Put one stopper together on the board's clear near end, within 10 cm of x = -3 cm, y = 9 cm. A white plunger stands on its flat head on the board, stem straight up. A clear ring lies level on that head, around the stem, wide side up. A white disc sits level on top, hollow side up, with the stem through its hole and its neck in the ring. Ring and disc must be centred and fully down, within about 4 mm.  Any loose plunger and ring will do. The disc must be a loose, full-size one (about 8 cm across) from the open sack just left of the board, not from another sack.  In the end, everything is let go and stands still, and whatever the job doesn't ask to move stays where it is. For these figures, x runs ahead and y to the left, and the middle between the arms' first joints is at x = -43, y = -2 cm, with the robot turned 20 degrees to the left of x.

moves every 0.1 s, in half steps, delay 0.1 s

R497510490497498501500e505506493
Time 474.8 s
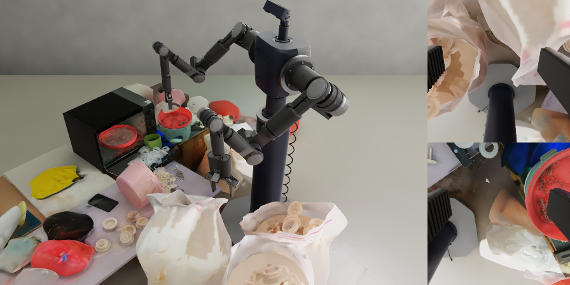C535 R434769733502600501470500596075e477738772 L509762535510600502413508549075e541736570

R490534456495492502500e516520474 L504502499
R491568420492484504500e534538448 L504502499
R495596385487478506500e554554426 L503500499
R503616363485474507500e574562412
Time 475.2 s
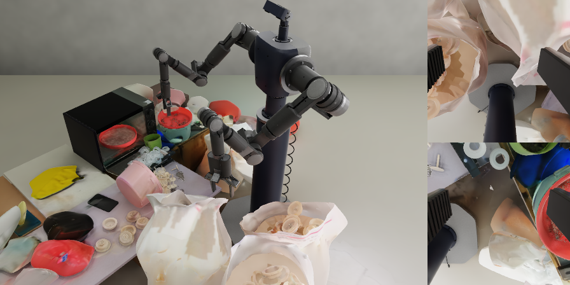C535 R431776727499600498465502594075e480741768 L509762535510600502413508549075e541736570

R515628348486470510500e591562401
R532630341488466510500e604554395
R548624339490464511500e610544395
R556606350491468512500e609530403
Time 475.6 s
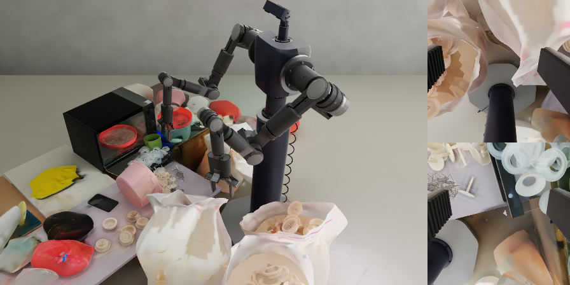C535 R431802699492599489445505584075e497754750 L509762535510600502413508549075e541736570

R561588360493468512500e605518410
R559566379494472511500e591508424
R552544404495478509500e570500440
R535524438496486505500e543498464
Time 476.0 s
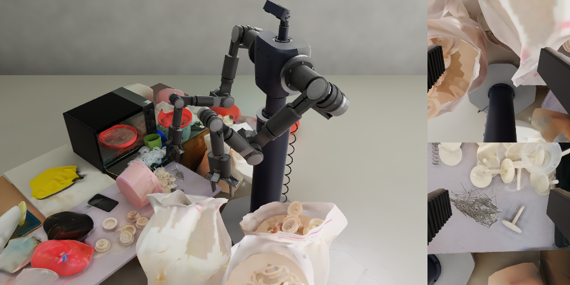C535 R441822671484597482426500568075e518758732 L509762535510600502413508549075e541736570

R518508468e517498483
R503498486
R499496491
R498496493
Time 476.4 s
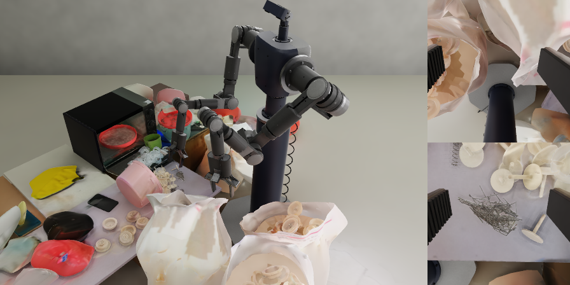C535 R445825666484597481424500565075e523758728 L509762535510600502413508549075e541736570

R498496493
R499496496
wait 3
R499500497500502500500e499498497
R499502497501508498500e495496496
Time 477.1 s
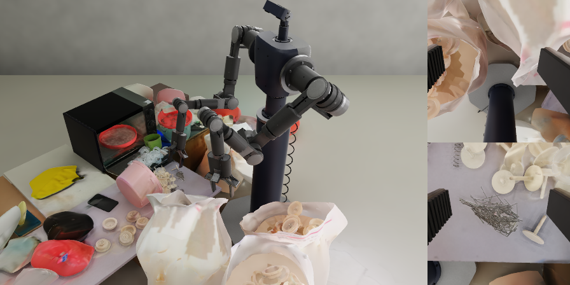C535 R445825665484597480424501565075e523758728 L509762535510600502413508549075e541736570

R499504496499514496500e489494494
R496506492498520493500e486492493
R496506492500526489500e481490489
R495506492500532489500e477488487
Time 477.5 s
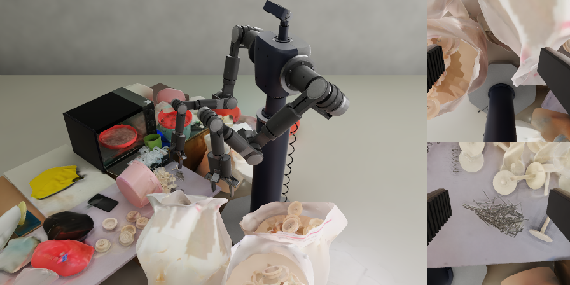C535 R444826664486597482433504574075e521757727 L509762535510600502413508549075e541736570

R493506489500536489500e477488487
R495506490500538487500e473486486
R493504491502542488500e471484485
R493504491502544490500e471482485
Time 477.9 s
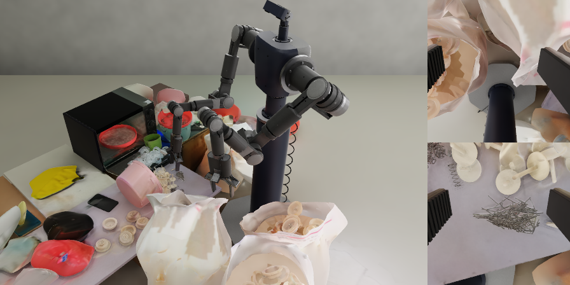C535 R443828663490598485458509590075e516754724 L509762535510600502413508549075e541736570

R495504492502546490500e471482485
R496504494504546489500e469480485
R494502494504546489500e468476482
R493500495505546491500e470476483
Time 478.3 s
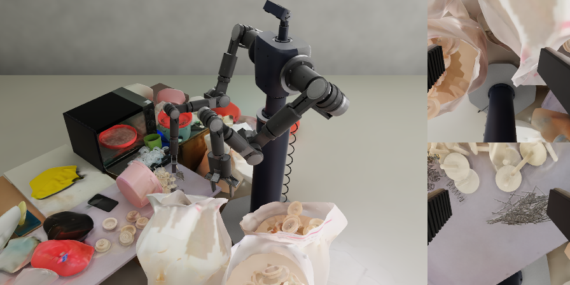C535 R443829662494599490489509599075e511751721 L509762535510600502413508549075e541736570

R495500496505542491500e473478486
R495500496505540493500e475478487
R496498499506538496500e479482488
R497498501506534496500e481482489
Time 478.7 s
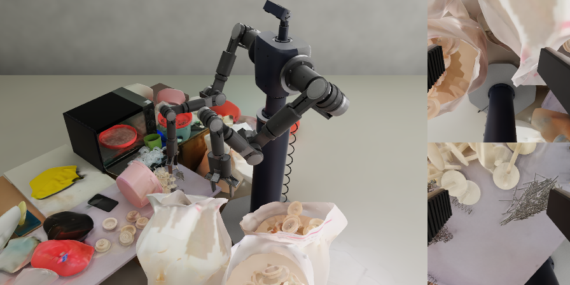C535 R442830661498600496527505596075e505746718 L509762535510600502413508549075e541736570

R496498501506528496500e483484489
R496498501505522498500e484486492
R498498499503516499500e491492497
R500500500501510498500e496496499
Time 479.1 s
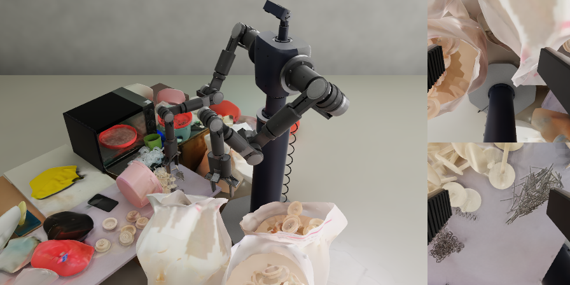C535 R442829661500600500545500589075e501743716 L509762535510600502413508549075e541736570

Re498498499
hold
hold
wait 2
R500506500502500501460
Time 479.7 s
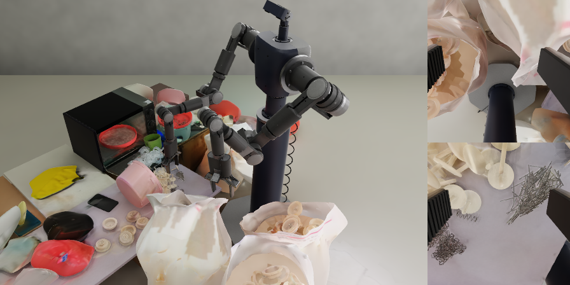C535 R442829661501600500548500588075e501743716 L509762535510600502413508549075e541736570

R500512500500500500460
R502520501500500500460
R501526503500500500475e489504517
R504528501500500500494e486502521
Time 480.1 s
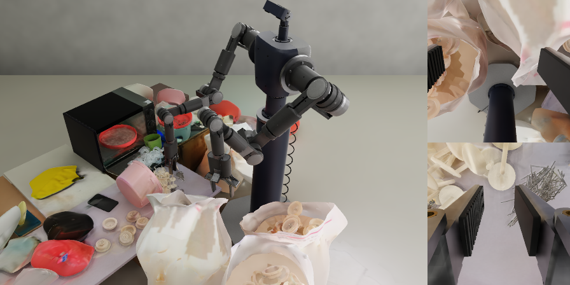C535 R442832661501600500548500588023e501742716 L509762535510600502413508549075e541736570

R497528509
R498518506
R501514503
R500516500
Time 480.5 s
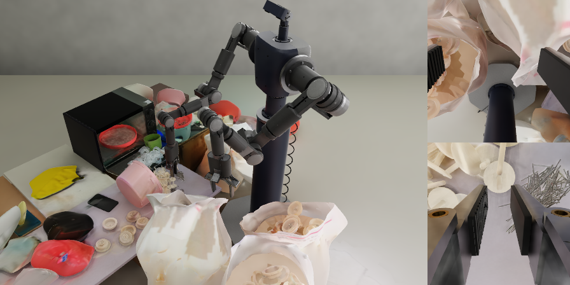C535 R443837661501600500548499588020e499743718 L509762535510600502413508549075e541736570

R500514500e488498510
R500510500e484498514
R495506507502500501481
R499502504500500500481
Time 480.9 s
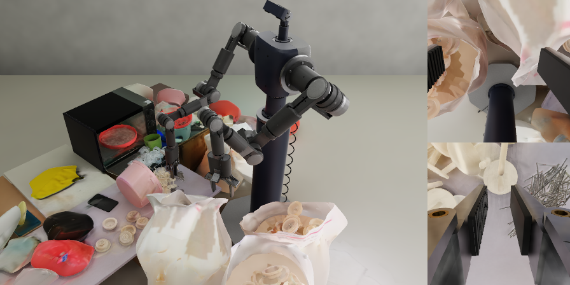C535 R443840661501600500548499588015e497742719 L509762535510600502413508549075e541736570

R500500500500500500491
hold
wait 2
R508492496
R515482493
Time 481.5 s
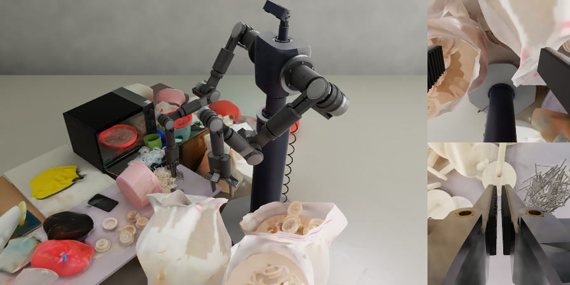C535 R443839661501600500548499588003e497742720 L509762535510600502413508549075e541736570

R520480492
R512478496
R507476498e495504515
R501474498e488500517
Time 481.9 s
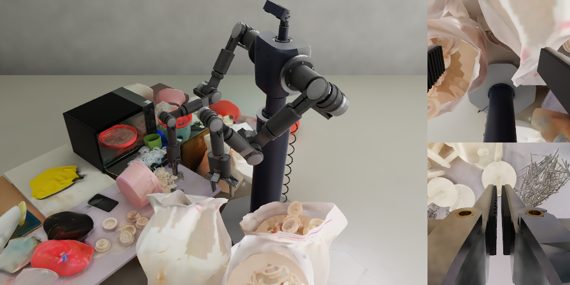C535 R446835660501600500548499588003e499744720 L509762535510600502413508549075e541736570

R497474501
R498472499
R501472498
R501478498
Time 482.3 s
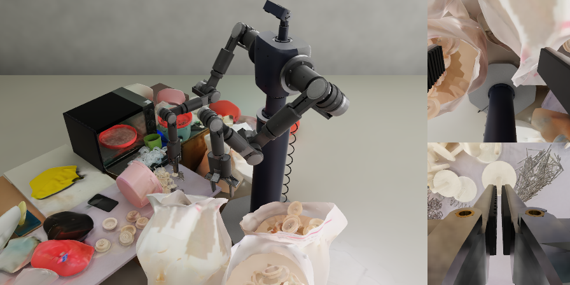C535 R446829660501600501548499588003e497743722 L509762535510600502413508549075e541736570

R500490500
Re492500510
Re492500510
R495500502
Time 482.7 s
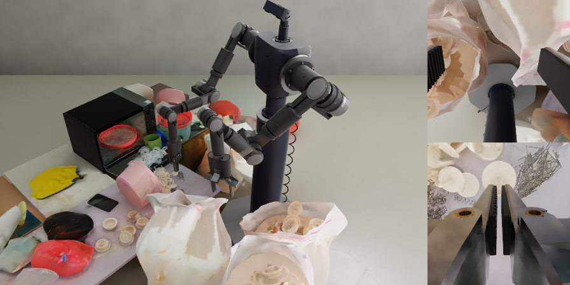C535 R447827659501600500548500588003e497743722 L509762535510600502413508549075e541736570

hold
hold
hold
R507500492500494500498e502502501
R531502469498478499498e501498496
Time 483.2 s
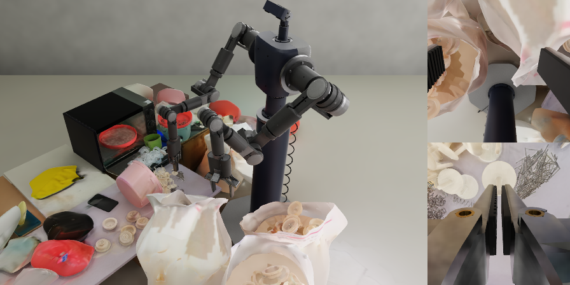C535 R447827660501600501547499588003e496743722 L509762535510600502413508549075e541736570

R559506443496456499498e502492490
R586510427497440497498e500486481
R601512426498430495498e501482475
R609516435499424496498e499480474
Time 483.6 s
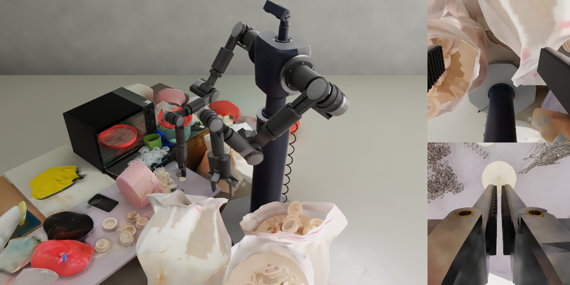C535 R461829648504600499513501599003e496741720 L509762535510600502413508549075e541736570

R609522450501422498498e499478474
R598524470503426499498e497478478
R579526486503434499498e496478477
R559524496504446499498e497480480
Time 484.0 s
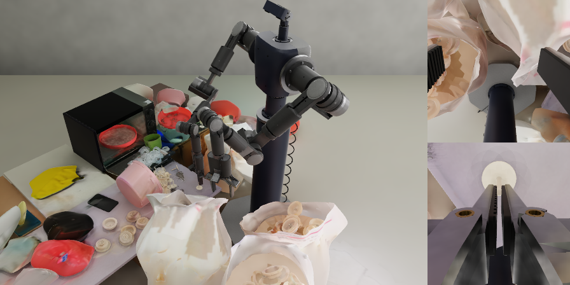C535 R483834638507600501458502591003e496737715 L509762535510600502413508549075e541736570

R538518505506460500498e498484482
R520508503502476501498e497490490
R506504500500492500498e499496497
hold
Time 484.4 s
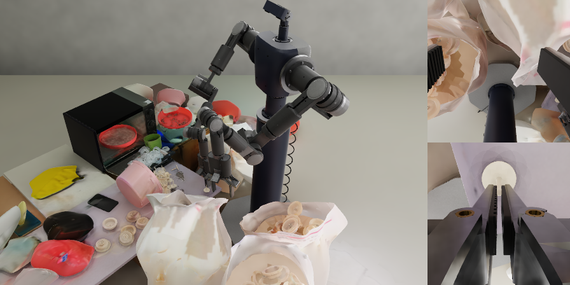C535 R491837638507600505437500578003e495734712 L509762535510600502413508549075e541736570

hold
hold
hold
R500508500
R500516500
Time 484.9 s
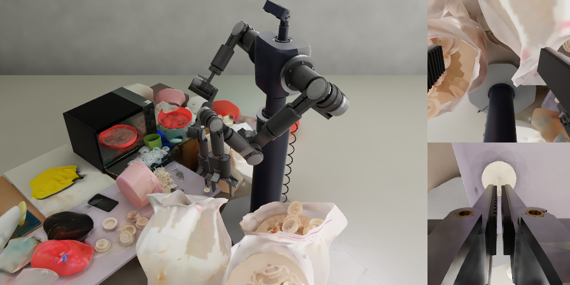C535 R491837638507600505437501577003e495734712 L509762535510600502413508549075e541736570

R500512500
R500508500
R500508500
R502504501500500500514
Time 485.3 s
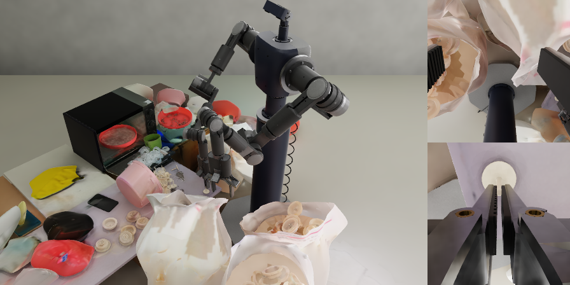C535 R490840638507600505437500577003e496734712 L509762535510600502413508549075e541736570

R502500501500500500512
R502502501500500500510
R500502500
hold
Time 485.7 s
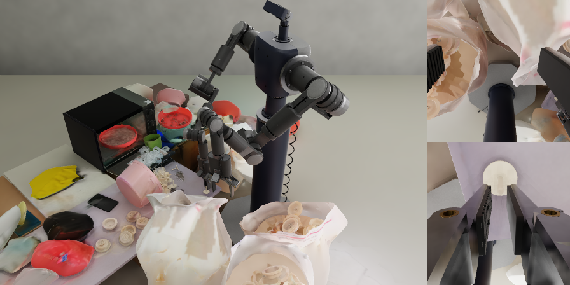C535 R490840638507600505436501577013e496734711 L509762535510600502413508549075e541736570

hold
hold
R500488500500500500540
R500476500500500500540
R498472499500500500539
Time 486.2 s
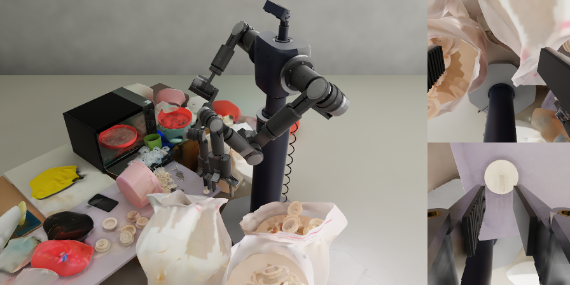C535 R491839638507600505436501577033e496734712 L509762535510600502413508549075e541736570

R496472499500500500520
R496470499499500502509
R498478499
R498492499
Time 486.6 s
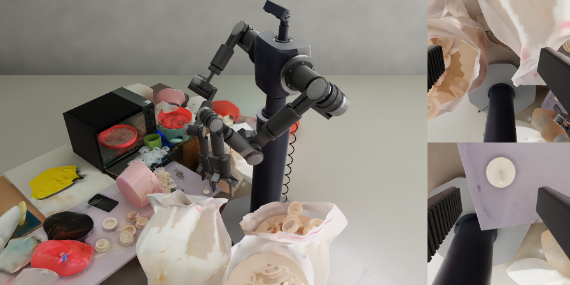C535 R491833638506600505437500577061e494734713 L509762535510600502413508549075e541736570

hold
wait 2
R492500499e497500501
R471498492494500498500e495502507
R443494486488502498500e489506517
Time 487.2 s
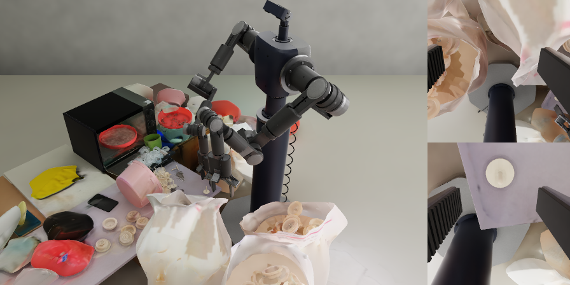C535 R490832638506600505436500577061e494734713 L509762535510600502413508549075e541736570

R409490488483506500500e483510528
R376488496480508501500e481512536
R346484508477510504500e477512541
R318482528478514509500e474512548
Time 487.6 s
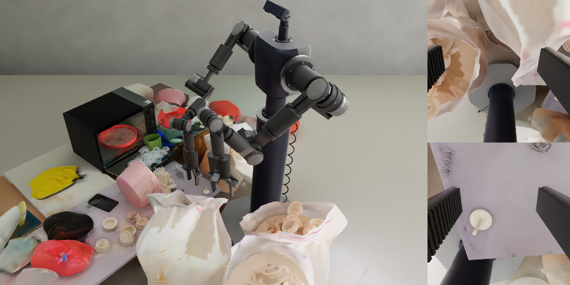C535 R468829635506599490438511578061e490735719 L509762535510600502413508549075e541736570

R299480557480516514500e472510549
R285476582482516519500e471510556
R287474608486516521500e472506554
R299472625490518522500e473504552
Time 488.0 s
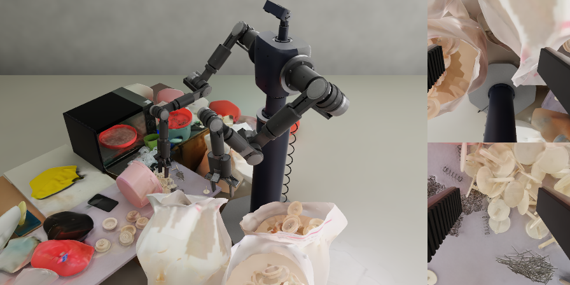C535 R425824647492597476443515581061e485737729 L509762535510600502413508549075e541736570

R321472631494518521500e476504549
R355476624498514518500e479500539
R396480600500510513500e485500529
R438490565501506509500e491500518
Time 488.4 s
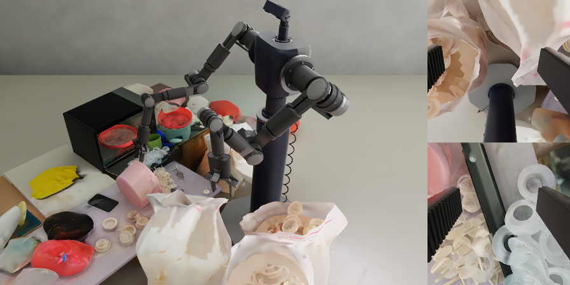C535 R391818671475593474449511585061e481738737 L509762535510600502413508549075e541736570

R476496525e497500508
R497500508
hold
hold
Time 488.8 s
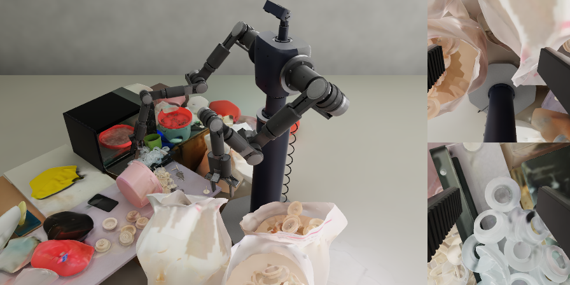C535 R386817677472593474451509586061e480738739 L509762535510600502413508549075e541736570

hold
R496512499498500499500
R492524497496502501500
R493528495493502502500
R495528496493500502500
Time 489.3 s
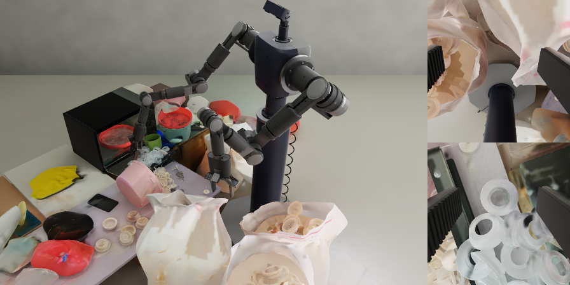C535 R384820677471592473451510587061e480738740 L509762535510600502413508549075e541736570

R496530499493502502500
R498518499
R499520497497500501500
R495524496495500502500
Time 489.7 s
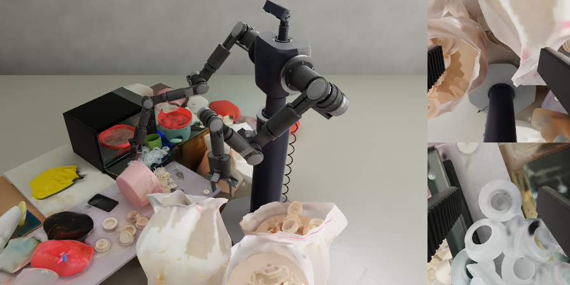C535 R383825676469590469451513586061e481739740 L509762535510600502413508549075e541736570

R495528496493500502500
R494528498493502502500
R494528498
R499520497497500501500
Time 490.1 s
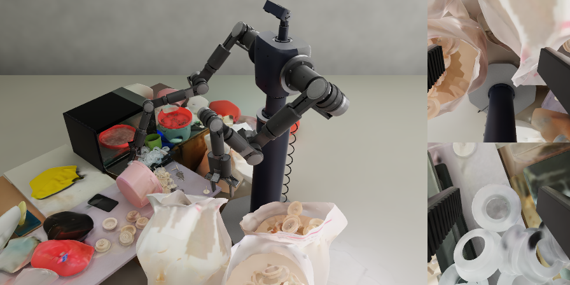C535 R381831676467588466452515586061e481740740 L509762535510600502413508549075e541736570

R504518495
R503524497
R505522498
R505514498
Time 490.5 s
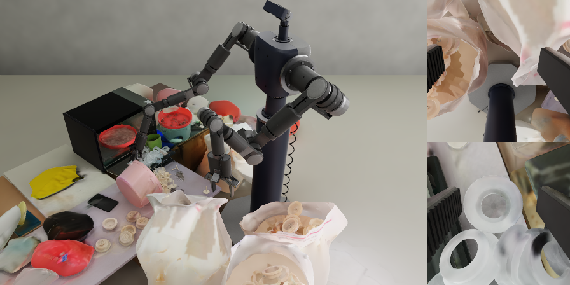C535 R382836676467588465452516586061e481739739 L509762535510600502413508549075e541736570

R503512497
R501506498500500500495
R501500498500500500495
R501500498500500500495
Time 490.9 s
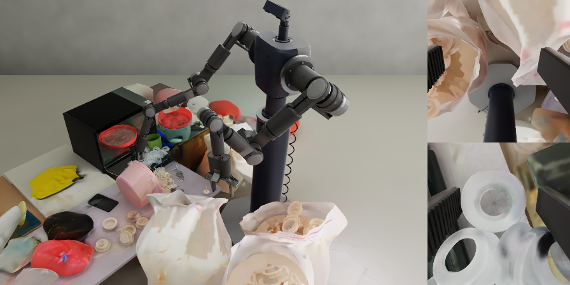C535 R382837675467588465452516586059e481739738 L509762535510600502413508549075e541736570

R500500500500500500494
R500500500500500500494
R501500498500500500494
R499500497500500500494
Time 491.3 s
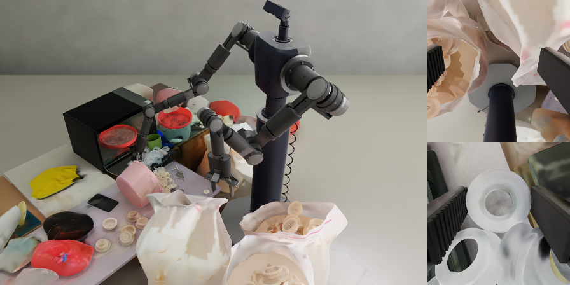C535 R382837675467588465452516586051e481739738 L509762535510600502413508549075e541736570

R500500500500500500495
R500498500500500500495
R496498494500500500507
R491496488
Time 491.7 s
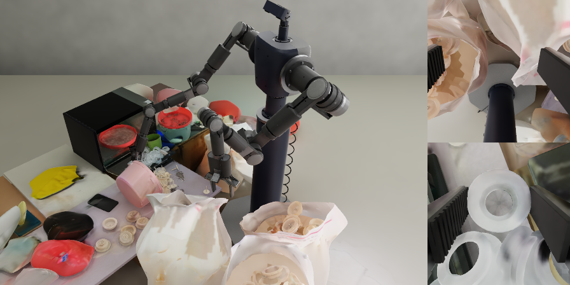C535 R382837675467588465452516586049e481739738 L509762535510600502413508549075e541736570

R500500500
R500500500
R499506502
hold
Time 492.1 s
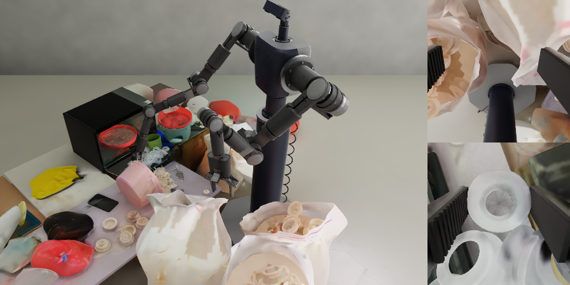C535 R382837675467588465452517586049e481739738 L509762535510600502413508549075e541736570

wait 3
R498496499
R496494499
R493492495
R490492492
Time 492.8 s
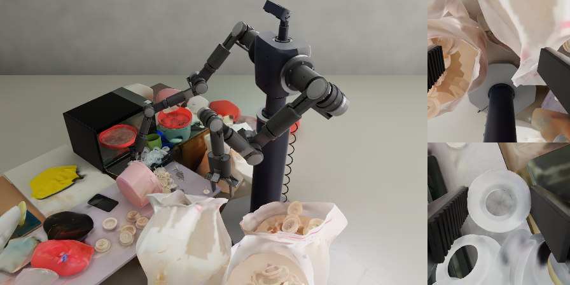C535 R381837674467588465452516586049e480738738 L509762535510600502413508549075e541736570

R491486495
R492480497
R494476500501500503500
R497472501504500506500
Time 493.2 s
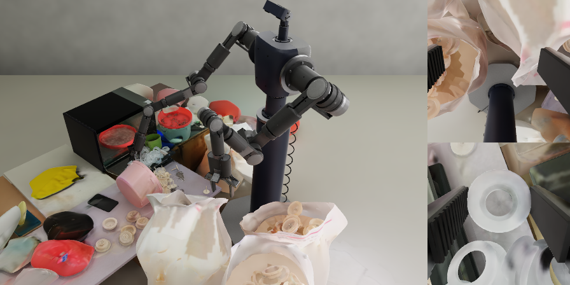C535 R380833673467587465452517586049e479737737 L509762535510600502413508549075e541736570

R497470501506500506500
R500474500504500506500
R497472501504500506500
R499480502
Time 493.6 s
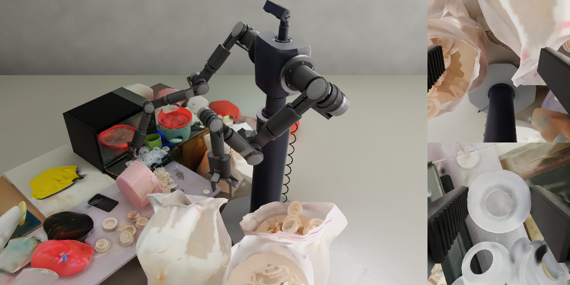C535 R379827673463587468451512587049e482740738 L509762535510600502413508549075e541736570

R499478502502500505500
R499472502504500506500
R499474502504500506500
R498470499504500506500
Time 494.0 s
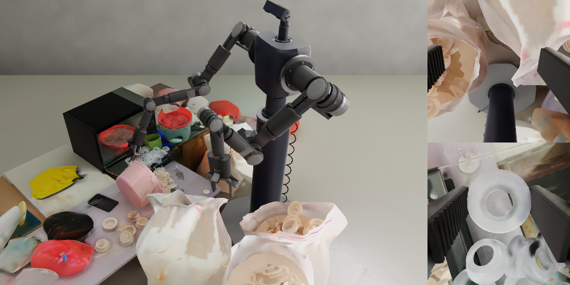C535 R379822673460587470451508587049e484741739 L509762535510600502413508549075e541736570

R500472500504500506500
R498478499
R500490500
hold
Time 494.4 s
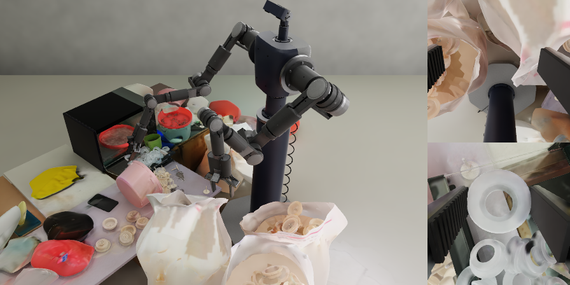C535 R379817673458586472451504587049e485743740 L509762535510600502413508549075e541736570

hold
hold
R507502498504498501500e503504503
R532504488507494505500e516516514
R570508472508486507500e534532529
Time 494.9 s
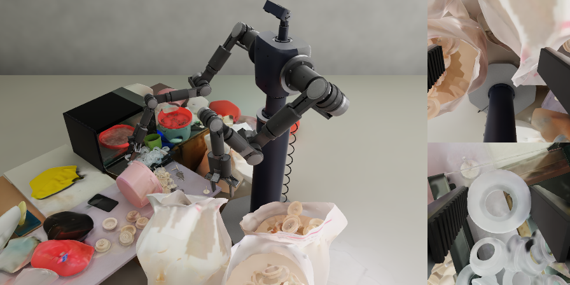C535 R380817673457586473450503587049e485743740 L509762535510600502413508549075e541736570

R611516457509480510500e549544541
R648520445509476510500e555546548
R676524438507474505500e556542550
R685522441504474501500e553536547
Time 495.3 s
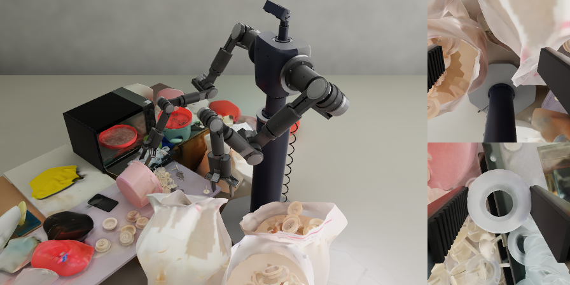C535 R406819662456585472439494579049e495751749 L509762535510600502413508549075e541736570

R659516455500478500500e545526540
R602512475500486500500e528516527
R543508492500494500500e510506512
R511502500
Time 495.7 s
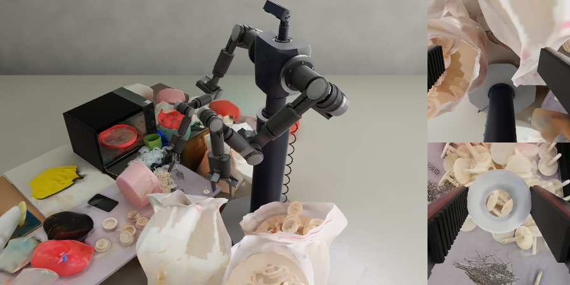C535 R433823655460585467429494570049e503756756 L509762535510600502413508549075e541736570

hold
hold
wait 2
R522504487500496500500e501500498
R580518456499484497500e507502498
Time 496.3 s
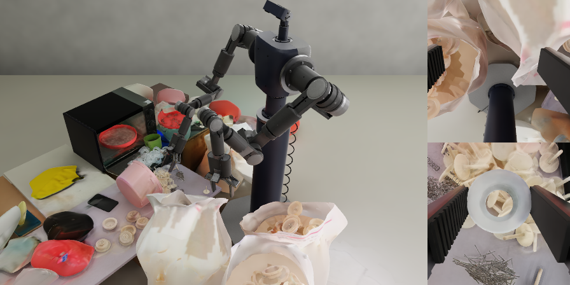C535 R434823655460585467429493570049e503757756 L509762535510600502413508549075e541736570

R649532429498472495500e513504500
R696540422498466495500e517506500
R716540431498462493500e516506502
R695534454498466493500e515504501
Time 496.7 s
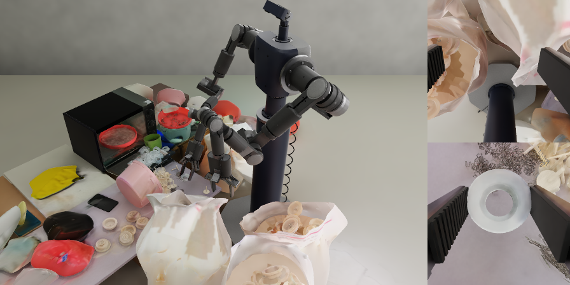C535 R466830641470586459416497554049e505757757 L509762535510600502413508549075e541736570

R628520474498478495500e510504502
R554508492499490497500e504502501
R511502498
hold
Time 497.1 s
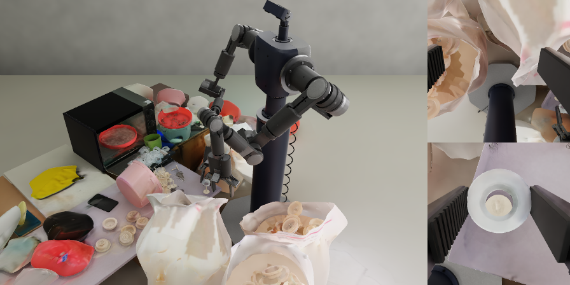C535 R488833637479586454410501543049e507758757 L509762535510600502413508549075e541736570

hold
hold
R500508500 L500500500500500500460
R501518498 L500500500500500500460
R503520499 L500500500500500500460
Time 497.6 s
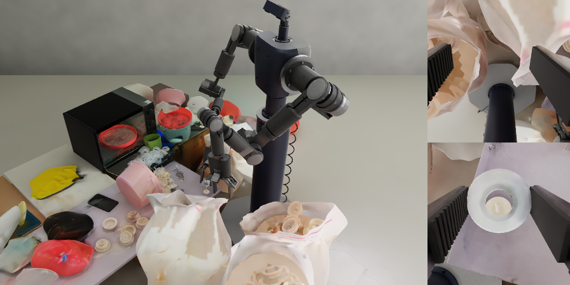C535 R488834636479586454410501543049e507758757 L509762535510600502413508549054e541736570

R503518499 L500500500500500500476
R503516499
R502514501
R502514501
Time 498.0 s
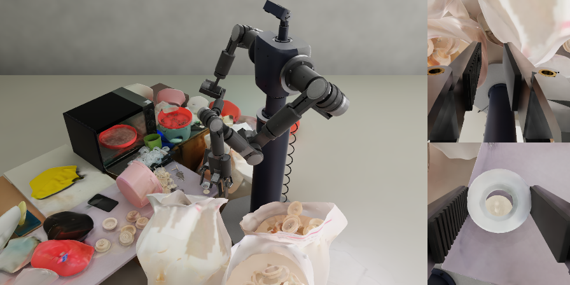C535 R488837636478586454410501543049e508758757 L509762535510600502413508549019e541736570

R502512501
R501512498
R501510498
R503508499 Le504504489
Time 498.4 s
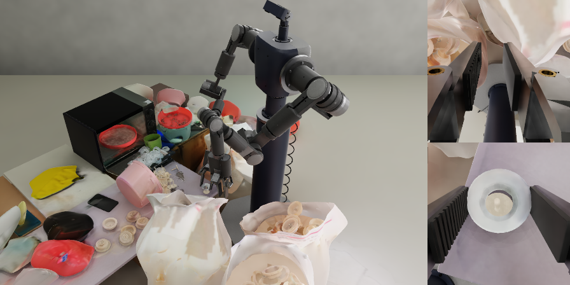C535 R488840636478586454410501543049e509759757 L509762535510600502413508549019e541736570

R502508501 Le504504489
R500508500
R500506500
R501506498
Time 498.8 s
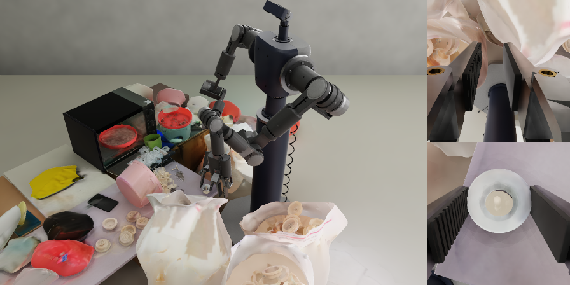C535 R488841636478586454410501543049e509759756 L508762535510600502413507549019e541736569

R503506499
R502506501
R502504501
R502504501
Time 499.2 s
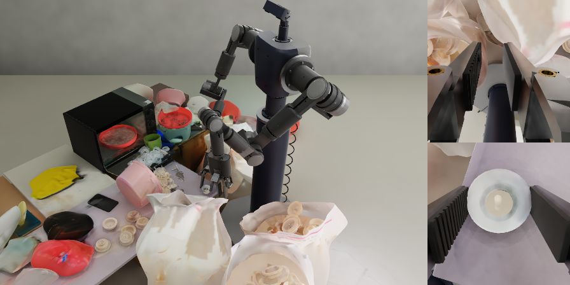C535 R488843636478586454410501543049e510759756 L508762535510600502413507549019e541736569

R501506498
R500506500
R502504501
R501506498
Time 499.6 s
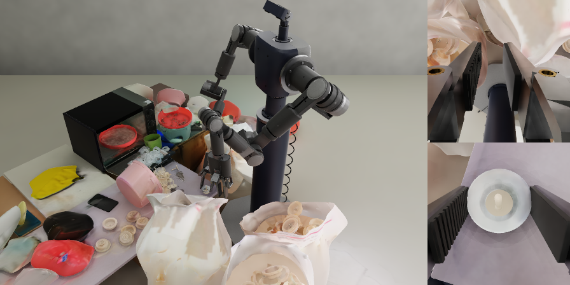C535 R488843636479586454410501543049e510759756 L508762535510600502413507549019e541736568

R501506498
R502504501
Le503502491
Le503502491
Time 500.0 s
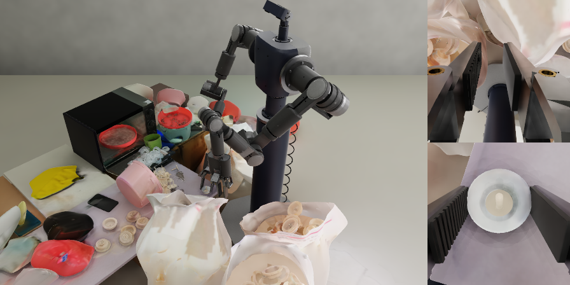C535 R488844635479586454410501543049e510759756 L508762536509600502413507549019e541736568

hold
hold
hold
hold
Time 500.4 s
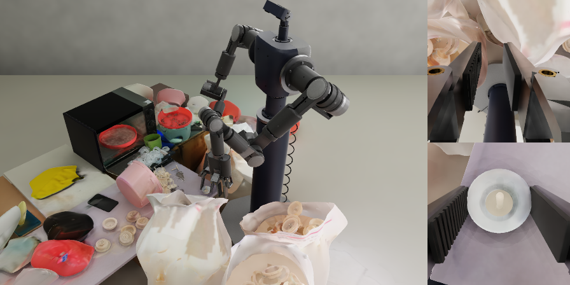C535 R488844635479586454410501543049e510759756 L508762535510600502413507549019e541737567

R500502500
R499504502
R499506502
R499506502
R500504500499500502514
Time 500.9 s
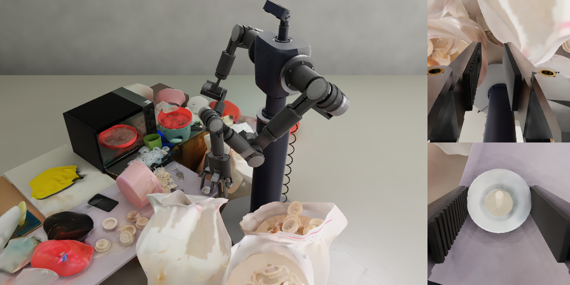C535 R488845636479586454410501543049e510759756 L508762535510600502413507549019e542737567

R500500500499500502511
R502500501498500499509
hold
hold
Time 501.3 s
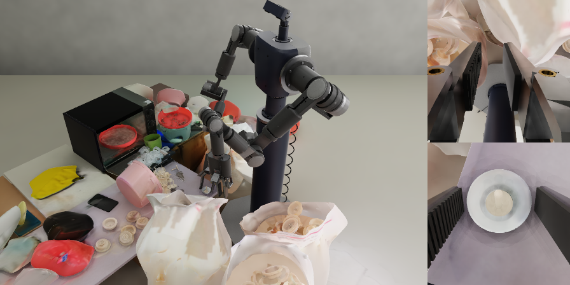C535 R488846636478585453410500543059e511759756 L508762535510600502413507549019e542737567

hold
R500488500500500500516
R500476500500500500516
R501470498500500500512
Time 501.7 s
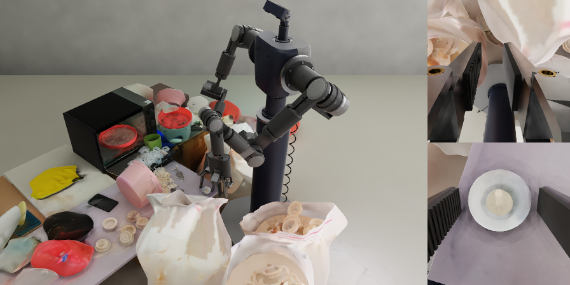C535 R488844636478586453410500543067e510759756 L508762535510600502413507549019e542737567

R500470500
R499470497
R497484497
R498494499
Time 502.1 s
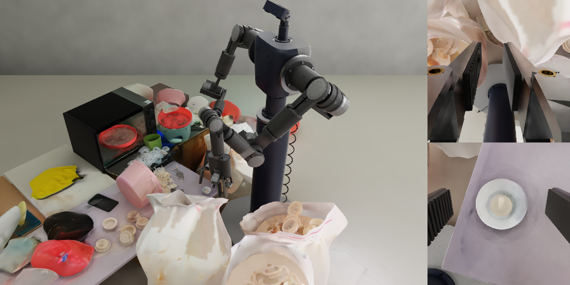C535 R489839636478586453409500542073e509759757 L508762535510600502413507549019e542737567

hold
hold
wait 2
R495490507496496501500e491496520
R489464530488486504500e463484567
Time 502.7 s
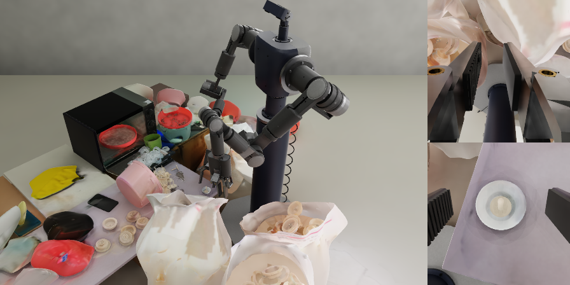C535 R489838636478585453409500542073e508758759 L508762535510600502413507549019e542737567

R488434562482474508500e437464620
R501416585481468510500e431444645
R513418592485470507500e440436638
R513444571492480504500e462450595
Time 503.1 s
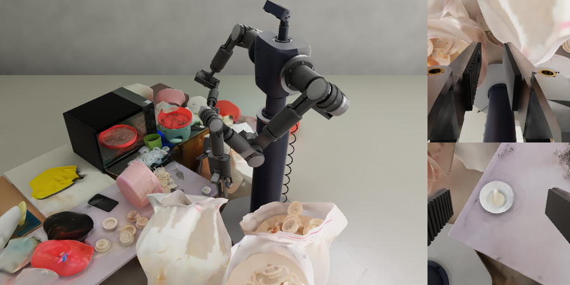C535 R490823647486577438403501524073e498752779 L508762535510600502413507549019e542737567

R500478536497494503500e485476541
R497496509
hold
hold
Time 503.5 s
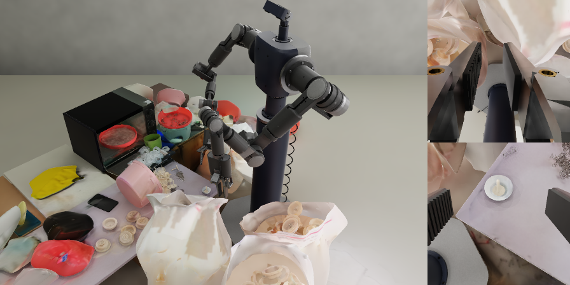C535 R491818653488575435402501518073e494746790 L508762535510600502413507549019e542737567

hold
L487500500497502501500e499500497
L451502499494508506500e498496489
L409504505490516511500e495492479
L380508520487520512500e493488472
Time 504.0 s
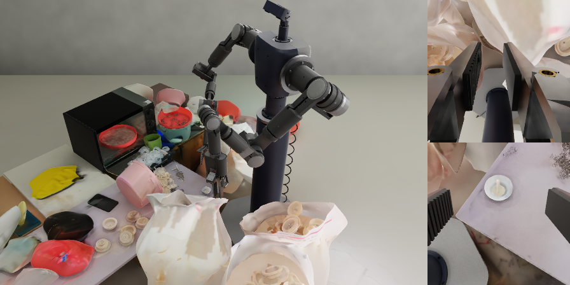C535 R491818653488575435402501518073e494746790 L501762536506600499415505552019e541736566

L366518547489522513500e491484467
L370532576493524512500e492482463
L393550597500520506500e492482463
L425568607504516499500e491480465
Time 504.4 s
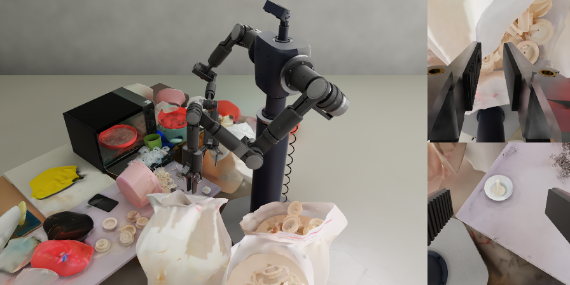C535 R491818653488575435402501518073e494746790 L473768550495600494423500564019e540733559

L457576601506510496500e494482470
L483576588505504493500e494486475
L499562561503500492500e496488482
L505540534502500494500e498492489
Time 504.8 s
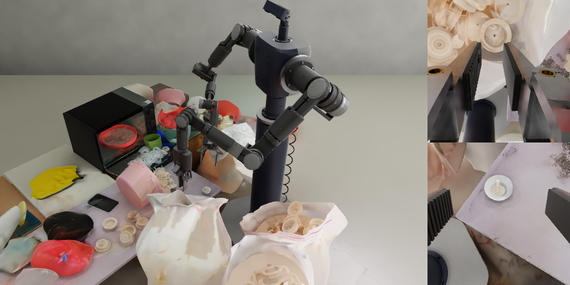C535 R491818653488575435402501518073e494746790 L464783572497600500427498568019e538730554

L504516508e499496496
L501502498
hold
hold
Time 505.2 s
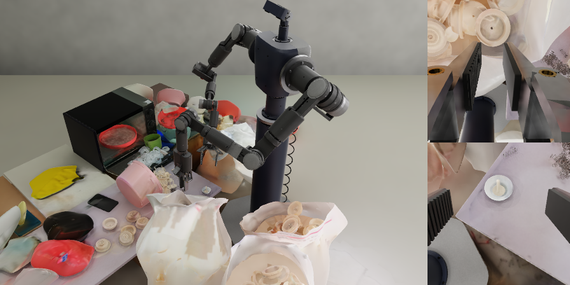C535 R491818653488575435402501518073e494746790 L465786575499600501427499568019e538729553

hold
L497506503e497498503
L492520505501498496500e492496510
L486540510500498494500e485490518
L480558514501500492500e482488525
L483574513500500489500e478484532
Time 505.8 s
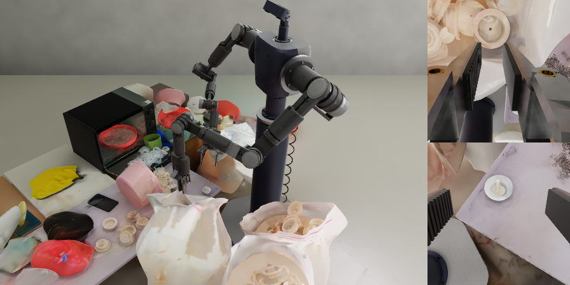C535 R491818653488575435402501518073e494746790 L463793575502600501426501567019e536728555

L488582510500498489500e476482536
L494586506497500490500e476480538
L502586501495500490500e476478538
L510582497495500490500e475476540
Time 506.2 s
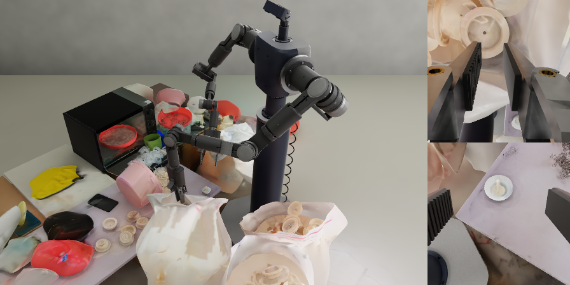C535 R491818653488575435402501518073e494746790 L460811577509600500426507567019e532725561

L515570493495500490500e478478539
L519558490495500492500e481480534
L515540493496500494500e487484525
L510522495e493490514
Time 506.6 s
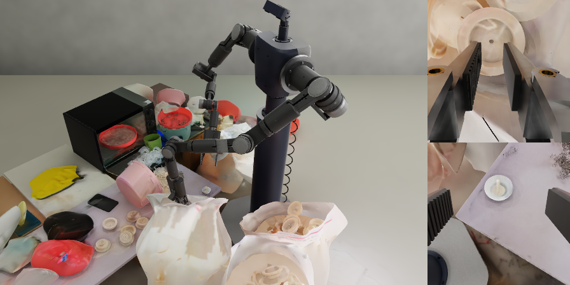C535 R491818653488575435402501518073e494746790 L463825575515599497426513566019e528721568

L503508499e495494507
hold
hold
hold
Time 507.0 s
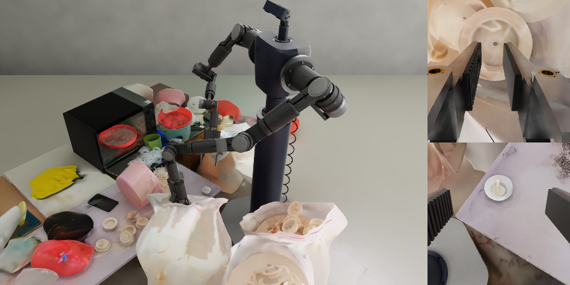C535 R491818653488575435402501518073e494746790 L464827574516599496426515566019e527720570

hold
L500510500
L502522501
L504528501
L504526501e472454537
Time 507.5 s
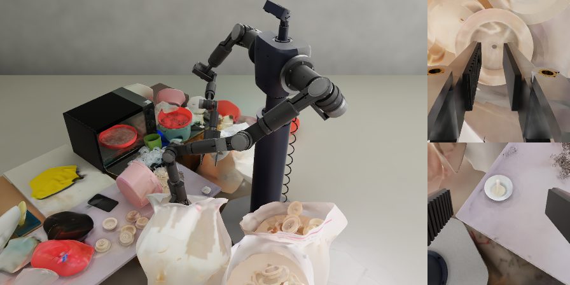C535 R491818653488575435402501518073e494746790 L464830574516599496427514566019e526718571

L501516503e474454531
L500512494e483470524
L500514487e493486519
L503514497
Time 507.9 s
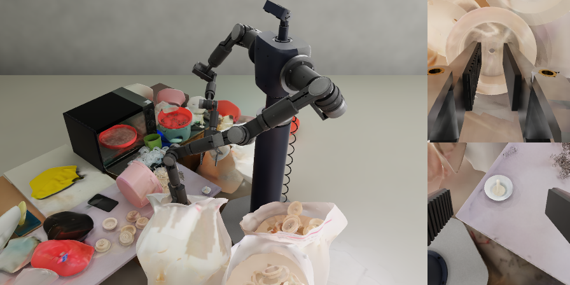C535 R491818653488575435402501518073e494746790 L464834574515599496427514566019e523713574

L503510503
L502508501
L500506500501500496531
L500502500501500496531
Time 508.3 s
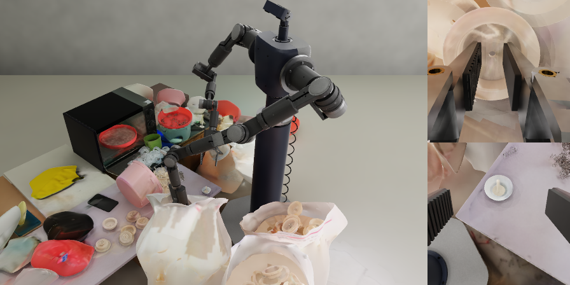C535 R491818653488575435402501518073e494746790 L464836574515599496427514566024e523713576

L500502500501500496522
L500500500501500496518
L498500499501500496518
L498500499501500496518
L498490499501500496518
L496482501501500496518
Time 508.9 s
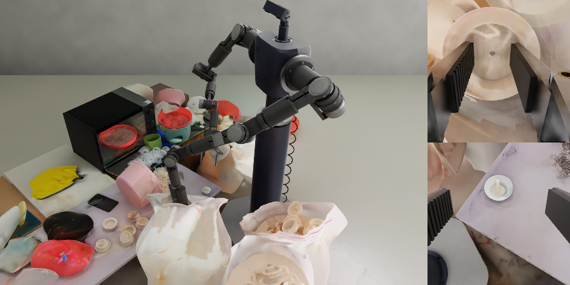C535 R491818653488575435402501518073e494746790 L464836574515599496427514566032e523713576

L495476496501500498518
L500474489498500499518
L500472487500500500518
L501476492501500503518e537560422
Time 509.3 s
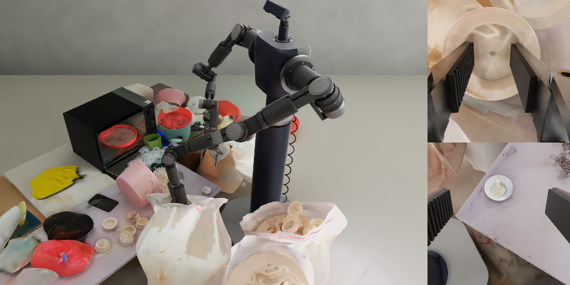C535 R491818653488575435402501518073e494746790 L464832573517598496427515567032e522711575

L498480499499498502518e549586405
L498496512505494504518e549592401
L503506499501502504518e528544434
L511506483496504501518
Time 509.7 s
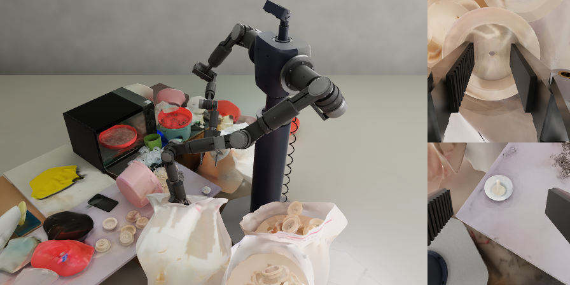C535 R491818653488575435402501518073e494746790 L462828575516599499426513566032e525716570

L502500494500500500518
L501502498500500500518
L500500500500500500518
L500500500500500500518
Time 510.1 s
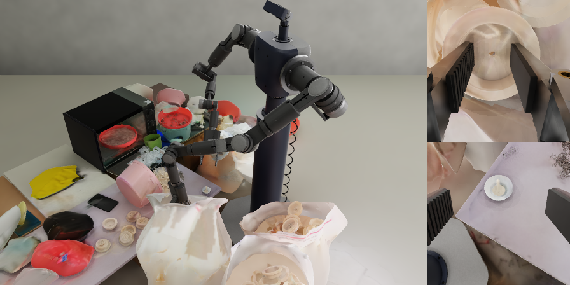C535 R491818653488575435402501518073e494746790 L465829572517599496427515567032e527718566

L500500500500500500518
L497494503500502500518e499498497
L488472509504506501518e500496487
L481446512508512503518e504496472
L474420520511518506518e506494460
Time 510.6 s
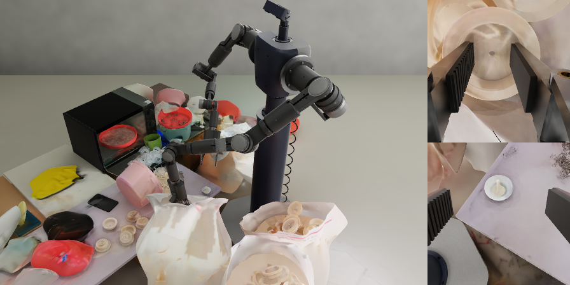C535 R491818653488575435402501518073e494746790 L464825574516599498430513570032e527717564

L479404518511522506518e508492450
L488390515511528506518e510488444
L498384512510532508518e511486440
L509388505508532507518e512486443
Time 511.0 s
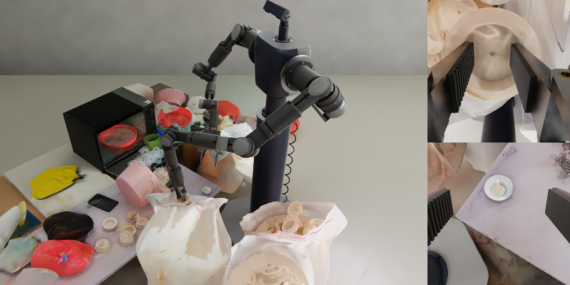C535 R491818653488575435402501518073e494746790 L461804579513599504443505582032e528715555

L517398500504530506518e512486449
L522412497502528505518e512486455
L521434495502522505518e511490464
L515462495501512504518e508496477
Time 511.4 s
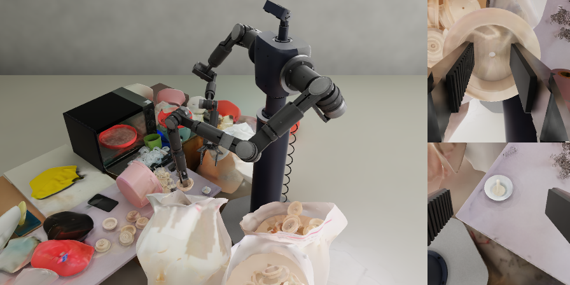C535 R491818653488575435402501518073e494746790 L465786580511599505461500592032e530713546

L506486496499506502518e503498491
L501498498500502500518
L500500500500500500518
L500500500500500500518
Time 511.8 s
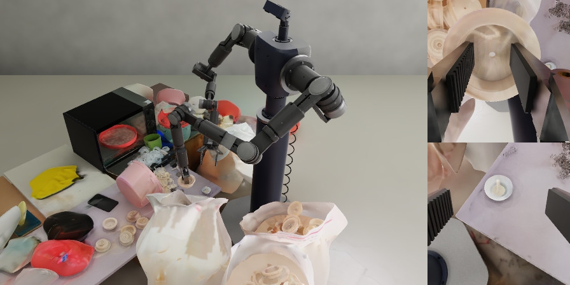C535 R491818653488575435402501518073e494746790 L467781580509599504467499594032e531712543

L500500500500500500518
L500510506500502500518e500508506
L506542525498508499518e504530525
L517582553496518501518e513560547
L531614586497526501518e524586570
L543630611499530502518e536600588
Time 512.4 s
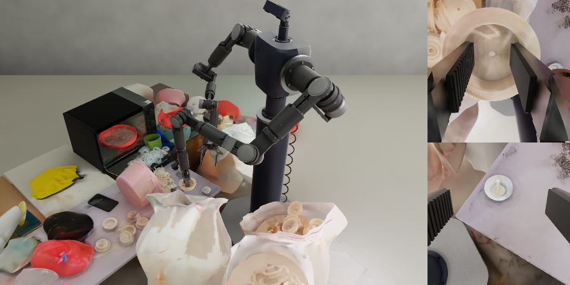C535 R491818653488575435402501518073e494746790 L468789583509600501473501596032e532718548

L552632632501534503518e547602604
L561622648503536503518e557596612
L565606655504534506518e565586613
L565584649504530506517e567572607
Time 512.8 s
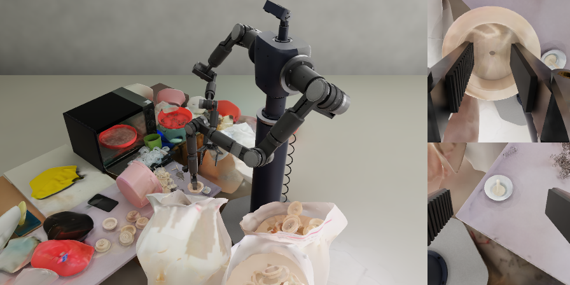C535 R491818653488575435402501518073e494746790 L477817611503600499500501600032e543740570

L559562632507526505517e561554595
L547540606507520505517e550536573
L530520564504510501517e531520543
L516508527503504499517e512506519
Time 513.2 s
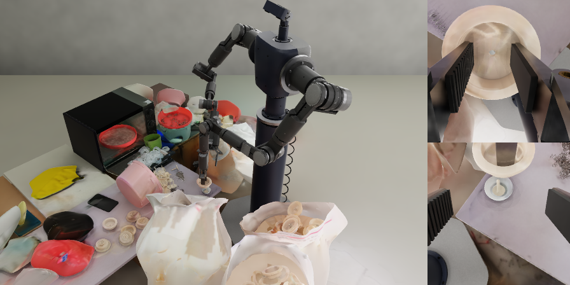C535 R491818653488575435402501518073e494746790 L486828634499600501517499599032e553750586

L504502508500500500517
L500500500500500500517
L502500501500500500517
L500500500500500500517
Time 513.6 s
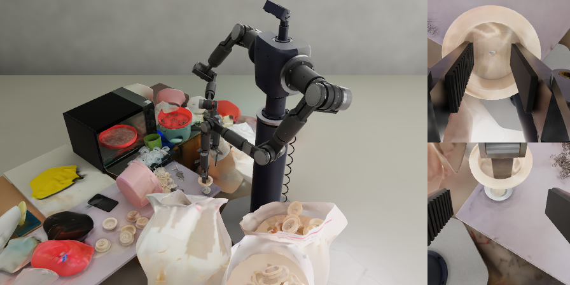C535 R491818653488575435402501518073e494746790 L487828637498600502518499598032e555751589

L500500500500500500517
L500500500500500500517
L500500500500500500517
L502504501500500500517
L502508501500500500517
L502508501500500500517
L502508501500500500517
L502506501500500500517
L504506499500500500517
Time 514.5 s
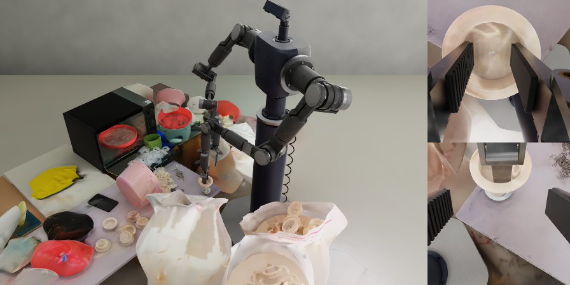C535 R491818653488575435402501518073e494746790 L487830637498600502518498598032e555751589

L502506501500500500517
L502506501500500500517
L502504501500500500517
L502504501500500500517
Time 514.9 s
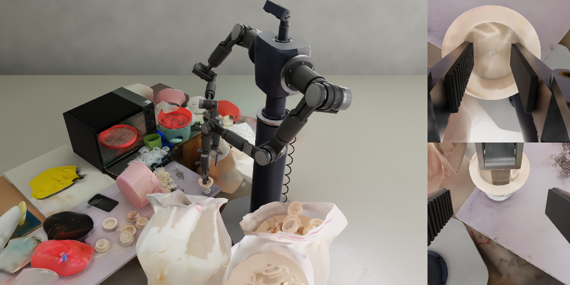C535 R491818653488575435402501518073e494746790 L488831637498600502518498598032e556751589

L502506501500500500517
L503506499500498500517
L503504499500498500517
L502506501500500500517
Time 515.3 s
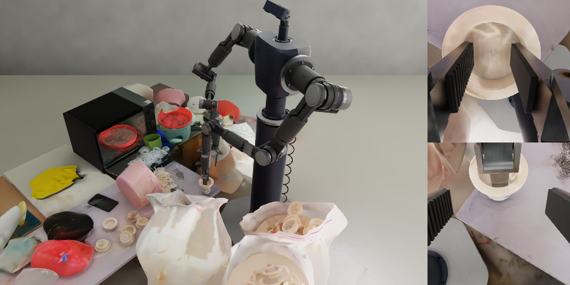C535 R491818653488575435402501518073e494746790 L488832637498600502517498598032e556752589

L502506501500500500517
L503504499500500500517
L502504501500500500517
L500502500500500500517
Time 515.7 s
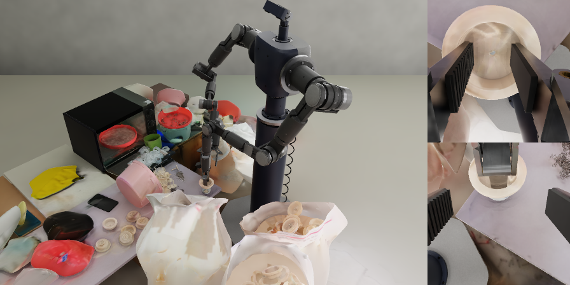C535 R491818653488575435402501518073e494746790 L488833637498600502517498598032e556752589

L500500500500500500517
L500500500501500498517
L500500500501500498517
L498500499500500500517
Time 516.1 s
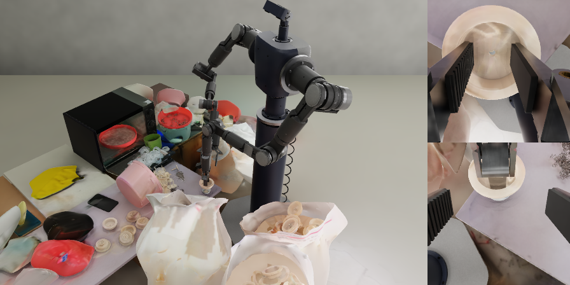C535 R491818653488575435402501518073e494746790 L489833637498600502517498598032e557752589

L500500500500500500517
L500500500500500500517
L500502500500500500517
L500504500500500500517
L498504499500500500517
L498504499500500500517
L498504499500500500517
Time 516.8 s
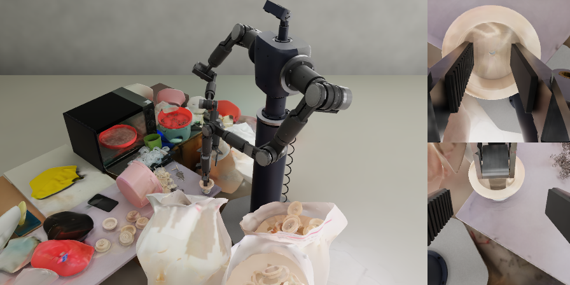C535 R491818653488575435402501518073e494746790 L489834637499600502517498598032e556752589

L498504499500500500517
L500502500500500500517
L500502500500500500517
L500502500500500500517
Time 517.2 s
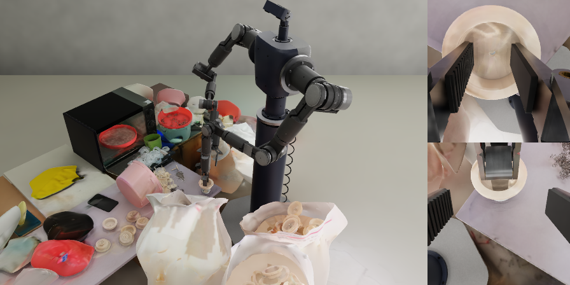C535 R491818653488575435402501518073e494746790 L488834637498600502518498598033e556752589

L501500498500500500517
L501502498499500502517
L498502499499500502517
L500502500500500500517
L498500499500500500517
L500500500500500500517
L500500500500500500517
L500510500500500500510
L500520500500500500510
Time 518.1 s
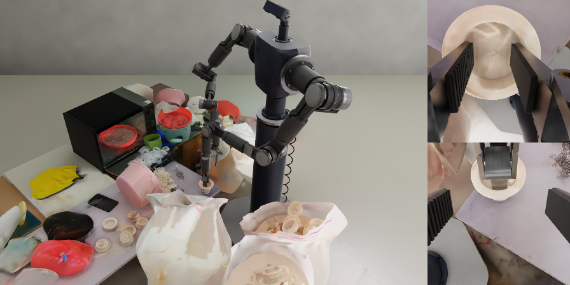C535 R491818653488575435402501518073e494746790 L488835637498600502517498598033e556752589

L501520498500500500510
L500516500500500500510
L502512501500500500510
L502508501500500500510
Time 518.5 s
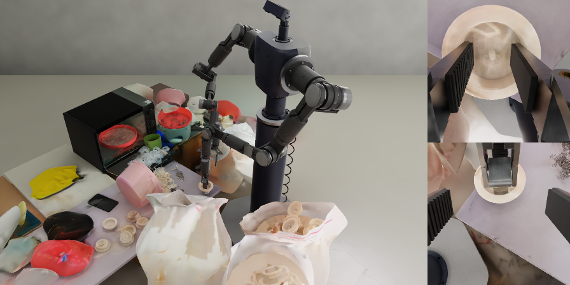C535 R491818653488575435402501518073e494746790 L488838637498600502517498598032e557752589

L501506498500500500510
L501506498500500500510
L500502500500500500488
L502500501500500500488
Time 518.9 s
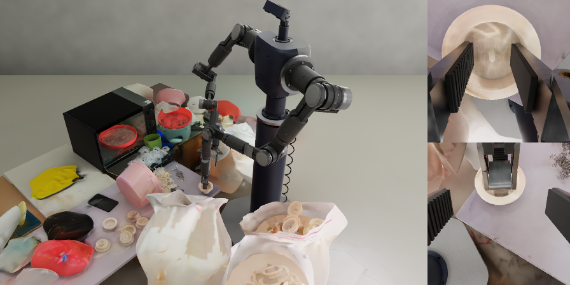C535 R491818653488575435402501518073e494746790 L488839637497600503517498599032e557752589

L500500500500500500491
hold
hold
hold
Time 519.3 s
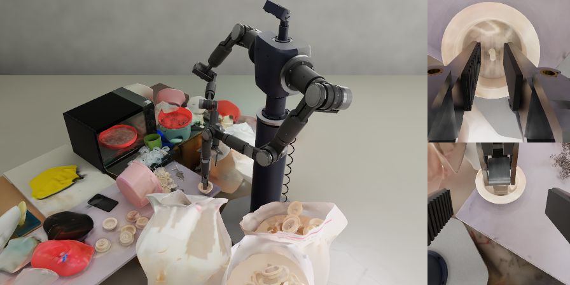C535 R491818653488575435402501518073e494746790 L488839637497600503517498599020e557752589

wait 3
L500488500
L500476500
L499472502
L498472499
L498484499
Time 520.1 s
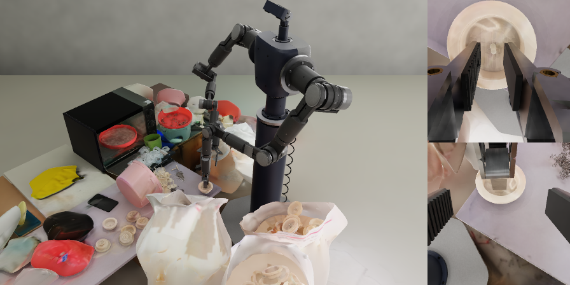C535 R491818653488575435402501518073e494746790 L488835637498600502517498598020e557752589

L497482501500500500540
L500476500500500500540
L497470501500500500540
L497470501500500500524
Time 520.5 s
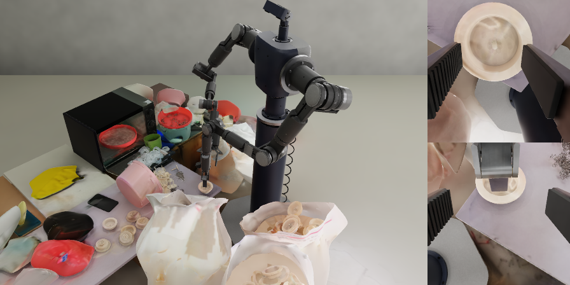C535 R491818653488575435402501518073e494746790 L488832636498600502517499598051e556752589

L497474501501500503513
L499476502502500501505
L499472502
L499472502
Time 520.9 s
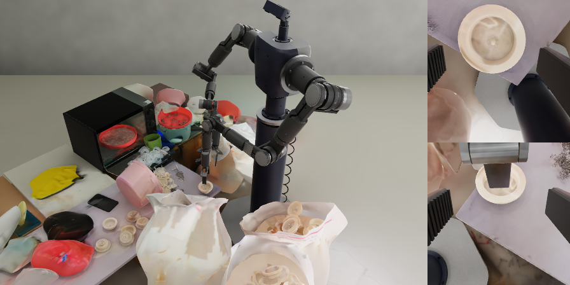C535 R491818653488575435402501518073e494746790 L488826636498600502517498598074e556752588

L497470501
L497474501
L497486501
L497496501
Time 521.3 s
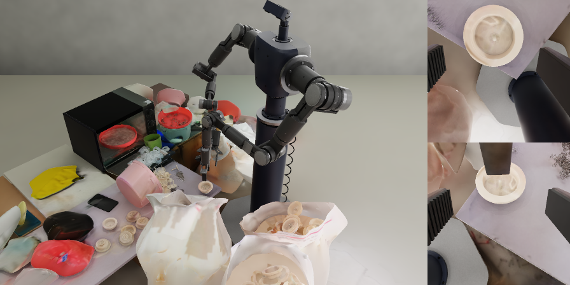C535 R491818653488575435402501518073e494746790 L488821636498600502518498598074e555751588

hold
hold
hold
hold
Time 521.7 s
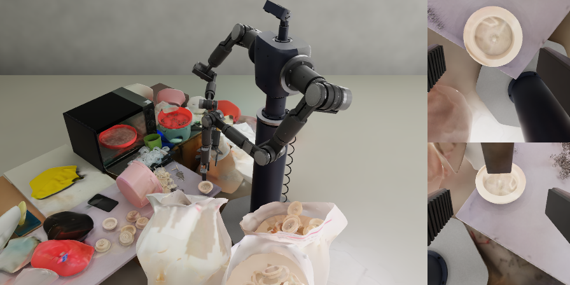C535 R491818653488575435402501518073e494746790 L488820636498600502518498598074e555751588

hold
hold
hold
hold
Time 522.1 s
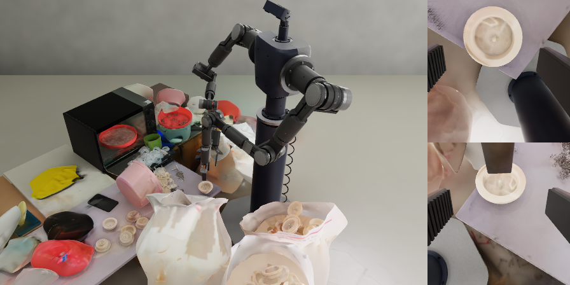C535 R491818653488575435402501518073e494746790 L488820636498600502518498598074e555751588

hold
hold
hold
hold
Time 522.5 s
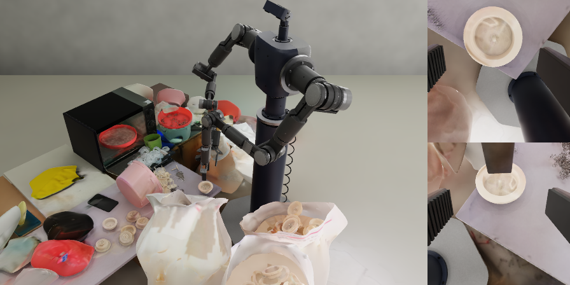C535 R491818653488575435402501518073e494746790 L488820636498600502518498598074e555751588

done
